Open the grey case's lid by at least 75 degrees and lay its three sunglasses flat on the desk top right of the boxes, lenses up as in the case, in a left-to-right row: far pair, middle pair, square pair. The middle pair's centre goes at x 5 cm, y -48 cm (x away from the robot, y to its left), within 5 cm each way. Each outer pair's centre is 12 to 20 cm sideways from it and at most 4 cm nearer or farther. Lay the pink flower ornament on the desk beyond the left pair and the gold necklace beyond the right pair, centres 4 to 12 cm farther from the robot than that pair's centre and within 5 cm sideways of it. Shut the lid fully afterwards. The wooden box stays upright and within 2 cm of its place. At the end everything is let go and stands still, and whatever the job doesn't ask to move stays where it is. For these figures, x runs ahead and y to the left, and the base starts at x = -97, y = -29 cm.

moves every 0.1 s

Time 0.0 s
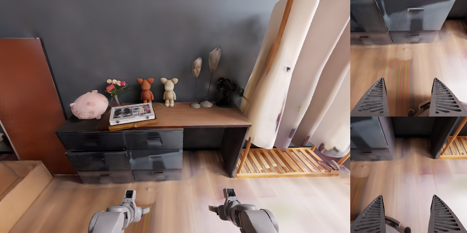C533 R565710347501587549600499501119e555604230 L448712345498588548600502501118e440604229 E500533

R499497501499496499470 L498501494499500500500 B500500497 E501500
R497493502498493498470 L497500488498500500500
R496485506497485496487 L494501476495500500500
R495479508496479494500 L492502469494500499500
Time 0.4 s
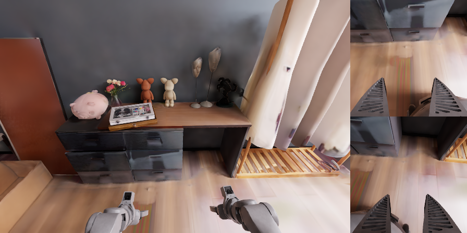C533 R561707346496589545599497516088e562605232 L446712340498589545600502501118e440604226 E500533

R499473510495474491500 L491502466494500499500
R499470512494471490500 L492502465494500500500
R502467513495470489500 L492502465494500500500
R505465515496470488500 L492502465494500499500
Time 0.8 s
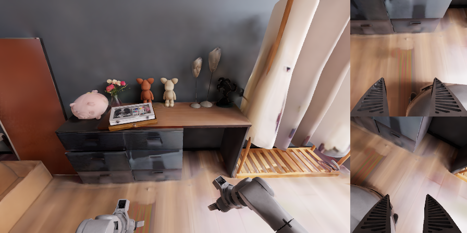C533 R556697347489594533582490556088e583603244 L443712327498593538600501501118e437602220 E500533

R505465514497470488500 L492502465493501499500
R506464517498471488500 L492502465493501499500
R505463517499471488500 L491501466494500500500
R504461519500471488500 L492501465494500500500
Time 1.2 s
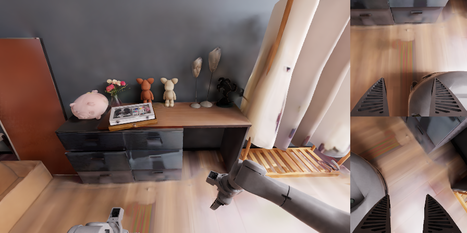C533 R553687346492597522548485586088e602592263 L440712314499595530600501501118e435600215 E500533

R502459519501470488500 L495501471495500499500
R498458520502469489500 L495501478496500500500
R495458520503469490500 L498501488
R493458518503470491500 L500501495
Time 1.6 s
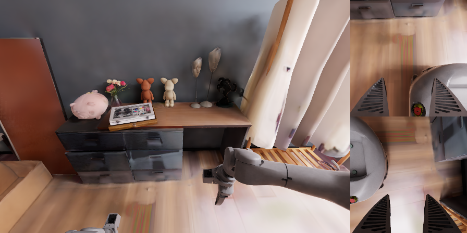C533 R552675347498598518504482598088e611577279 L438713307499597526600501501118e433599213 E500533

R491460513503469490500 L500501498
R491461511504469490500 L500501498
R489462508504469491500
R490464504504468491500
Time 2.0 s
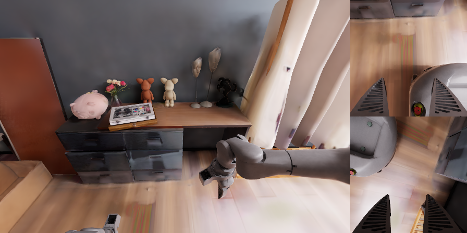C533 R548662348503598522459482589088e615564287 L438713307499597526600501501118e433599213 E500533

R490466501504468490500e508463519
R490467500504468490500e507460519
R488461506507469492500
R488463501507468492500
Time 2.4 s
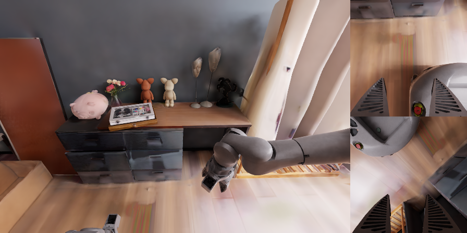C533 R545650346505596529422485561088e618551292 L438713307499597526600501501118e433599212 E500533

R491468494506468491500
R491468494506468491500e509464504
R491469492506469492500e510462501
R489463499509469494500
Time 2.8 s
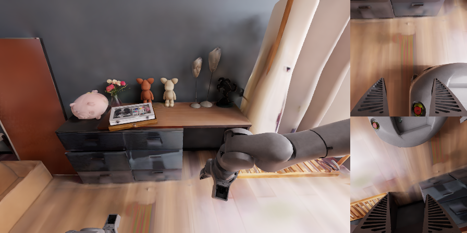C533 R541639341501592538402493521088e622540292 L438713307499597526600501501118e433599212 E500533

R491469495508471494500
R493475493507475494500
R495483495505482496500e506479495
R496488496503488498500e504479497
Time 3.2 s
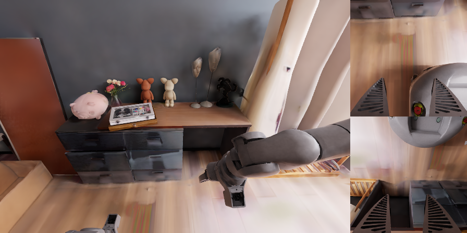C533 R539631338494590544400499490088e625533288 L438713307499597526600501501118e433599213 E500533

R497489504503494499500
R498495503
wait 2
B505502501
B509504502
B513506502
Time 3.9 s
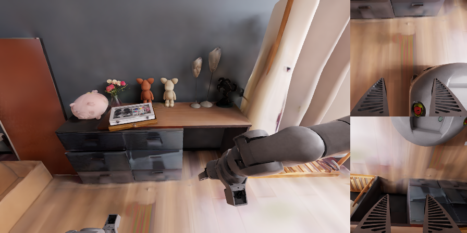C533 R539629339493589545401500487088e625530289 L438713307499597526600501501118e433599213 E500533

B517508502
B519510502
B520510502
B520510502
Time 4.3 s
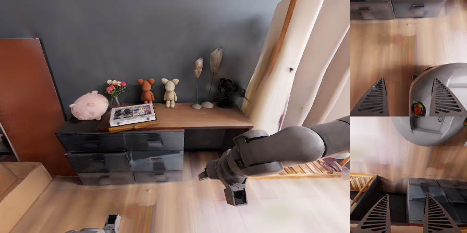C534 R533635337493589545401500486088e620536287 L433718305499597526600501500118e428604211 E500533

B520510502
B520510502
B520510502
B520510503
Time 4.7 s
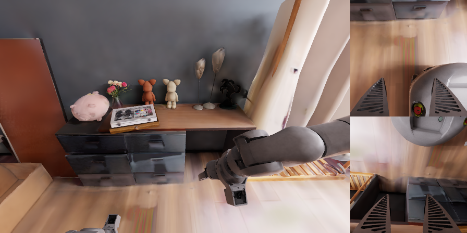C534 R534637337494589545401500487088e621538286 L434720306499597526600501500118e428606212 E500533

B520511503
B520511503
B520511503
B520510502
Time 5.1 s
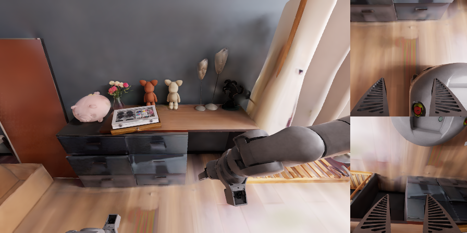C533 R538634338494589545401500487088e625535287 L438717307499597526600501500118e432603212 E500533

B520510502
B520510502
B520510503
B520510503
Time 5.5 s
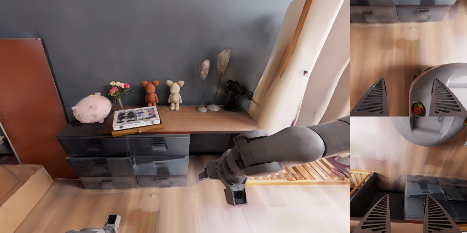C533 R536633341493589545401500486088e623534290 L436716309499597526600501501118e431603214 E500533

B521510503
B521510502
B521510502
B520510503
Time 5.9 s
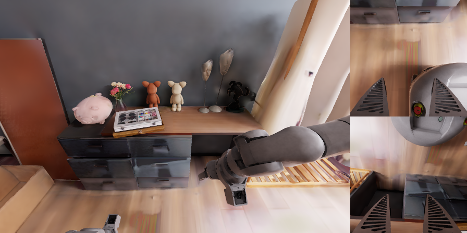C533 R536634340494589545401500487088e623535289 L436717308499597526600501500118e430603214 E500533

B520510503
B520510503
B520511502
B520511502
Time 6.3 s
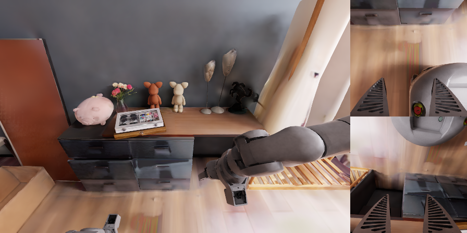C533 R536635336493589545401500487088e622536286 L435718305499597526600501500118e430604210 E500533

B520511502
B520510503
B520510503
B520510503
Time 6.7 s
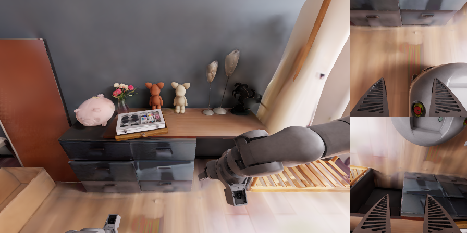C533 R536633337493589545401500485088e623534288 L436716304499597526600501502118e432602210 E500533

B520510502
B520510502
B520510503
B520510503
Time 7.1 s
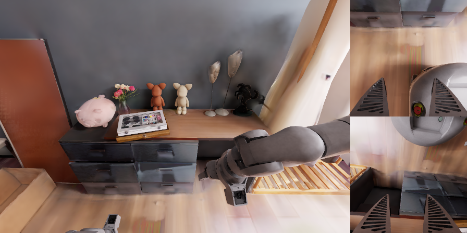C533 R534632340493589545401500486088e622533290 L434716308499597526600501501118e430602214 E500533

B520510503
B521510502
B521510502
B521510502
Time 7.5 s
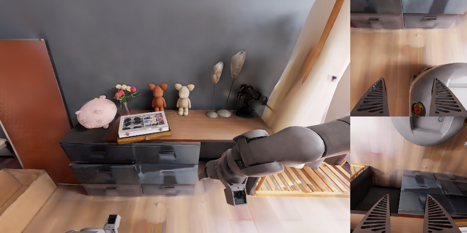C533 R536634338493589545401500486088e623535288 L436717306499597526600501501118e432603211 E500533

B520511503
B520511503
B520511503
B520510502
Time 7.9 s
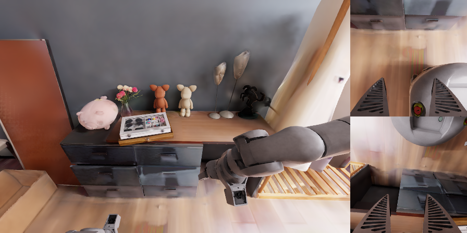C534 R533634337493589545401500487088e620535287 L432717305499597526600501500118e427604211 E500533

B520510502
B520510502
B520510503
B520510503
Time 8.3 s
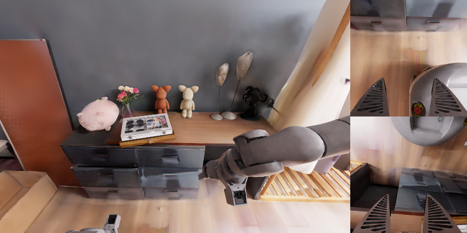C534 R534634338494589545401500487088e621535287 L434718307500597526600501500118e428604212 E500533

B520510503
B520510502
B520510502
B521510503
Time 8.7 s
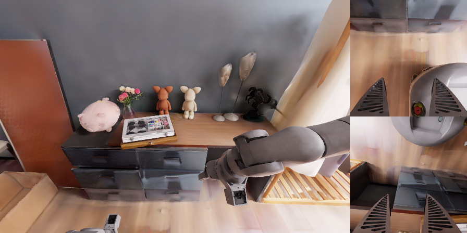C533 R534634338493589545401500486088e621535287 L433717306499597526600501501118e428603211 E500533

B521510503
B521510503
B520510502
B520510502
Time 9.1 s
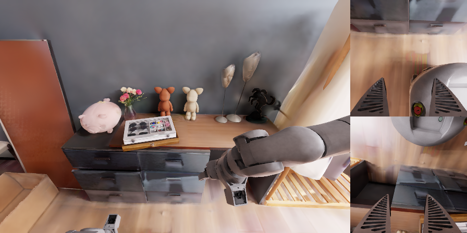C533 R536635340492589545401500484088e624537291 L437719306499597526600501503118e434605211 E500533

B520510502
B520510503
B520511503
B520511503
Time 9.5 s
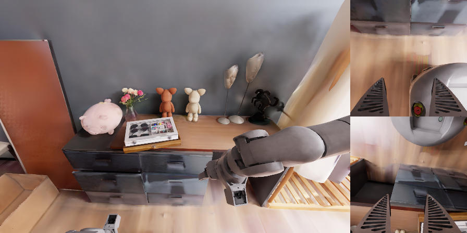C532 R533628342494589546401500488088e619529291 L432711312500597526600501499118e426598218 E500533

B520511503
B520510502
B521510502
B521510502
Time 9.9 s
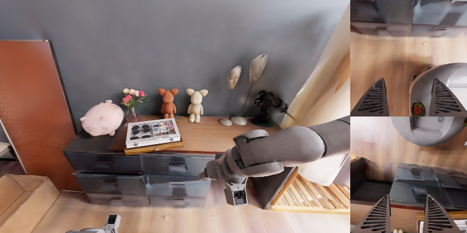C533 R539635337493589545401500486088e626536287 L439718305499597526600501501118e434604210 E500533

B521510503
B520510503
B520510503
B520510502
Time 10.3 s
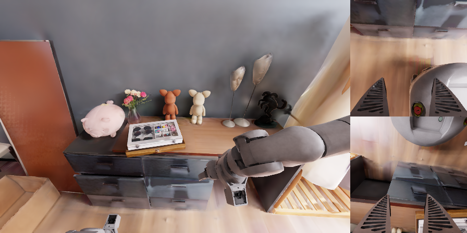C533 R537633340493589545401500486088e624534290 L436716308499597526600501501118e432602214 E500533

B520510502
B520510502
B520510503
B520510503
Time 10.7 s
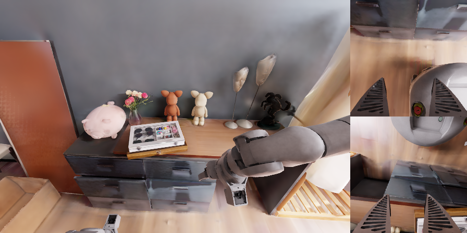C533 R538635338493589545401500486088e626536288 L438718306499597526600501501118e434604212 E500533

B520510503
B520510502
B521510502
B521510502
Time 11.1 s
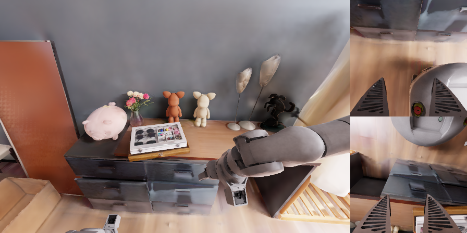C532 R536633339493589545401500486088e623534289 L436716306499597526600501501118e431603212 E500533

B521510503
B520510503
B520510503
B520510503
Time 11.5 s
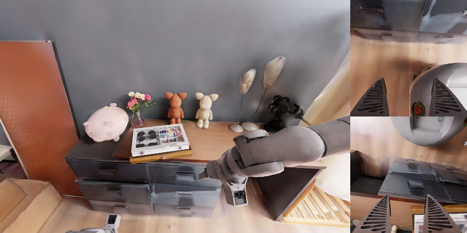C534 R536634339493589545401500487088e623535288 L436717307499597526600501500118e430604213 E500533

B520510502
B520510502
B520510502
B520510503
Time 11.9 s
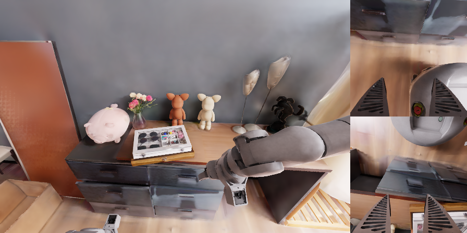C533 R535632340493589545401500486088e622533290 L435715307499597526600501501118e431601213 E500533

B520510503
B520510503
B521510502
B521510502
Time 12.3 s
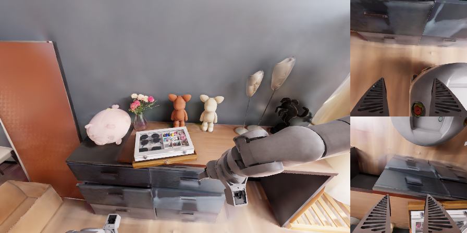C533 R537633339493589545401500485088e625534290 L437717306499597526600501502118e434603211 E500533

B521511502
B520511503
B520511503
B520510503
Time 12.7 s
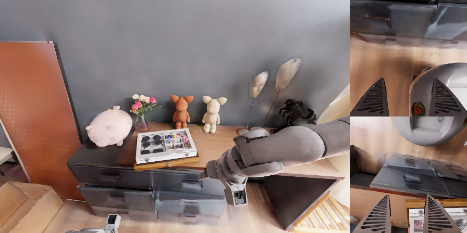C533 R536633338493589545401500486088e623534288 L436716307499597526600501500118e431603212 E500533

B520510502
B520510502
B520510502
B520510503
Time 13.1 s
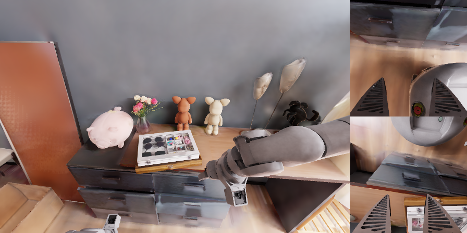C534 R538638338493589545401500486088e625539288 L438721306499597526600501501118e433608212 E500533

B520510503
B521510503
B521510502
B521510502
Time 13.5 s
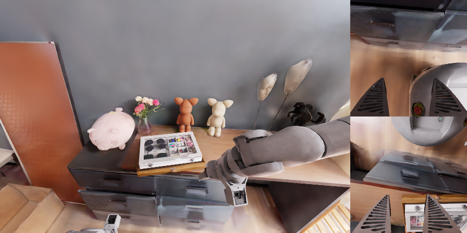C533 R536633341493589545401500487088e623534291 L436716309499597526600501500118e431602215 E500533

B520510503
B520510503
B520510503
B520510502
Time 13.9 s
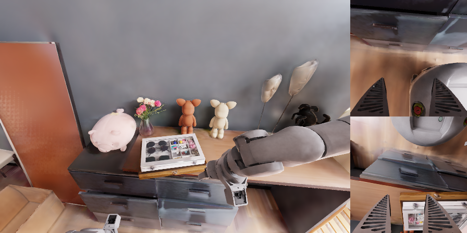C532 R537629335493589545401500486088e624530285 L436712303499597526600501501118e432598209 E500533

B520510502
B521510503
B521510503
B521510503
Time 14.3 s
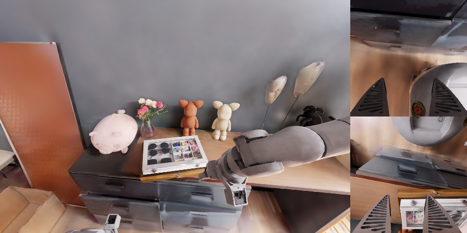C533 R536633339493589545401500486088e623534289 L436717306499597526600501501118e431603212 E500533

B520510502
B520510502
B520510502
B520510503
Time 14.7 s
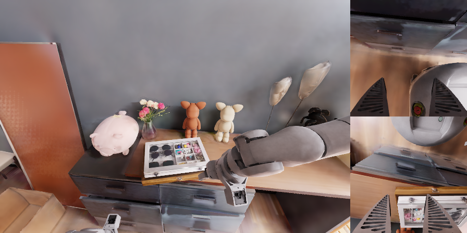C534 R532633338494589545401500487088e619534287 L432717306499597526600501500118e426603212 E500533

B520510503
B520510503
B520510502
B516508502
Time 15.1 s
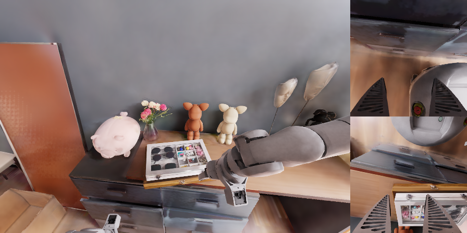C534 R535637339494589546401500488088e621538288 L435720309500597526600501499118e428606215 E500533

B512506501
B508504501
B505502500
hold
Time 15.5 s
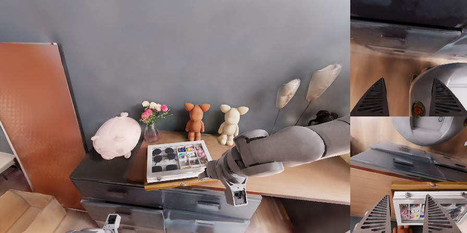C533 R538632336494589545401500487088e624533285 L437715304500597526600501500118e432601210 E500533

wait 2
R500504503500500500494
R499509507500500500494
R499516512500500500488
R499521514499500500488
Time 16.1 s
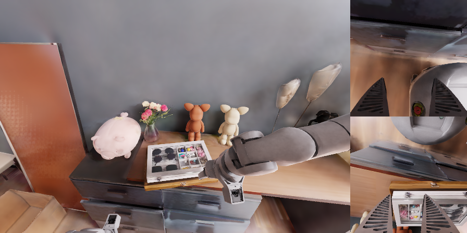C533 R537635339493589546401499487075e623534287 L437715304500597526600501500118e431601210 E500533

R500523514499501500488e491498513
R499522514500501500488e490498514
R499518517501501500488
R499517517500500500488
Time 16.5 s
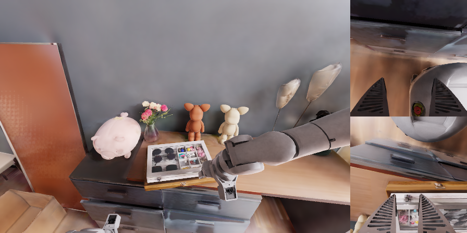C533 R536643345493589546401499487055e619534291 L437715304500597526600501500118e432601210 E500533

R500515510499500500488
R500511506499500500488
R499506502500500500488
R499503500500501500488
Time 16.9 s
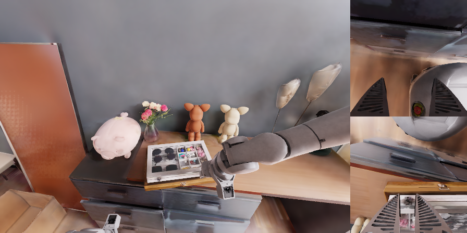C533 R537647347493589545401500487035e618535293 L437715304500597526600501500118e432601210 E500533

R499501500500501500488
R499500501500501500488
R500500501500500500488
R500501501500501501488
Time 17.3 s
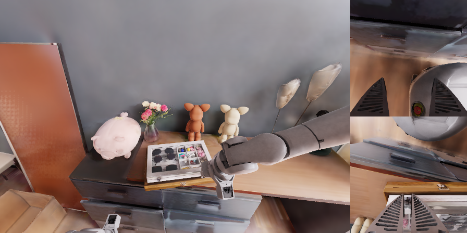C533 R536647347494589545401500487015e618535293 L437715304500597526600501500118e432601210 E500533

R500501501500501501490
R500501500500500500492e499497502
R500501500500500500495e499496502
R500500500500500500495
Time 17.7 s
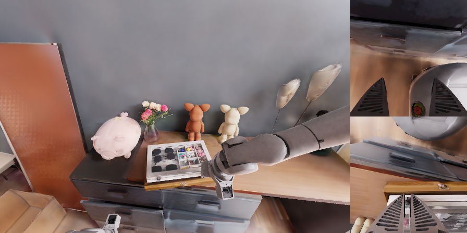C533 R536647347494589546401499487014e618535293 L437715304500597526600501500118e432601210 E500533

R501500500499500500504
hold
hold
hold
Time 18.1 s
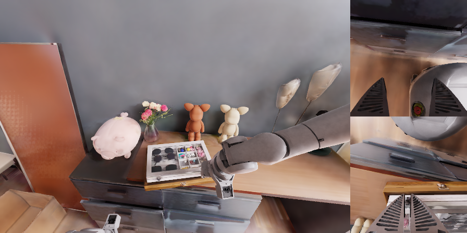C533 R536647347493589545401499487014e618534293 L437715304500597526600501500118e432601210 E500533

R501492500501500500507
R501484501
R500471504503500500500
R499461507505500500500
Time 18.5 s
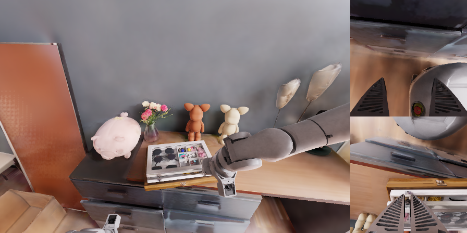C533 R537640347494588547401500487014e619531292 L437715304500597526600501500118e431601210 E500533

R497456512505500501500
R497455515505500501500
R497456520506500501500
R496458522506500501500e500476499
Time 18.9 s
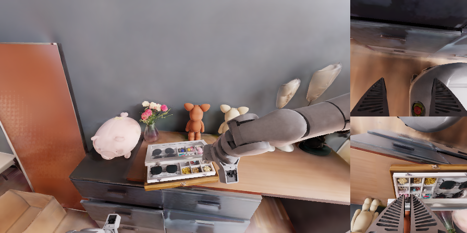C533 R536624353493585552401499488014e621525290 L437715304500597526600501500118e431601210 E500533

R496460525506500501500e498475501
R495460527506499501500
R495463530505499501500
R495464533505500501500
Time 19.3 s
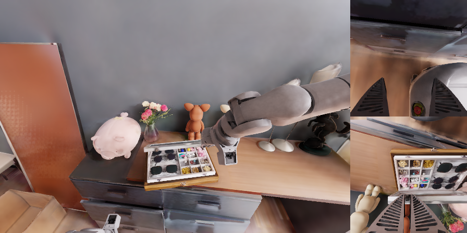C533 R535612361492582557401499487013e620517290 L437715304500597526600501500118e431601210 E500533

R495468535506500500500
R494471536506500500500
R494476535502500500500
R494479534
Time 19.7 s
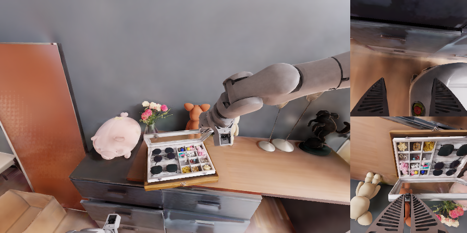C533 R533601376492579561401499488013e616512294 L437715304500597526600501500118e432601210 E500533

R495483529496499500500
R495487523493499499500
R496489522492500499500
R496490521492500498500
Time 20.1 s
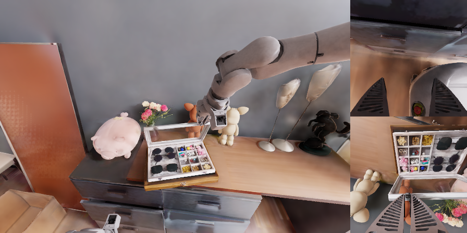C533 R532597385493585552401499488013e609507299 L437715304500597526600501500118e432601210 E500533

R496491520491499498500
R494493519491499499500
R494495519491499499500
R493497518491499499500
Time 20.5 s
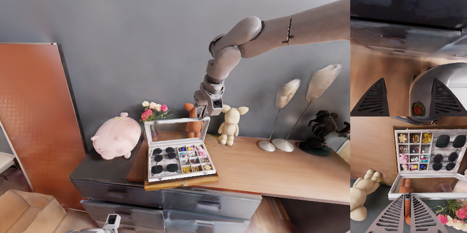C533 R532594391494591542401499488013e599505305 L437715304500597526600501500118e432601210 E500533

R493498517490499499500
R493499516490500499500
R493500513492499499500
R493501509494499499500
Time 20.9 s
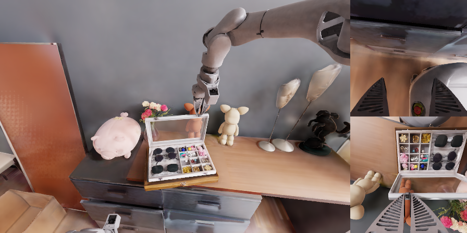C533 R532593399496596529401500488013e583508313 L437715304500597526600501500118e432601210 E500533

R493502503497499500500
R494502500
R495501498499499501536
R495501498499500501536
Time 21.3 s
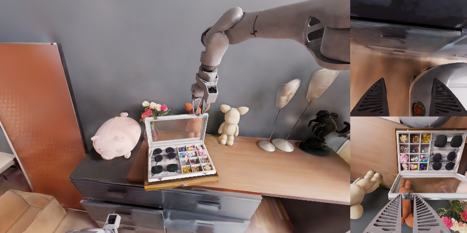C533 R531593399496596528401500488036e578510315 L437715304500597526600501500118e432601210 E500533

R496502499500500501521
R497502499
hold
hold
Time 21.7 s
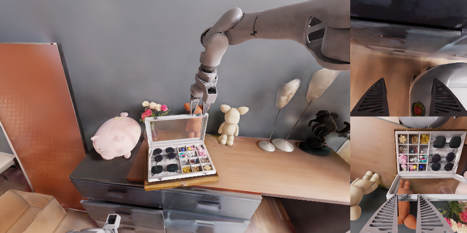C533 R530594399496596527401499487048e579510315 L437715304500597526600501500118e432601210 E500533

hold
hold
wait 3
R500494494
R501487488
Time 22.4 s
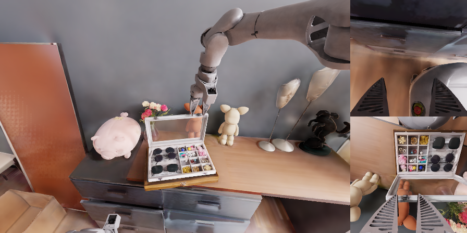C533 R529593397495596527401499487048e581509314 L437715304500597526600501500118e432601210 E500533

R505483475500506501500
R509485463499512502500
R509491454498519503500
R507497451498524504500
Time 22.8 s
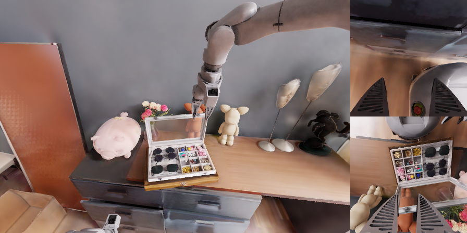C533 R530590381497597525400495507048e593500307 L437715304500597526600501500118e432601210 E500533

R495508458498526504500
R485516467498528504500e500482492
R477525477498528504500e483488504
R470527486498527504500
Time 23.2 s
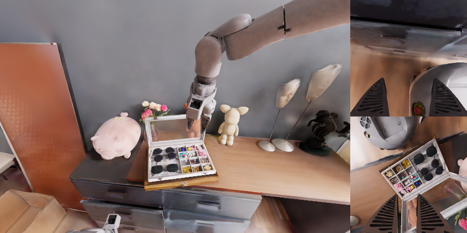C533 R522597369499597522412488545048e593496305 L437715304500597526600501500118e432601210 E500533

R467532487497527504500
R465535485497526504500
R465536484497526504500
R466536483496526504500
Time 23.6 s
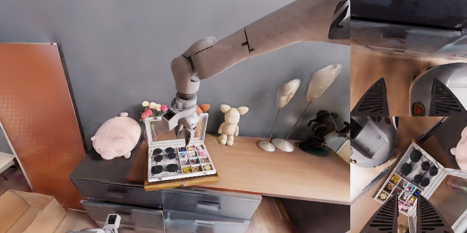C533 R507609364499598519436485575048e580502312 L437715304500597526600501500118e432601210 E500533

R467536485496527504500
R466537485496527504500
R467539484496526504500
R467540483496526504500
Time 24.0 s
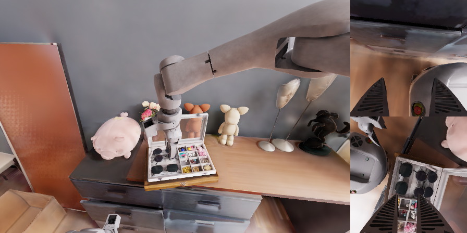C533 R493622359498599515470485594048e566516317 L437715304500597526600501500118e432601210 E500533

R476545485497520502500
R484551487497514501500
R491542490497507501500
R496531492498503500500
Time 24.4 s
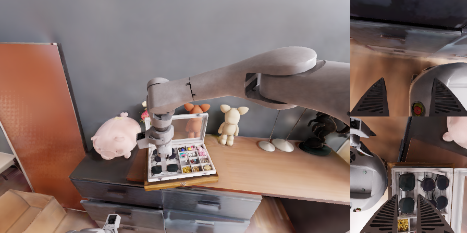C533 R487638356498599513487487598048e557532317 L437715304500597526600501500118e432601210 E500533

R499515496
R501506497e498498500
R501502500e500495501
R499499503
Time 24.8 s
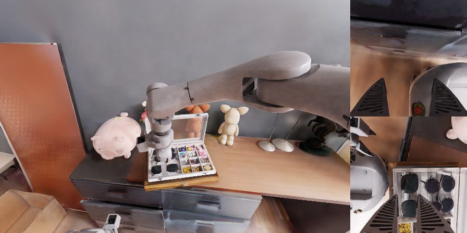C533 R487641355499599513488487599048e556534317 L437715304500597526600501500118e432601210 E500533

R499499502
hold
hold
hold
hold
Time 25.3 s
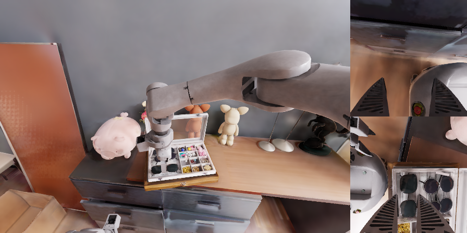C533 R486640356499599513488487598048e556534317 L437715304500597526600501500118e432601210 E500533

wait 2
R502504501
R503508502
R503511503
R503514503
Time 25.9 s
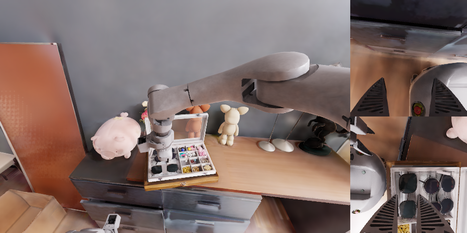C533 R487643356499599513488487598048e556534317 L437715304500597526600501500118e432601210 E500533

R502514501e499501500
R501513500e498500500
R498505501500500501495
R499501501500500500495
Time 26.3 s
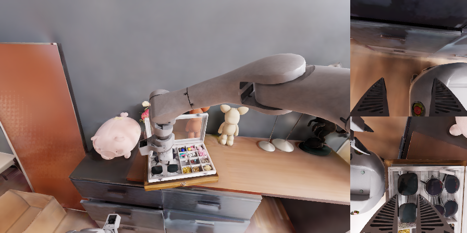C533 R488647357499599513488487598045e556535317 L437715304500597526600501500118e432601210 E500533

R500501500500500500494
R500501499500500500494
R500501499500500500494
R500501499500500500494
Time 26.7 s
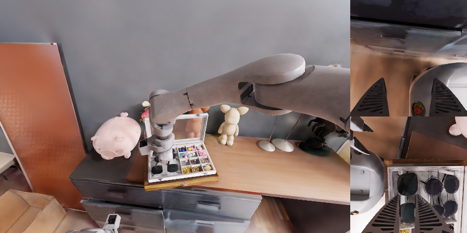C533 R488647357499599513488487598037e556535317 L437715304500597526600501500118e432601210 E500533

R500500499500500500494
R500500500500500500495
R500500500500500500495
R500500500500501500507
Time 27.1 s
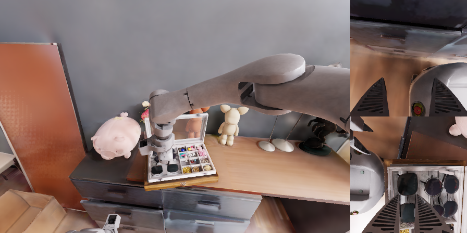C533 R488647357499599513488487598036e556535317 L437715304500597526600501500118e432601210 E500533

hold
hold
hold
R500494500
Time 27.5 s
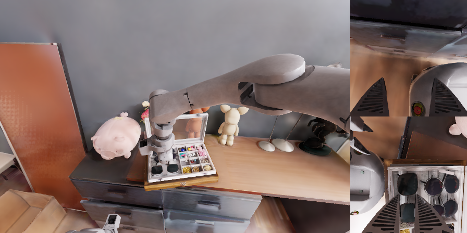C533 R488647357499599513488487598036e556534317 L437715304500597526600501500118e432601210 E500533

R501487500
R507474501
R512464503
R537468506500501500500
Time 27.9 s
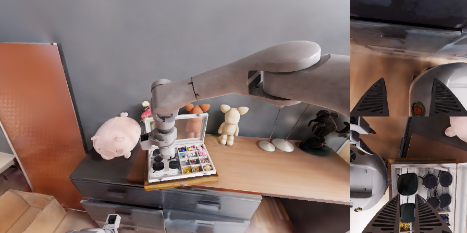C533 R492638356499599512488488599036e562528317 L437715304500597526600501500118e432601210 E500533

R559477507500502500500e554469499
R573489507500503500500e564475493
R573493510502503501500
R575497509501503501500
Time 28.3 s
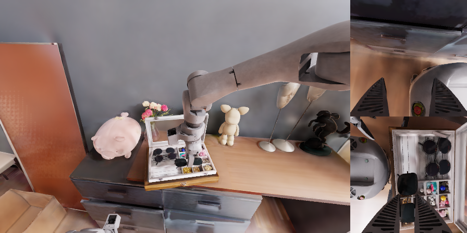C533 R520635357500599512492488599036e585520314 L437715304500597526600501500118e432601210 E500533

R575497509501503501500
R573497507501503501500
R572497506501503501500
R572497504500503501500e551500463
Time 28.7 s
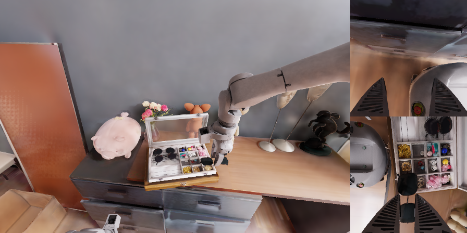C533 R551635359500599512496488599036e607517302 L437715304500597526600501500118e432601210 E500533

R571498502501503501500e547505459
R573503497500503501500
R571502496500503501500
R570501496501503502500
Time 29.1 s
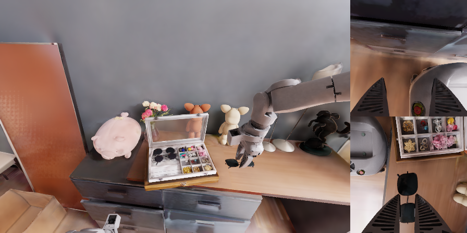C533 R581638357501599511499489599036e623519286 L437715304500597526600501500118e432601210 E500533

R571502496501503502500e529515451
R571502495501503501500e523518453
R572506491501504501500
R570505491501504501500
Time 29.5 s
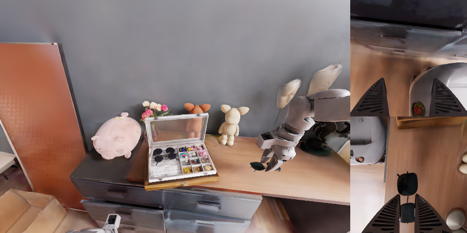C533 R610640354501599512503488599036e632525268 L437715304500597526600501500118e432601210 E500533

R571505492501503501500
R572505492501503501500
R573506490500503501500
R573507489500503501500
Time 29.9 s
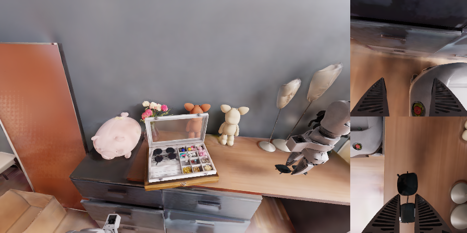C533 R639642351501599513508487599036e634531260 L437715304500597526600501500118e432601210 E500533

R574510487499502500500
R571515487499502499500
R567519489499502499500
R546530490
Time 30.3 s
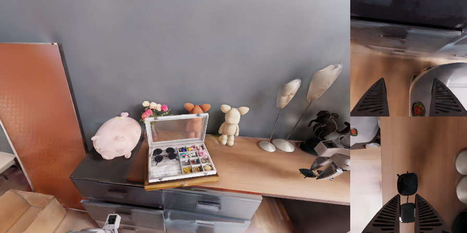C533 R667648348501599514512486598036e633533264 L437715304500597526600501500118e432601210 E500533

R528540490
R510534491
R503525492
R499511498
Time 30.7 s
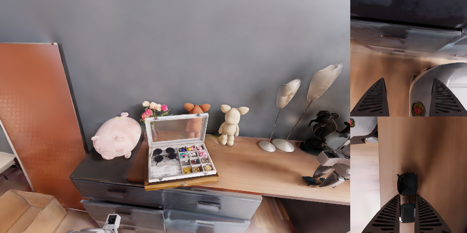C533 R672658345502599512512488599036e630539270 L437715304500597526600501500118e432601210 E500533

R498504499
R498500502501500501514
R498500502501500501510
R499500501500500500505
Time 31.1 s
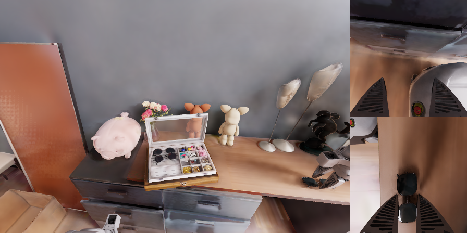C533 R672659345502599512512488599046e630540271 L437715304500597526600501500118e432601210 E500533

hold
hold
hold
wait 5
R499492500
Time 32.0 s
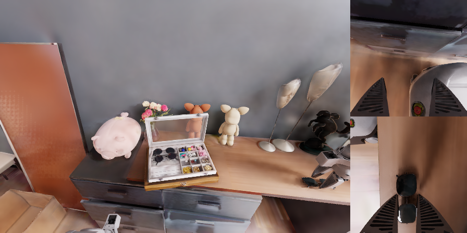C533 R671658345502599512512488599046e630539270 L437715304500597526600501500118e432601210 E500533

R498484500
R488471504501499501500
R477462507
R455467517503498501500
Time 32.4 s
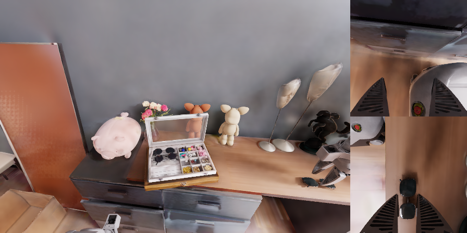C533 R667650344502599510510490599046e632534266 L437715304500597526600501500118e432601210 E500533

R438478523503497501500
R430485523503497501500
R431489520502497501500
R431492517501497501500
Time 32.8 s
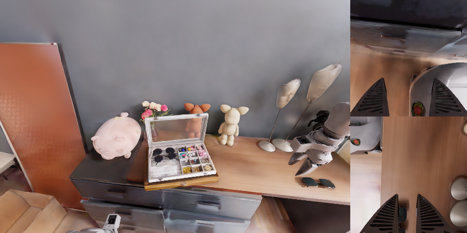C533 R638644353501599513505487599046e633529263 L437715304500597526600501500118e432601210 E500533

R431493517500496500500
R430492519501496500500
R430494517501496500500
R431496514500495500500
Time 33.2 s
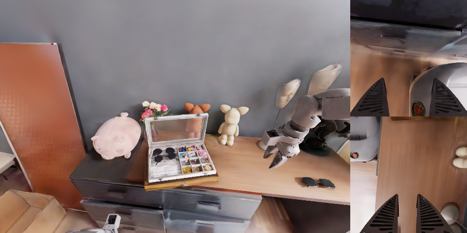C533 R610640361500599515500485599046e630524272 L437715304500597526600501500118e432601210 E500533

R431497513499495500500
R431498513499496500500
R431499512500496500500
R431499512500495499500
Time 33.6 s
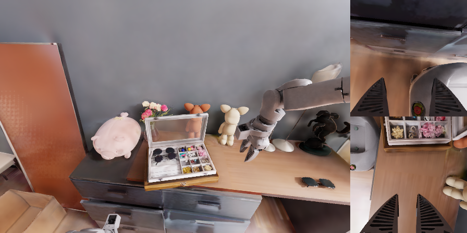C533 R583637368499599516495484599046e622520287 L437715304500597526600501500118e432601210 E500533

R431499511499495499500
R430500509499495500500e467509538
R431501508499496500500e465513535
R433505502498497500500
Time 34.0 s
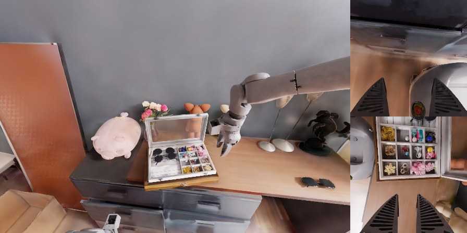C533 R555634374498599516489483598046e609521302 L437715304500597526600501500118e432601210 E500533

R431504501499496500500
R429503501500496500500
R427502500500496500500
R428503498499496499500
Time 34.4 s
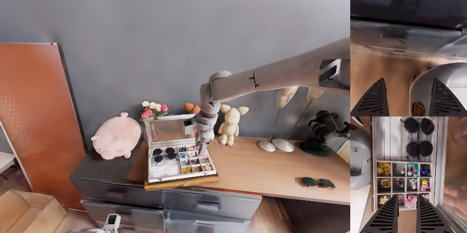C533 R527633376497598517484483597046e590524313 L437715304500597526600501500118e432601210 E500533

R427503497499496500500e445520518
R426503495499495500500e444522513
R430506494499496500500
R436510495500496500500
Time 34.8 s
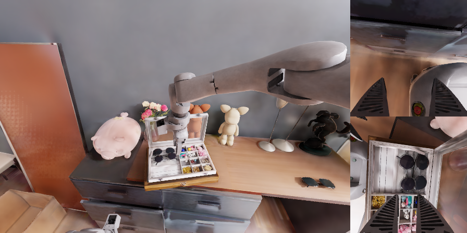C533 R500633376497598517478482596046e569530317 L437715304500597526600501500118e432601210 E500533

R445514496500497500500
R465518495
R480520495
R491513497
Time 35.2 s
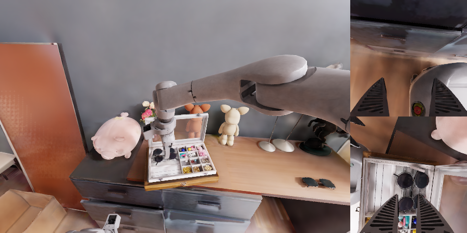C533 R488639375497598517477482596046e557536317 L437715304500597526600501500118e432601210 E500533

R496507498
R498503499
R498503499
R498503499
R498503499
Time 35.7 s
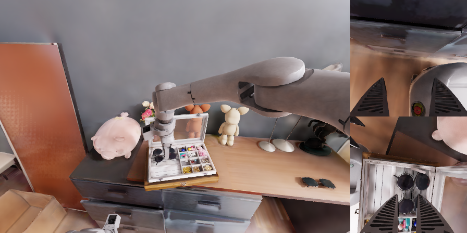C533 R488640375497598517477483596046e556536317 L437715304500597526600501500118e432601210 E500533

R499502499
hold
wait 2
R499503499500499500500
R499506498
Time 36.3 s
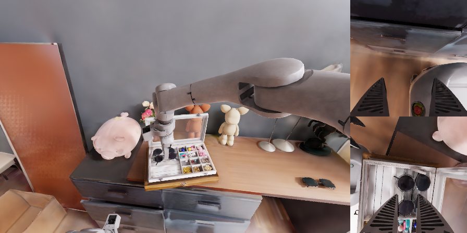C533 R487641375496598517476482596046e556537317 L437715304500597526600501500118e432601210 E500533

R500509496500498500500
R500510495
R501511497
R501511498500499500500
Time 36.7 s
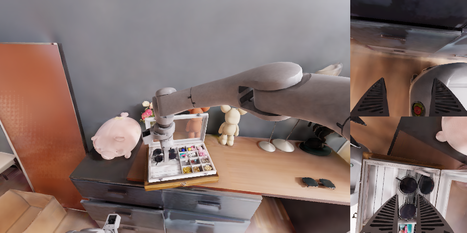C533 R486644373495598517474482595046e557539316 L437715304500597526600501500118e432601210 E500533

R501511499
R502510499
R502506499499500500495
R502502500499500500495
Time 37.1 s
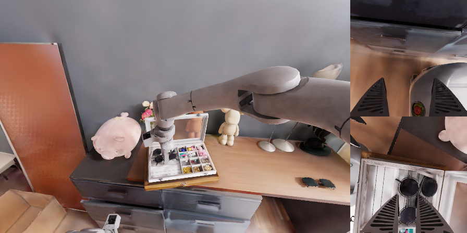C533 R486647373495598517474482595043e557541316 L437715304500597526600501500118e432601210 E500533

R502501500500500499494
R502501500500500499494
R502501500500500500494
R503500500500501500494
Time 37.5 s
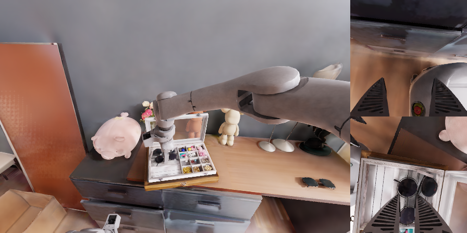C533 R487647373495598517473482595038e557541316 L437715304500597526600501500118e432601210 E500533

R502500500500500500495
R501500500500500500495
R501500500500500500507
hold
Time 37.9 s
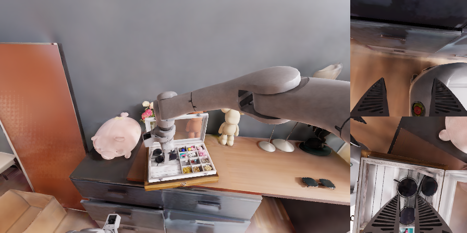C533 R487647373495598517473482595037e557541316 L437715304500597526600501500118e432601210 E500533

hold
hold
R500494500
R500487500
R506474500
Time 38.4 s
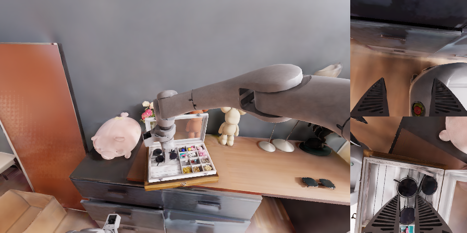C533 R488645373495599517473483595037e559539317 L437715304500597526600501500118e432601210 E500533

R510464501500502500500
R533467502500504500500
R553475500501505500500
R568485501501506501500
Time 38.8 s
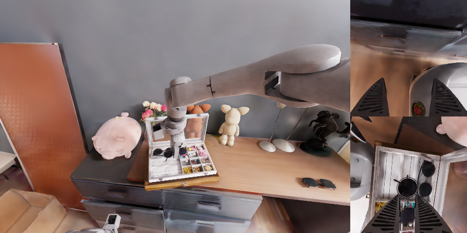C533 R502635371496599517477483596037e572531317 L437715304500597526600501500118e432601210 E500533

R574493501501506501500
R577498499500507500500e564499482
R574498499500506500500e560501477
R574499497500506501500
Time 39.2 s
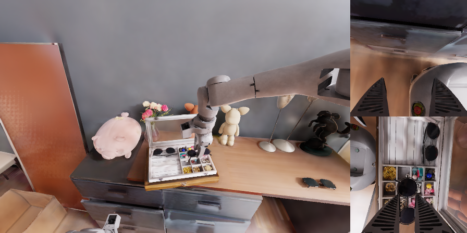C533 R532635370498599517484483597037e596529310 L437715304500597526600501500118e432601210 E500533

R574500495500506501500
R572498496501506501500
R571499495501506501500
R571501493501506501500
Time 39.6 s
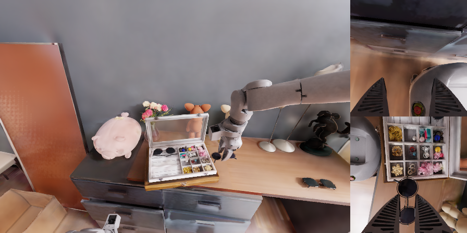C533 R562637367500599517492483598037e616528295 L437715304500597526600501500118e432601210 E500533

R570502491501506501500
R568504488501506501500e533513451
R568505487501506501500e529516450
R568511481499506502500
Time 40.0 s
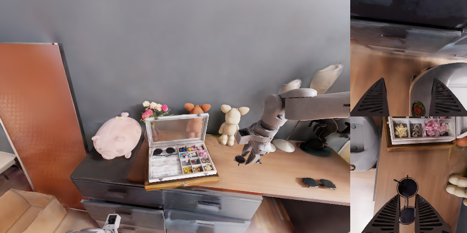C533 R590640362501598517499483598037e628532277 L437715304500597526600501500118e432601210 E500533

R569513480499506501500
R570508485501506501500
R569509484501506501500
R567515484501506501500
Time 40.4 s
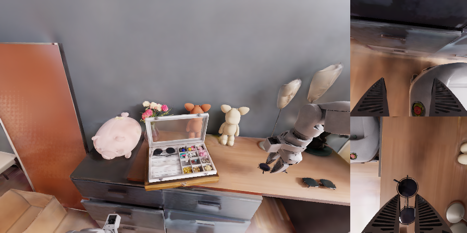C533 R618645354502599517507483598037e633537261 L437715304500597526600501500118e431601210 E500533

R563521484500505501500
R542524495502503500500
R523523507503502500500
R507523502
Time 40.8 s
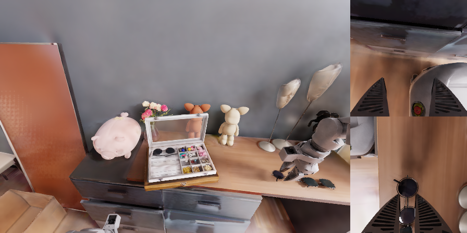C533 R633655351502598518512482598037e634537257 L437715304500597526600501500118e432601210 E500533

R503520497
R499510498
R499504499e500495503
R498501500500500500514e500495503
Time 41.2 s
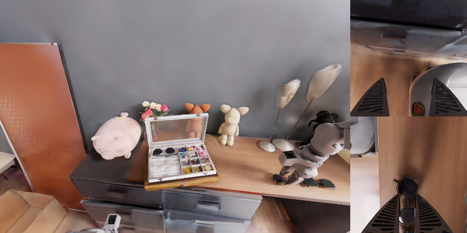C533 R634660349502599516511483598040e633537258 L437715304500597526600501500118e432601210 E500533

R500500500500500500507 B500500500
R500500500500500500500
hold
hold
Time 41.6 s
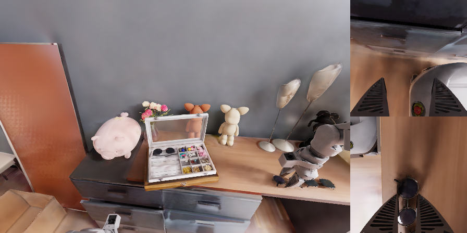C533 R634660348503599516511484598045e633537259 L437715304500597526600501500118e432601210 E500533

hold
hold
R499493501
R499487501
R499477502
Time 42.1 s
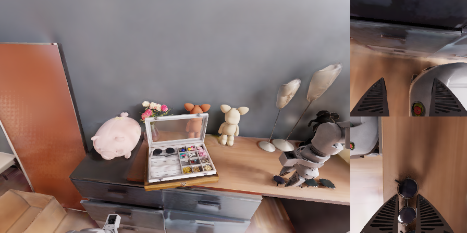C533 R633657348502599516511484598045e634536258 L437715304500597526600501500118e431601210 E500533

R498472503
R477473512501499500500
R457476520
R441479525501497500500e496477534
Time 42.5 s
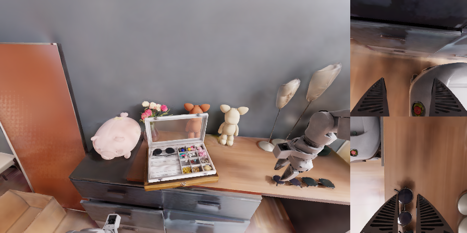C533 R621649351501599515510485598045e633534260 L437715304500597526600501500118e432601210 E500533

R436483528501496499500e492475544
R435483530501495498500
R432487527501495499500
R433491522500495499500
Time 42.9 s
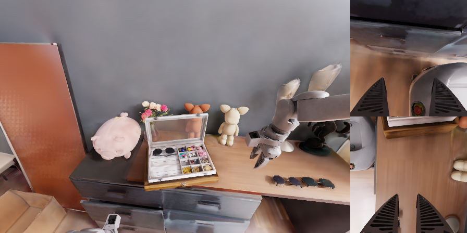C533 R594642363500598517506483598045e627526278 L437715304500597526600501500118e432601210 E500533

R433491522499495499500
R432491521499496499500
R433492522500496499500
R433494520500496499500e461509541
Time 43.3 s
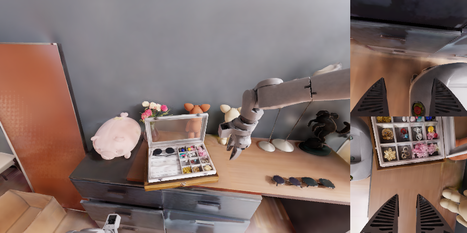C533 R567637373499598518500482598045e614524297 L437715304500597526600501500118e432601210 E500533

R431494519500496499500e457512538
R432500512499496499500
R429499512499496500500
R427498510499496500500
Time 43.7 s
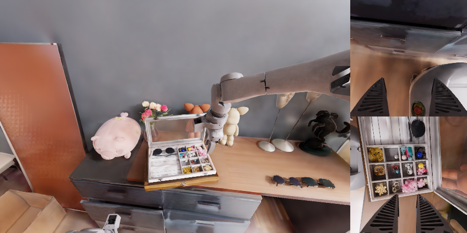C533 R539635380499598518495482598045e596528310 L437715304500597526600501500118e432601210 E500533

R425499509499496500500
R424500507500496500500
R423500506500496500500e435518513
R424500505499496500500e432520507
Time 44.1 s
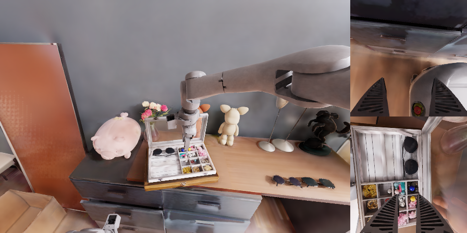C533 R510633384498598518491482598045e572532317 L437715304500597526600501500118e432601210 E500533

R425502505499496500500
R432508504500496500500
R439514502500496501500
R462519499
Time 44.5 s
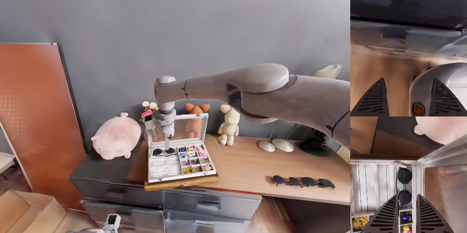C533 R487636387497598518487482597045e548540315 L437715304500597526600501500118e432601210 E500533

R481521497
R494514497
R497506497
hold
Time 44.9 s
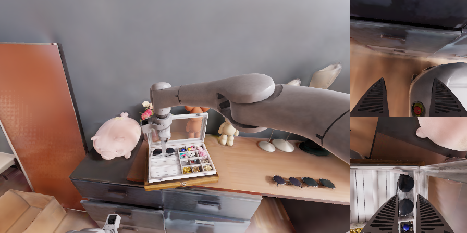C533 R484641386497598518486482597045e543544313 L437715304500597526600501500118e432601210 E500533

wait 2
R500505499
R501508498
R501510498
R501511498
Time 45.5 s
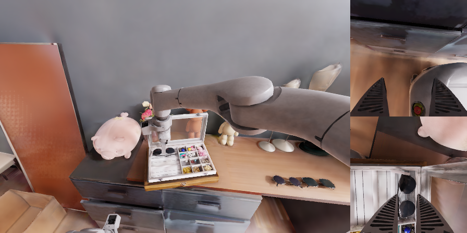C533 R484643386497598517486482597045e543545312 L437715304500597526600501500118e432601210 E500533

R502511499
R502511499
R501509499
R501507499
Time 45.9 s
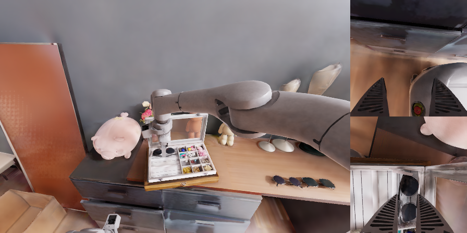C533 R484647385497598517486483597045e543547312 L437715304500597526600501500118e432601210 E500533

R501503500500500500495
R502501500500500499495
R501501501500500499494
R500501500500500500494
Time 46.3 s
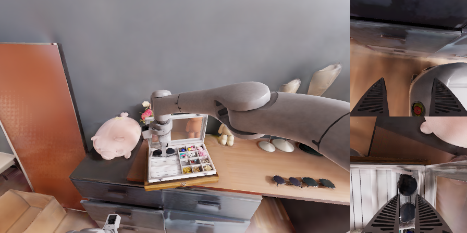C533 R485647385498598517486482597038e542547312 L437715304500597526600501500118e432601210 E500533

R500501499500500500494
R500500499500500500494
R500500499500500500495
R500500499500500500495
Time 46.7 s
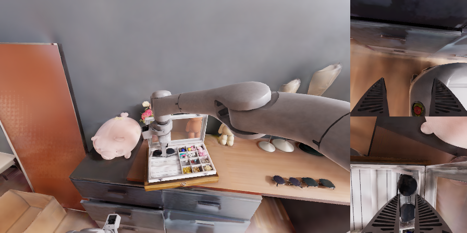C533 R485648385498598518485482597037e543547312 L437715304500597526600501500118e432601210 E500533

R500500499500501500507
hold
hold
hold
R503495497
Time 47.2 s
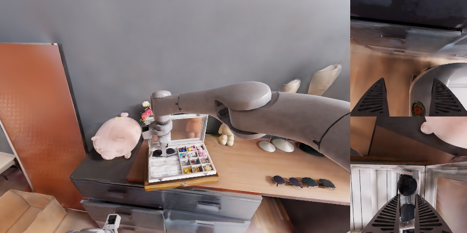C533 R485648385498598518485482597037e544546312 L437715305500597526600501500118e432601210 E500533

R506489495
R507474497
R506461502
R530465499500503501500
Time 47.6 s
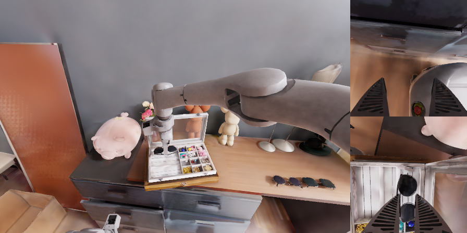C533 R488639382498599517485483597037e552540315 L437715304500597526600501500118e432601210 E500533

R554475494500504501500
R573486493501506500500
R576492492501507500500
R577496491501507500500e570498488
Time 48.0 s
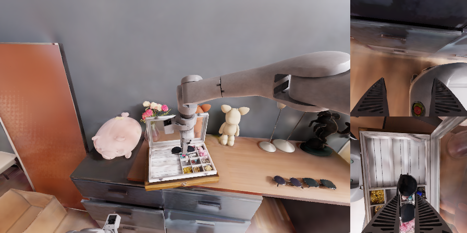C533 R514635377499598517491483598037e578534316 L437715304500597526600501500118e432601210 E500533

R577497491501506500500e568499482
R577499489500506500500
R579500489500507500500
R576499490501506500500
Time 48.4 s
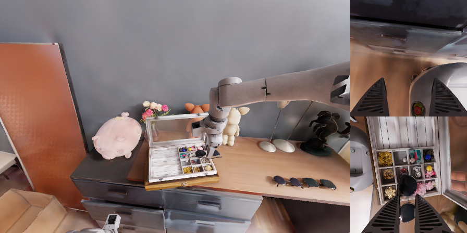C533 R545636371501599517499483599037e602533306 L437715304500597526600501500118e432601210 E500533

R575502488501506500500
R572505485501506501500
R570508484501506501500
R569513481501505501500
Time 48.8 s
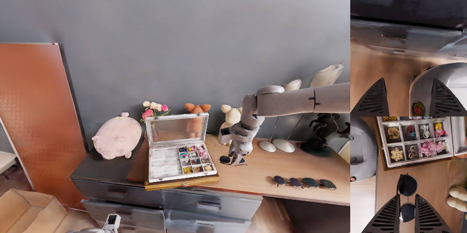C533 R574641364502599517505483598037e621533289 L437715304500597526600501500118e431601210 E500533

R566516479501505501500e533514446
R554525481501505501500e523518456
R544538480500504501500
R526536487
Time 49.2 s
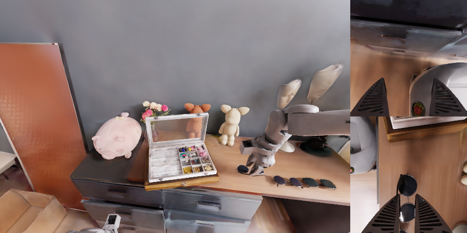C533 R594652357502598518510482598037e629538274 L437715304500597526600501500118e431601210 E500533

R514529494
R505521498
R502516497
R500508499
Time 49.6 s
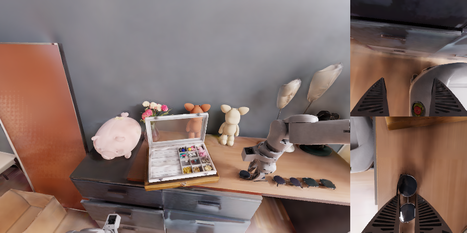C533 R596659356503598518511482598037e629541273 L437715304500597526600501500118e432601210 E500533

R500504499
R499501500499501500514
R499501500499501500511
R501500501500500500506
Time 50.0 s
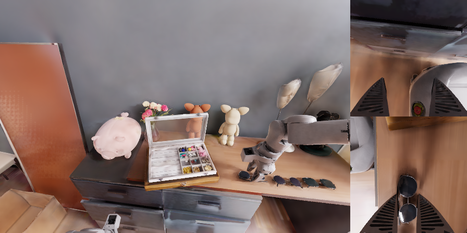C533 R596660356502598517511482598047e629541274 L437715304500597526600501500118e432601210 E500533

hold
hold
hold
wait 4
R499493501
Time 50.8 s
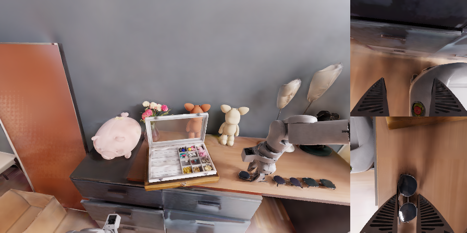C533 R596659355502598517511483598047e629541273 L437715304500597526600501500118e432601210 E500533

R499486501
R492472505
R486462509499499499500
R467463520498496499500
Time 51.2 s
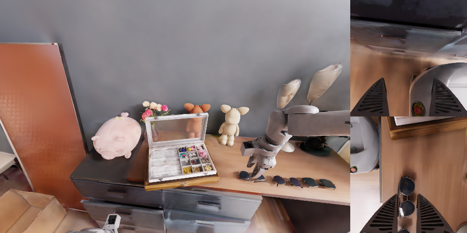C533 R592650357502599515509485598047e628538277 L437715304500597526600501500118e431601210 E500533

R452469528498494500500
R443477529496493500500
R441482529495493500500
R440485528495493499500
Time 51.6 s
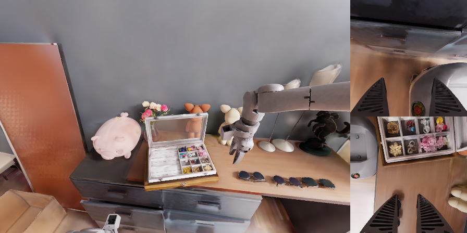C533 R571640368501600510501490600047e615534295 L437715304500597526600501500118e432601210 E500533

R438487526495493500500
R437488526495492500500
R437489525495492500500
R444497520496493500500
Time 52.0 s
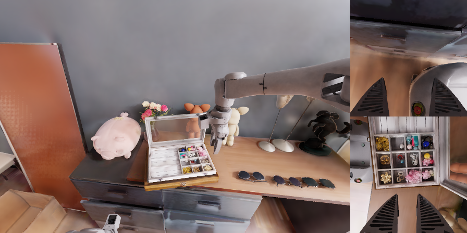C533 R548635379501600503491497600047e596533310 L437715304500597526600501500118e432601210 E500533

R453505516497494501500
R471513508498497501500
R486516503
R494511500
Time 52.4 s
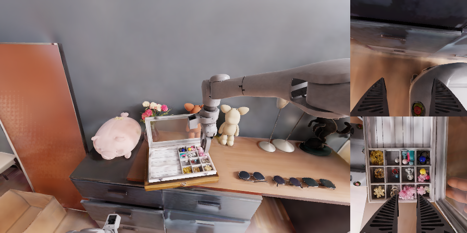C533 R539639382501600501488500599047e585537314 L437715304500597526600501500118e432601210 E500533

R496504500e495497502
R497501501e497495502
R499498503
R499498502
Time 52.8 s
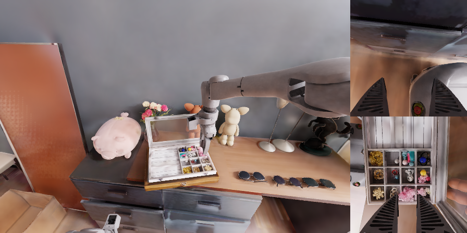C533 R538640382501600501488499599047e584536315 L437715304500597526600501500118e432601210 E500533

hold
hold
hold
hold
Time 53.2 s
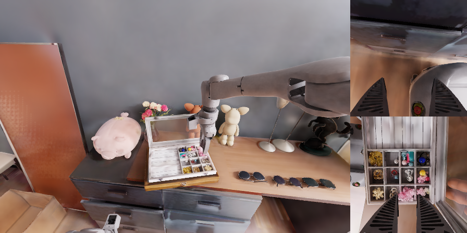C533 R538639382500600501488499599047e584536315 L437715304500597526600501500118e432601210 E500533

hold
R501506499499499500500
R501511499
R501515498
R502517498
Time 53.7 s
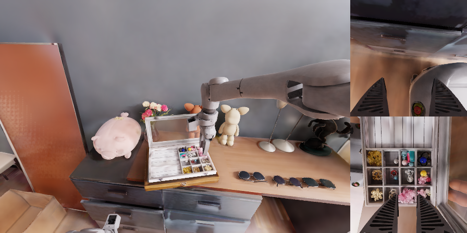C533 R538642382500600500487500599047e583537315 L437715304500597526600501500118e432601210 E500533

R502512499500500499495
R502506499500500499495e499498501
R501503499500500500494e499496501
R499498502500500500494
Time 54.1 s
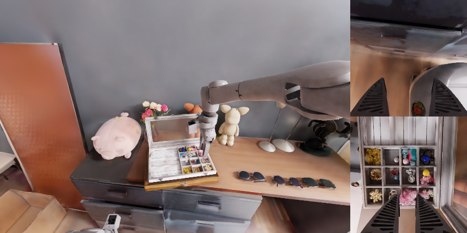C533 R538645382501600500487500599040e583538315 L437715304500597526600501500118e432601210 E500533

R500499502500499500494
R500500500500500500494
R501500501500500500494
R501500501500500500494
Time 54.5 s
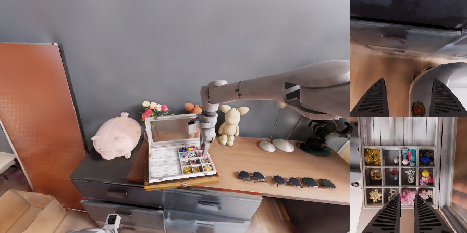C533 R538645382501600500487500599035e583538315 L437715304500597526600501500118e432601210 E500533

R501500500500500500495
R500500500500500500507
hold
hold
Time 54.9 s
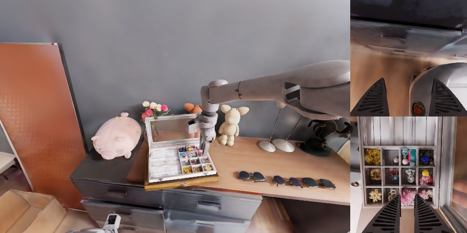C533 R538645382500600500487500599035e583537315 L437715304500597526600501500118e432601210 E500533

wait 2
R501494500
R501489500
R506480499
R512473498500502500500
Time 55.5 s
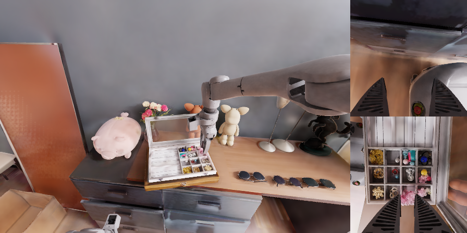C533 R539639382500600501486500599035e586534314 L437715304500597526600501500118e432601210 E500533

R533478497500505500500
R551486495500507500500
R563498493499508500500e539487483
R567506493500509500500e537493481
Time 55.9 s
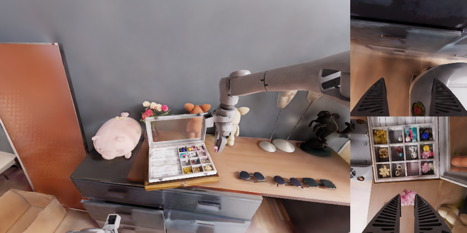C533 R560636379501600500495500600035e598529309 L437715304500597526600501500118e432601210 E500533

R565509495501508501500
R565513494500508501500
R566516494500508500500
R565519494500508500500
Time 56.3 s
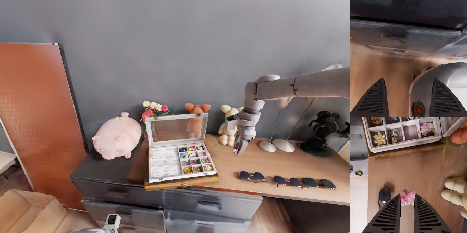C533 R585641378500600500506500600035e610531301 L437715304500597526600501500118e432601210 E500533

R551529493499506500500
R537537494499504500500
R520535494
R510528495
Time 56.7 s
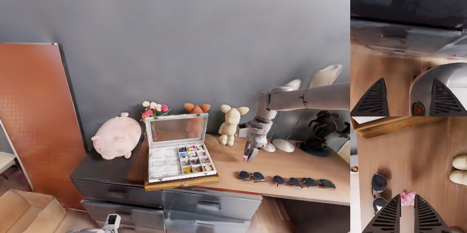C533 R598652377500600500511500599035e612537298 L437715304500597526600501500118e432601210 E500533

R503520497
R500516498
R499509499
R498504499
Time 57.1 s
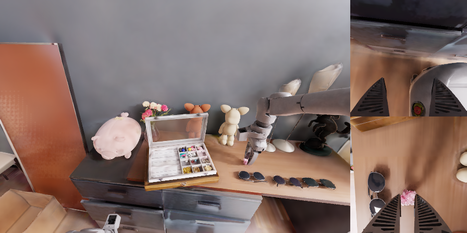C533 R600656376501600499511501599035e612539299 L437715304500597526600501500118e432601210 E500533

R497502500500500500514
R497502500500500500510
R497502500500500500505
R498502499
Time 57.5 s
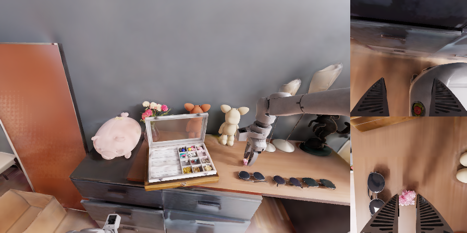C533 R599657376501600499511501599044e611539299 L437715304500597526600501500118e432601210 E500533

R498501500
hold
hold
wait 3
R500497500500497500500
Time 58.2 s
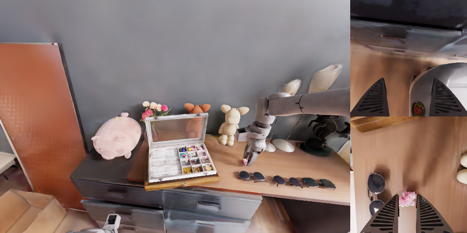C533 R599657376501600499511501599044e611539299 L437715304500597526600501500118e432601210 E500533

R500494500500493500500
R500486500500484500500
R502481499499477499500
R499475499499471499500
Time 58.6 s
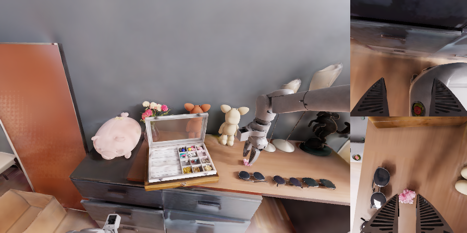C533 R599652376502600499486501599044e613537298 L437715304500597526600501500118e432601210 E500533

R496473499499468499500
R483475495499467500483
R472480491498468499483
R462484487498471499493
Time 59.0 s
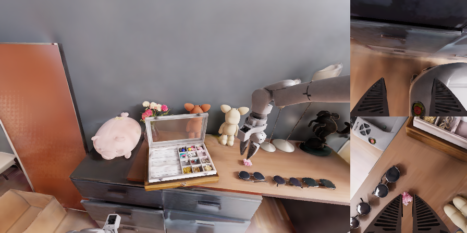C533 R590643373503600499445503584026e613531299 L437715304500597526600501500118e432601210 E500533

R455487486499472499500
R454489485499472499500
R453489485499472499500e487481511
R453489485499472499500e484481513
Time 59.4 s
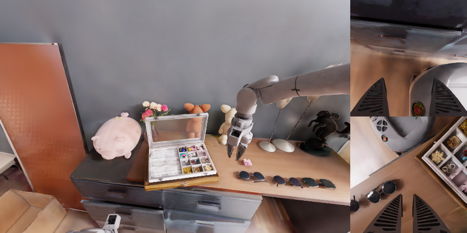C533 R572640367505600499418505557026e609526302 L437715304500597526600501500118e432601210 E500533

R452487487499472499500
R454489487499472499500
R454489487499471499500
R457490487499470499500
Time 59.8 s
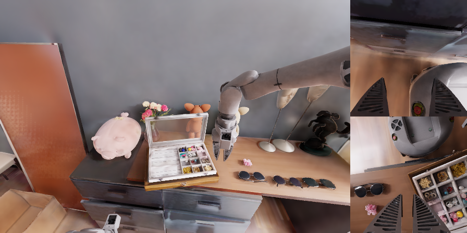C533 R554636362506600500403506522026e601522307 L437715304500597526600501500118e432601210 E500533

R459491488499469499500
R468506490499474499500
R477521492499479499500
R489526493499488499500
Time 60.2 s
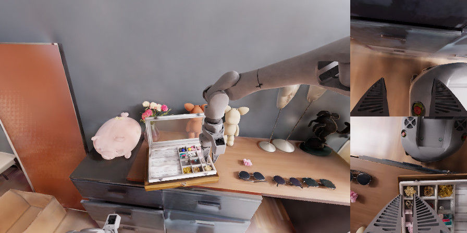C533 R542639360507600502401507490026e594523311 L437715304500597526600501500118e432601210 E500533

R496523494499495499500
R500513498
R501505499
R502501501
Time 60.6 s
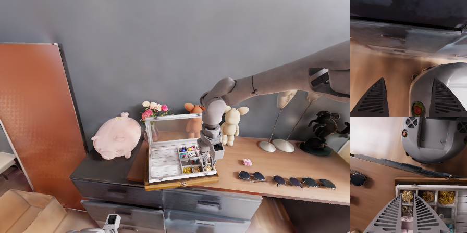C533 R541644358508600501401508487026e592526312 L437715304500597526600501500118e432601210 E500533

R502501501
R502501501
R502501500
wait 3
R502503500
R504506501
R504508500
R503509500
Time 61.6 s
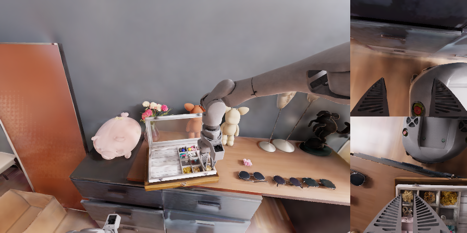C533 R542646359508600502401508486026e592527312 L437715304500597526600501500118e432601210 E500533

R502509500
R502508499
R502506499
R501505500
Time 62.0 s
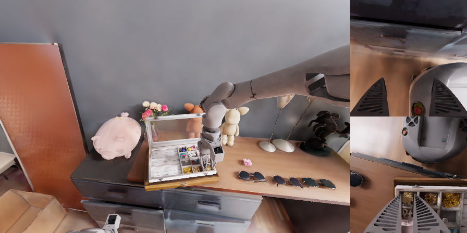C533 R542648359507600502401507487026e592528312 L437715304500597526600501500118e432601210 E500533

R502504500
R502504500
R502503500500500500495
R502503500500500500495
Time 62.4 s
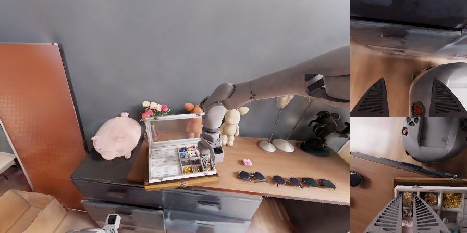C533 R542648359507600502401507486024e592529312 L437715304500597526600501500118e432601210 E500533

R502502499500501500495
R502502499500501500495
R502501499499500499495
R500500500500500500495
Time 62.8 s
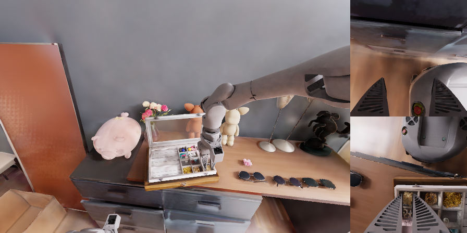C533 R542649359507600502401507487023e592529312 L437715304500597526600501500118e432601210 E500533

R500500500500500500509
hold
hold
R501493500
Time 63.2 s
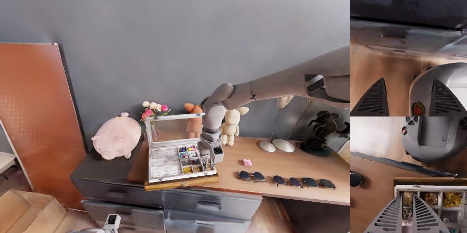C533 R542649359507600502401507487023e592529312 L437715304500597526600501500118e432601210 E500533

R501487500
R509475500500501500500
R516467501501502500500
R537475503503505500500
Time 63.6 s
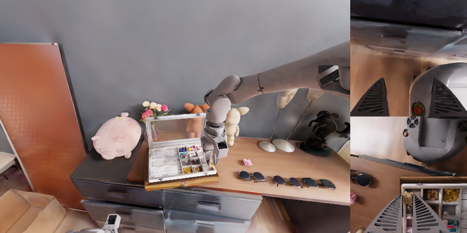C533 R547641359508600502401508490023e597524310 L437715304500597526600501500118e432601210 E500533

R554486504504508500500
R563495505505510501500
R562499506506510501500e544506466
R563501505506510501500e540511465
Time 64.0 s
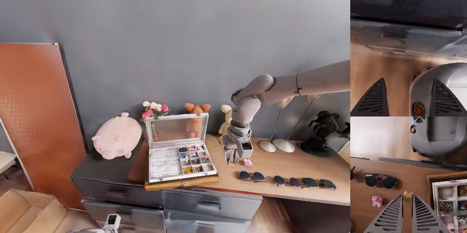C533 R572640360509599508400509502023e613523299 L437715304500597526600501500118e432601210 E500533

R562502504505510501500
R562504502504510501500
R563503502504510501500
R564503503505510501500
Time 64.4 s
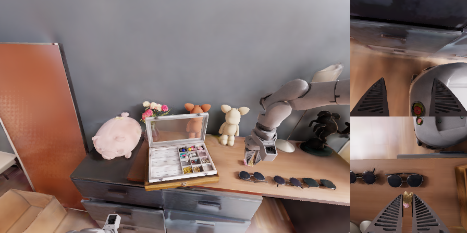C533 R597642361510599513402508516023e623527286 L437715304500597526600501500118e431601210 E500533

R565502503505510501500
R564503502505510501500e515514471
R564503502505510501500e512514475
R564506499504510501500
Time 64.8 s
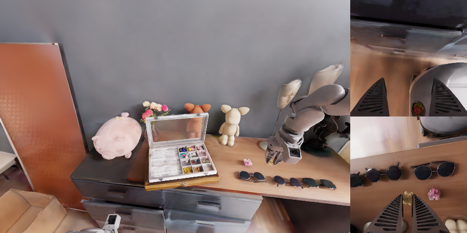C533 R623644363511598519405505529023e629531276 L437715304500597526600501500118e431601210 E500533

R564505500504510501500
R563504501504510501500
R563505501504510500500
R563505501504510500500
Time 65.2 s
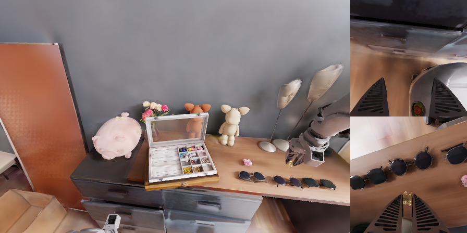C533 R649647363514596523409503542023e630534272 L437715304500597526600501500118e431601210 E500533

R563505501504509501500
R556515501503508500500
R546526501503507500500
R527528501502504500500
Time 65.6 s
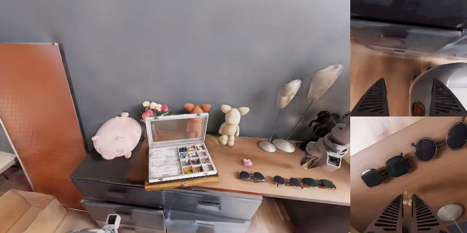C533 R669653364515595527414499552023e629538275 L437715304500597526600501500118e432601210 E500533

R514526499
R504520501
R501515502
R499507502
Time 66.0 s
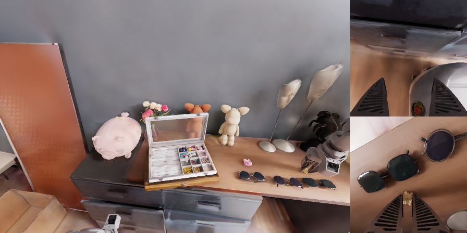C533 R672660364516595526415500552023e627543278 L437715304500597526600501500118e432601210 E500533

R498502502
R497501501500500500514
R497501501500500500509
R498500502
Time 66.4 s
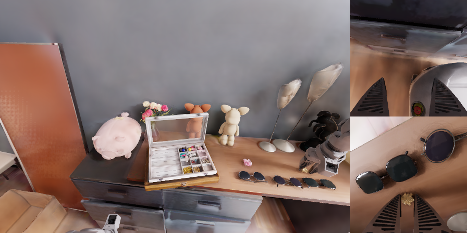C533 R671661364516595526415500552033e626543278 L437715304500597526600501500118e432601210 E500533

R500499502
R499499502
R498499502
R499496501
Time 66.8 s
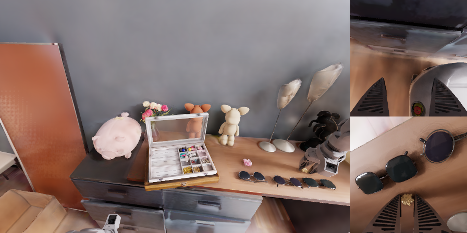C533 R671661363516595526415500552033e627543278 L437715304500597526600501500118e432601210 E500533

R500492501
R500485502
R500481501
R501487500
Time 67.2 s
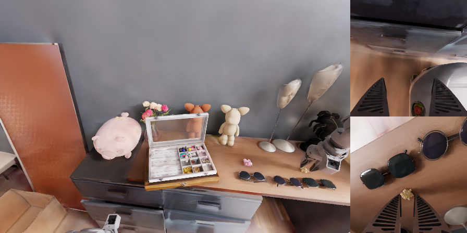C533 R671656364516595527415500553033e627540277 L437715304500597526600501500118e432601210 E500533

R500495500
hold
hold
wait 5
R501491499
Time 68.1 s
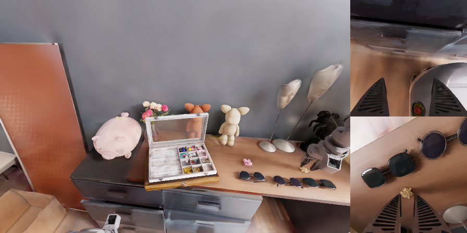C533 R671655364516595526415500552033e628539276 L437715304500597526600501500118e432601210 E500533

R501483499
R498465502
R494451503
R480440507501497501500
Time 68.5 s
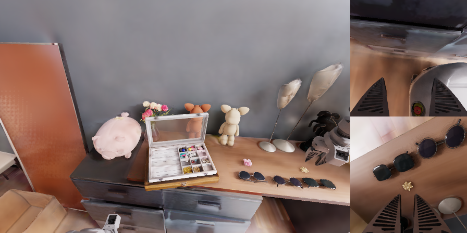C533 R670641363517595525414501552033e630534274 L437715304500597526600501500118e432601210 E500533

R468436510502495501500
R452445514502493501500
R441457515501491501500
R435467515500490501500
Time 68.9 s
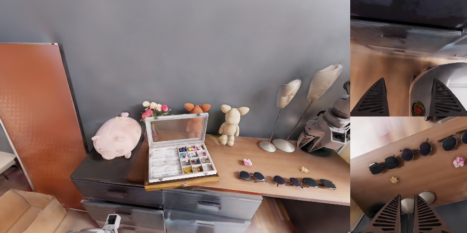C533 R651622367514595527410501543033e631528270 L437715304500597526600501500118e431601210 E500533

R433472515501490501500
R432475515501489501500
R432475516501489501500
R433475516500490500500
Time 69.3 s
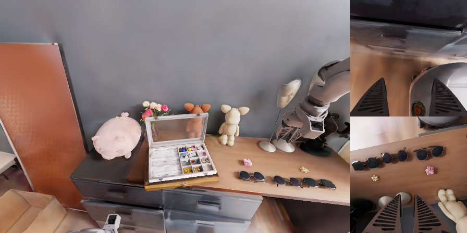C533 R624613371508596528404500529033e630523273 L437715304500597526600501500118e431601210 E500533

R433475516500490500500
R433475516501490500500
R432476515501490500500
R432476515500489500500
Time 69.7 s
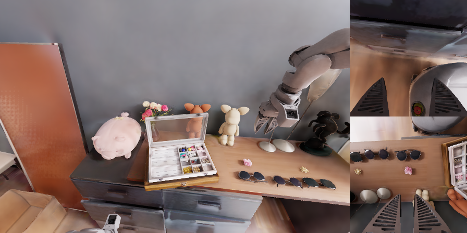C533 R597603376504596528401500515033e625516282 L437715304500597526600501500118e431601210 E500533

R432476515500489500500e478487531
R432477514500490500500e475488532
R434486508498490500500
R434483511499490500500
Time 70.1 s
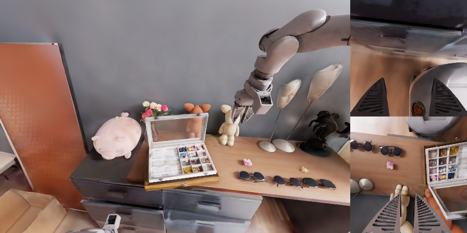C533 R571593382500596529400499500033e615510294 L437715304500597526600501500118e431601210 E500533

R432481512499490500500
R431486516499491500500
R432490522499491499500
R439499525499494500500
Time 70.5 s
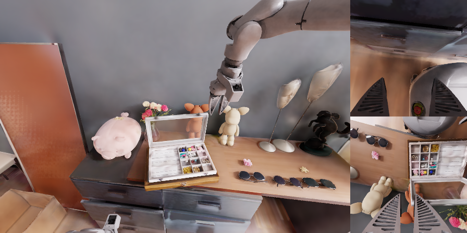C533 R546586390497596529401500489033e598506306 L437715304500597526600501500118e432601210 E500533

R446505526499497500500
R462509519
R472508512
R485506505
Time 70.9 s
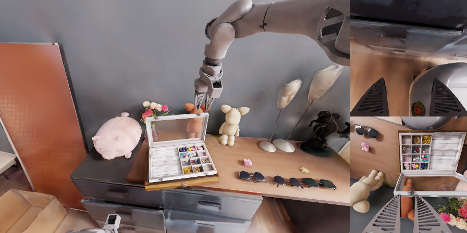C533 R534587398497596529401501488033e582509314 L437715304500597526600501500118e432601210 E500533

R491505500
R495503498
R496503499
R496503499
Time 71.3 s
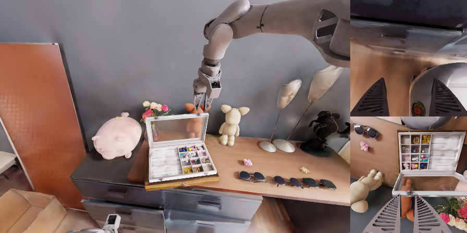C533 R533587398497596529401501487033e581509314 L437715304500597526600501500118e432601210 E500533

R496503499
R497501499
R498501499
hold
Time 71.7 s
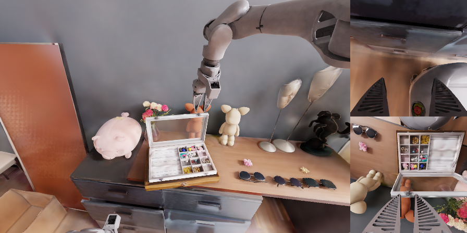C533 R532588398496596528401500487033e580510314 L437715304500597526600501500118e432601210 E500533

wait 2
R499504502499500500494
R499507504499500500494
R499512504
R500515505
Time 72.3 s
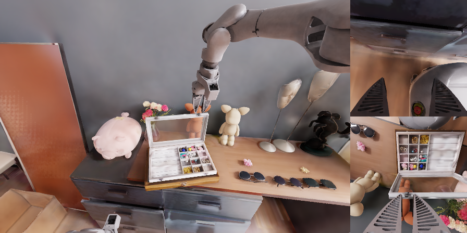C533 R531591399496596527401499487027e578512315 L437715304500597526600501500118e432601210 E500533

R500512504
R501509503
R501504503
R501501503
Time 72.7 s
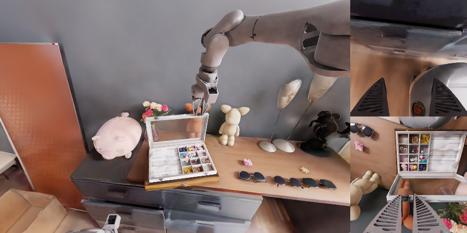C533 R531594399496596526401500487027e577514316 L437715304500597526600501500118e432601210 E500533

R501500503
R502500503
R502500503501501500494
R501499502501501500494
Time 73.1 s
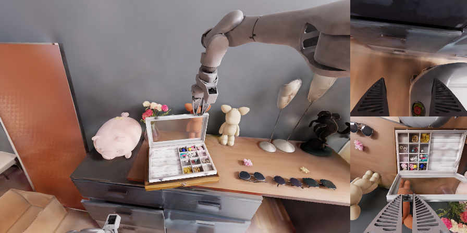C533 R531595400496596527401499487022e577514316 L437715304500597526600501500118e432601210 E500533

R501499501501500500488
R501499501500500500489
R500499500500500500491
R499499499500500500492
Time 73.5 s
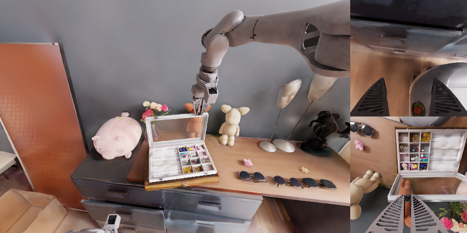C533 R531595400496596527401500487014e578514316 L437715304500597526600501500118e432601210 E500533

R499500499500500500495
R501499501500501500495
R501499501500500500504
hold
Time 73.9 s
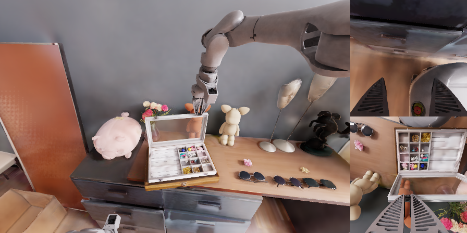C533 R531595400496596527401499488014e578514315 L437715304500597526600501500118e432601210 E500533

hold
hold
R501500497502500500507
R501500493504500501500
R504500489507501501500
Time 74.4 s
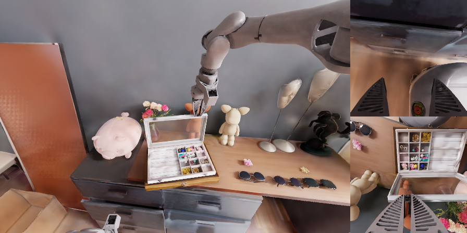C533 R530595397495595531401499486014e585512313 L437715304500597526600501500118e432601210 E500533

R507500486509501501500
R507501484509501501500
R506501484509501502500
R506502484510501502500
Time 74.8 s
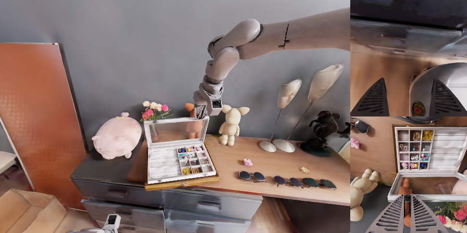C533 R531595391494590543401499486014e600510306 L437715304500597526600501500118e432601210 E500533

R506503483510501502500
R505504483509501501500
R505505483509501501500
R505506481509501502500
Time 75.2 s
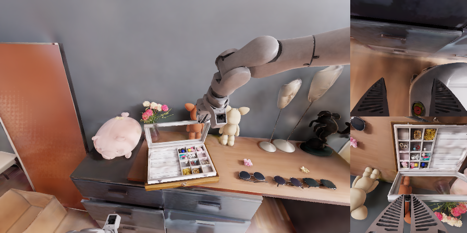C533 R533597385492583555401500486014e611513299 L437715304500597526600501500118e431601210 E500533

R505507480508501502500
R504511476506501501500
R504516472504501501500
R505523466499500501500
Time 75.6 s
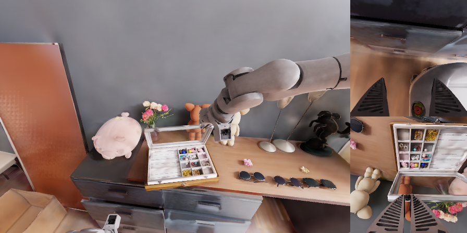C533 R534599376491578563401500487014e618518292 L437715304500597526600501500118e431601210 E500533

R505528461496500500500
R506531463495501499500
R505532465494501500500
R504535467494500500500e504506495
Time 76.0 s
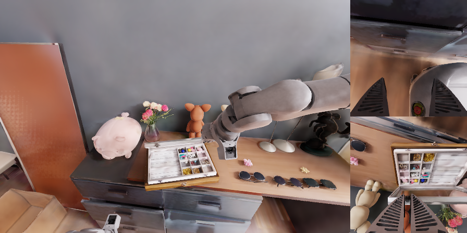C533 R536611363492581558401500487014e621522289 L437715304500597526600501500118e431601210 E500533

R504536469494500500500e502506497
R501532476496500500500
R500535477496500500500
R500542476494500499500
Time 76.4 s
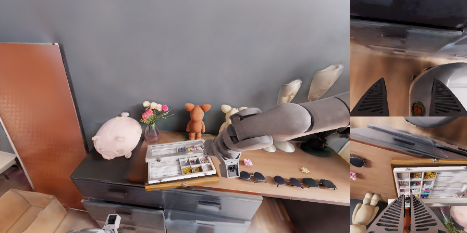C533 R537623354492584553401499487014e622526289 L437715304500597526600501500118e431601210 E500533

R500543478494500499500
R500543483494500499500
R499543485494501500500
R499534489496501500500
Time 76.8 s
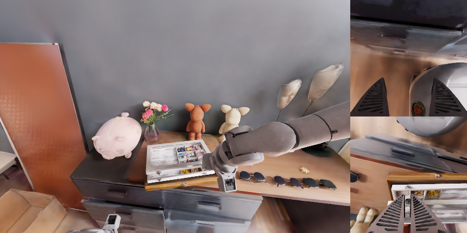C533 R536638349493588548401500487014e620531291 L437715304500597526600501500118e431601210 E500533

R500526491497500500500e493503508
R500519493e494499507
R499511498
R499506500
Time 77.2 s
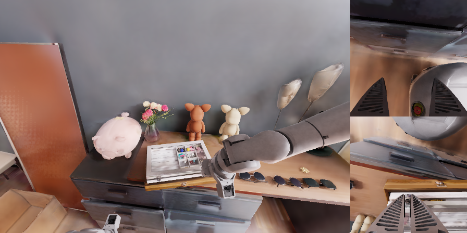C533 R536644347493589546401499487014e618532293 L437715304500597526600501500118e431601210 E500533

R500505499
R501504498499500500520
R501503498499500500520
R501503497499500500513
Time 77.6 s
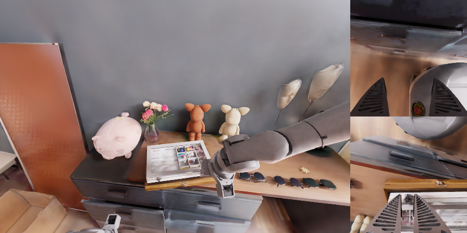C533 R536644348493588546401499487031e618532294 L437715304500597526600501500118e431601210 E500533

R501503496
R501503497
R501502497
R501502498
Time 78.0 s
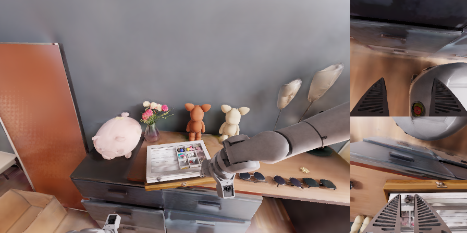C533 R536645347493589546401499487033e618532293 L437715304500597526600501500118e431601210 E500533

hold
hold
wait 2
R500495495500500500540
R501489491500500500540
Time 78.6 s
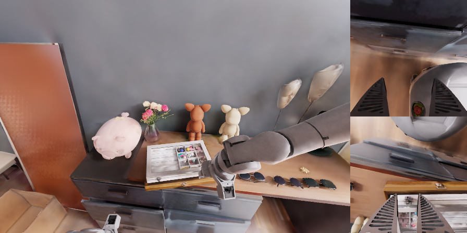C533 R536644345493589545401499487059e618531293 L437715304500597526600501500118e431601210 E500533

R502476484500500500539
R503466480500500500521
R502469484501500500510e506481492
R501477491e503482497
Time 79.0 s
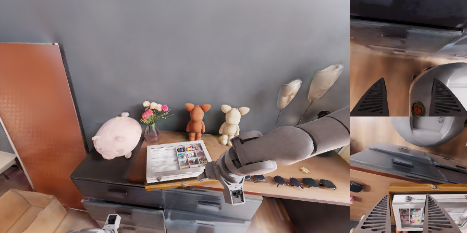C533 R538635337493590544401499487088e622527289 L437715304500597526600501500118e431601210 E500533

R499484501
R499492503
R500496503
R500497502
R500497503
R500497503
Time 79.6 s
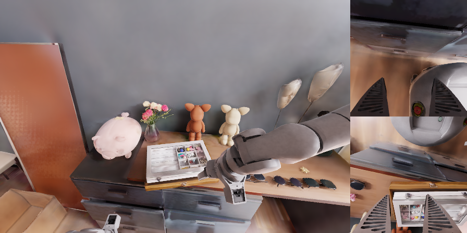C533 R537633337493589545401499487088e622525289 L437715304500597526600501500118e431601210 E500533

R500498502
hold
hold
hold
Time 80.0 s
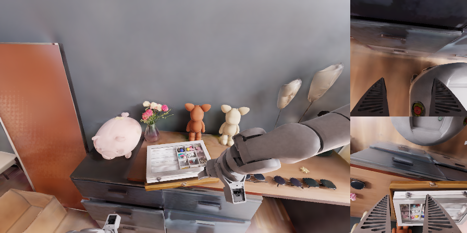C533 R537633337493589545401499487088e622524289 L437715304500597526600501500118e431601210 E500533

hold
hold
hold
hold
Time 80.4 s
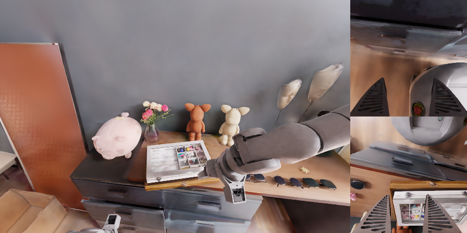C533 R537633337493589545401499487088e622524289 L437715304500597526600501500118e431601210 E500533

hold
hold
hold
hold
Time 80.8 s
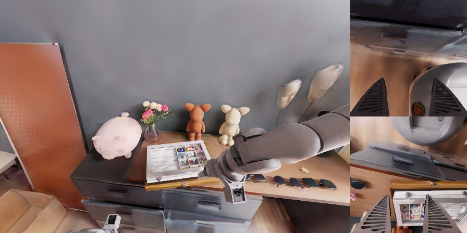C533 R537633337493589545401499487088e622524289 L437715304500597526600501500118e431601210 E500533

done
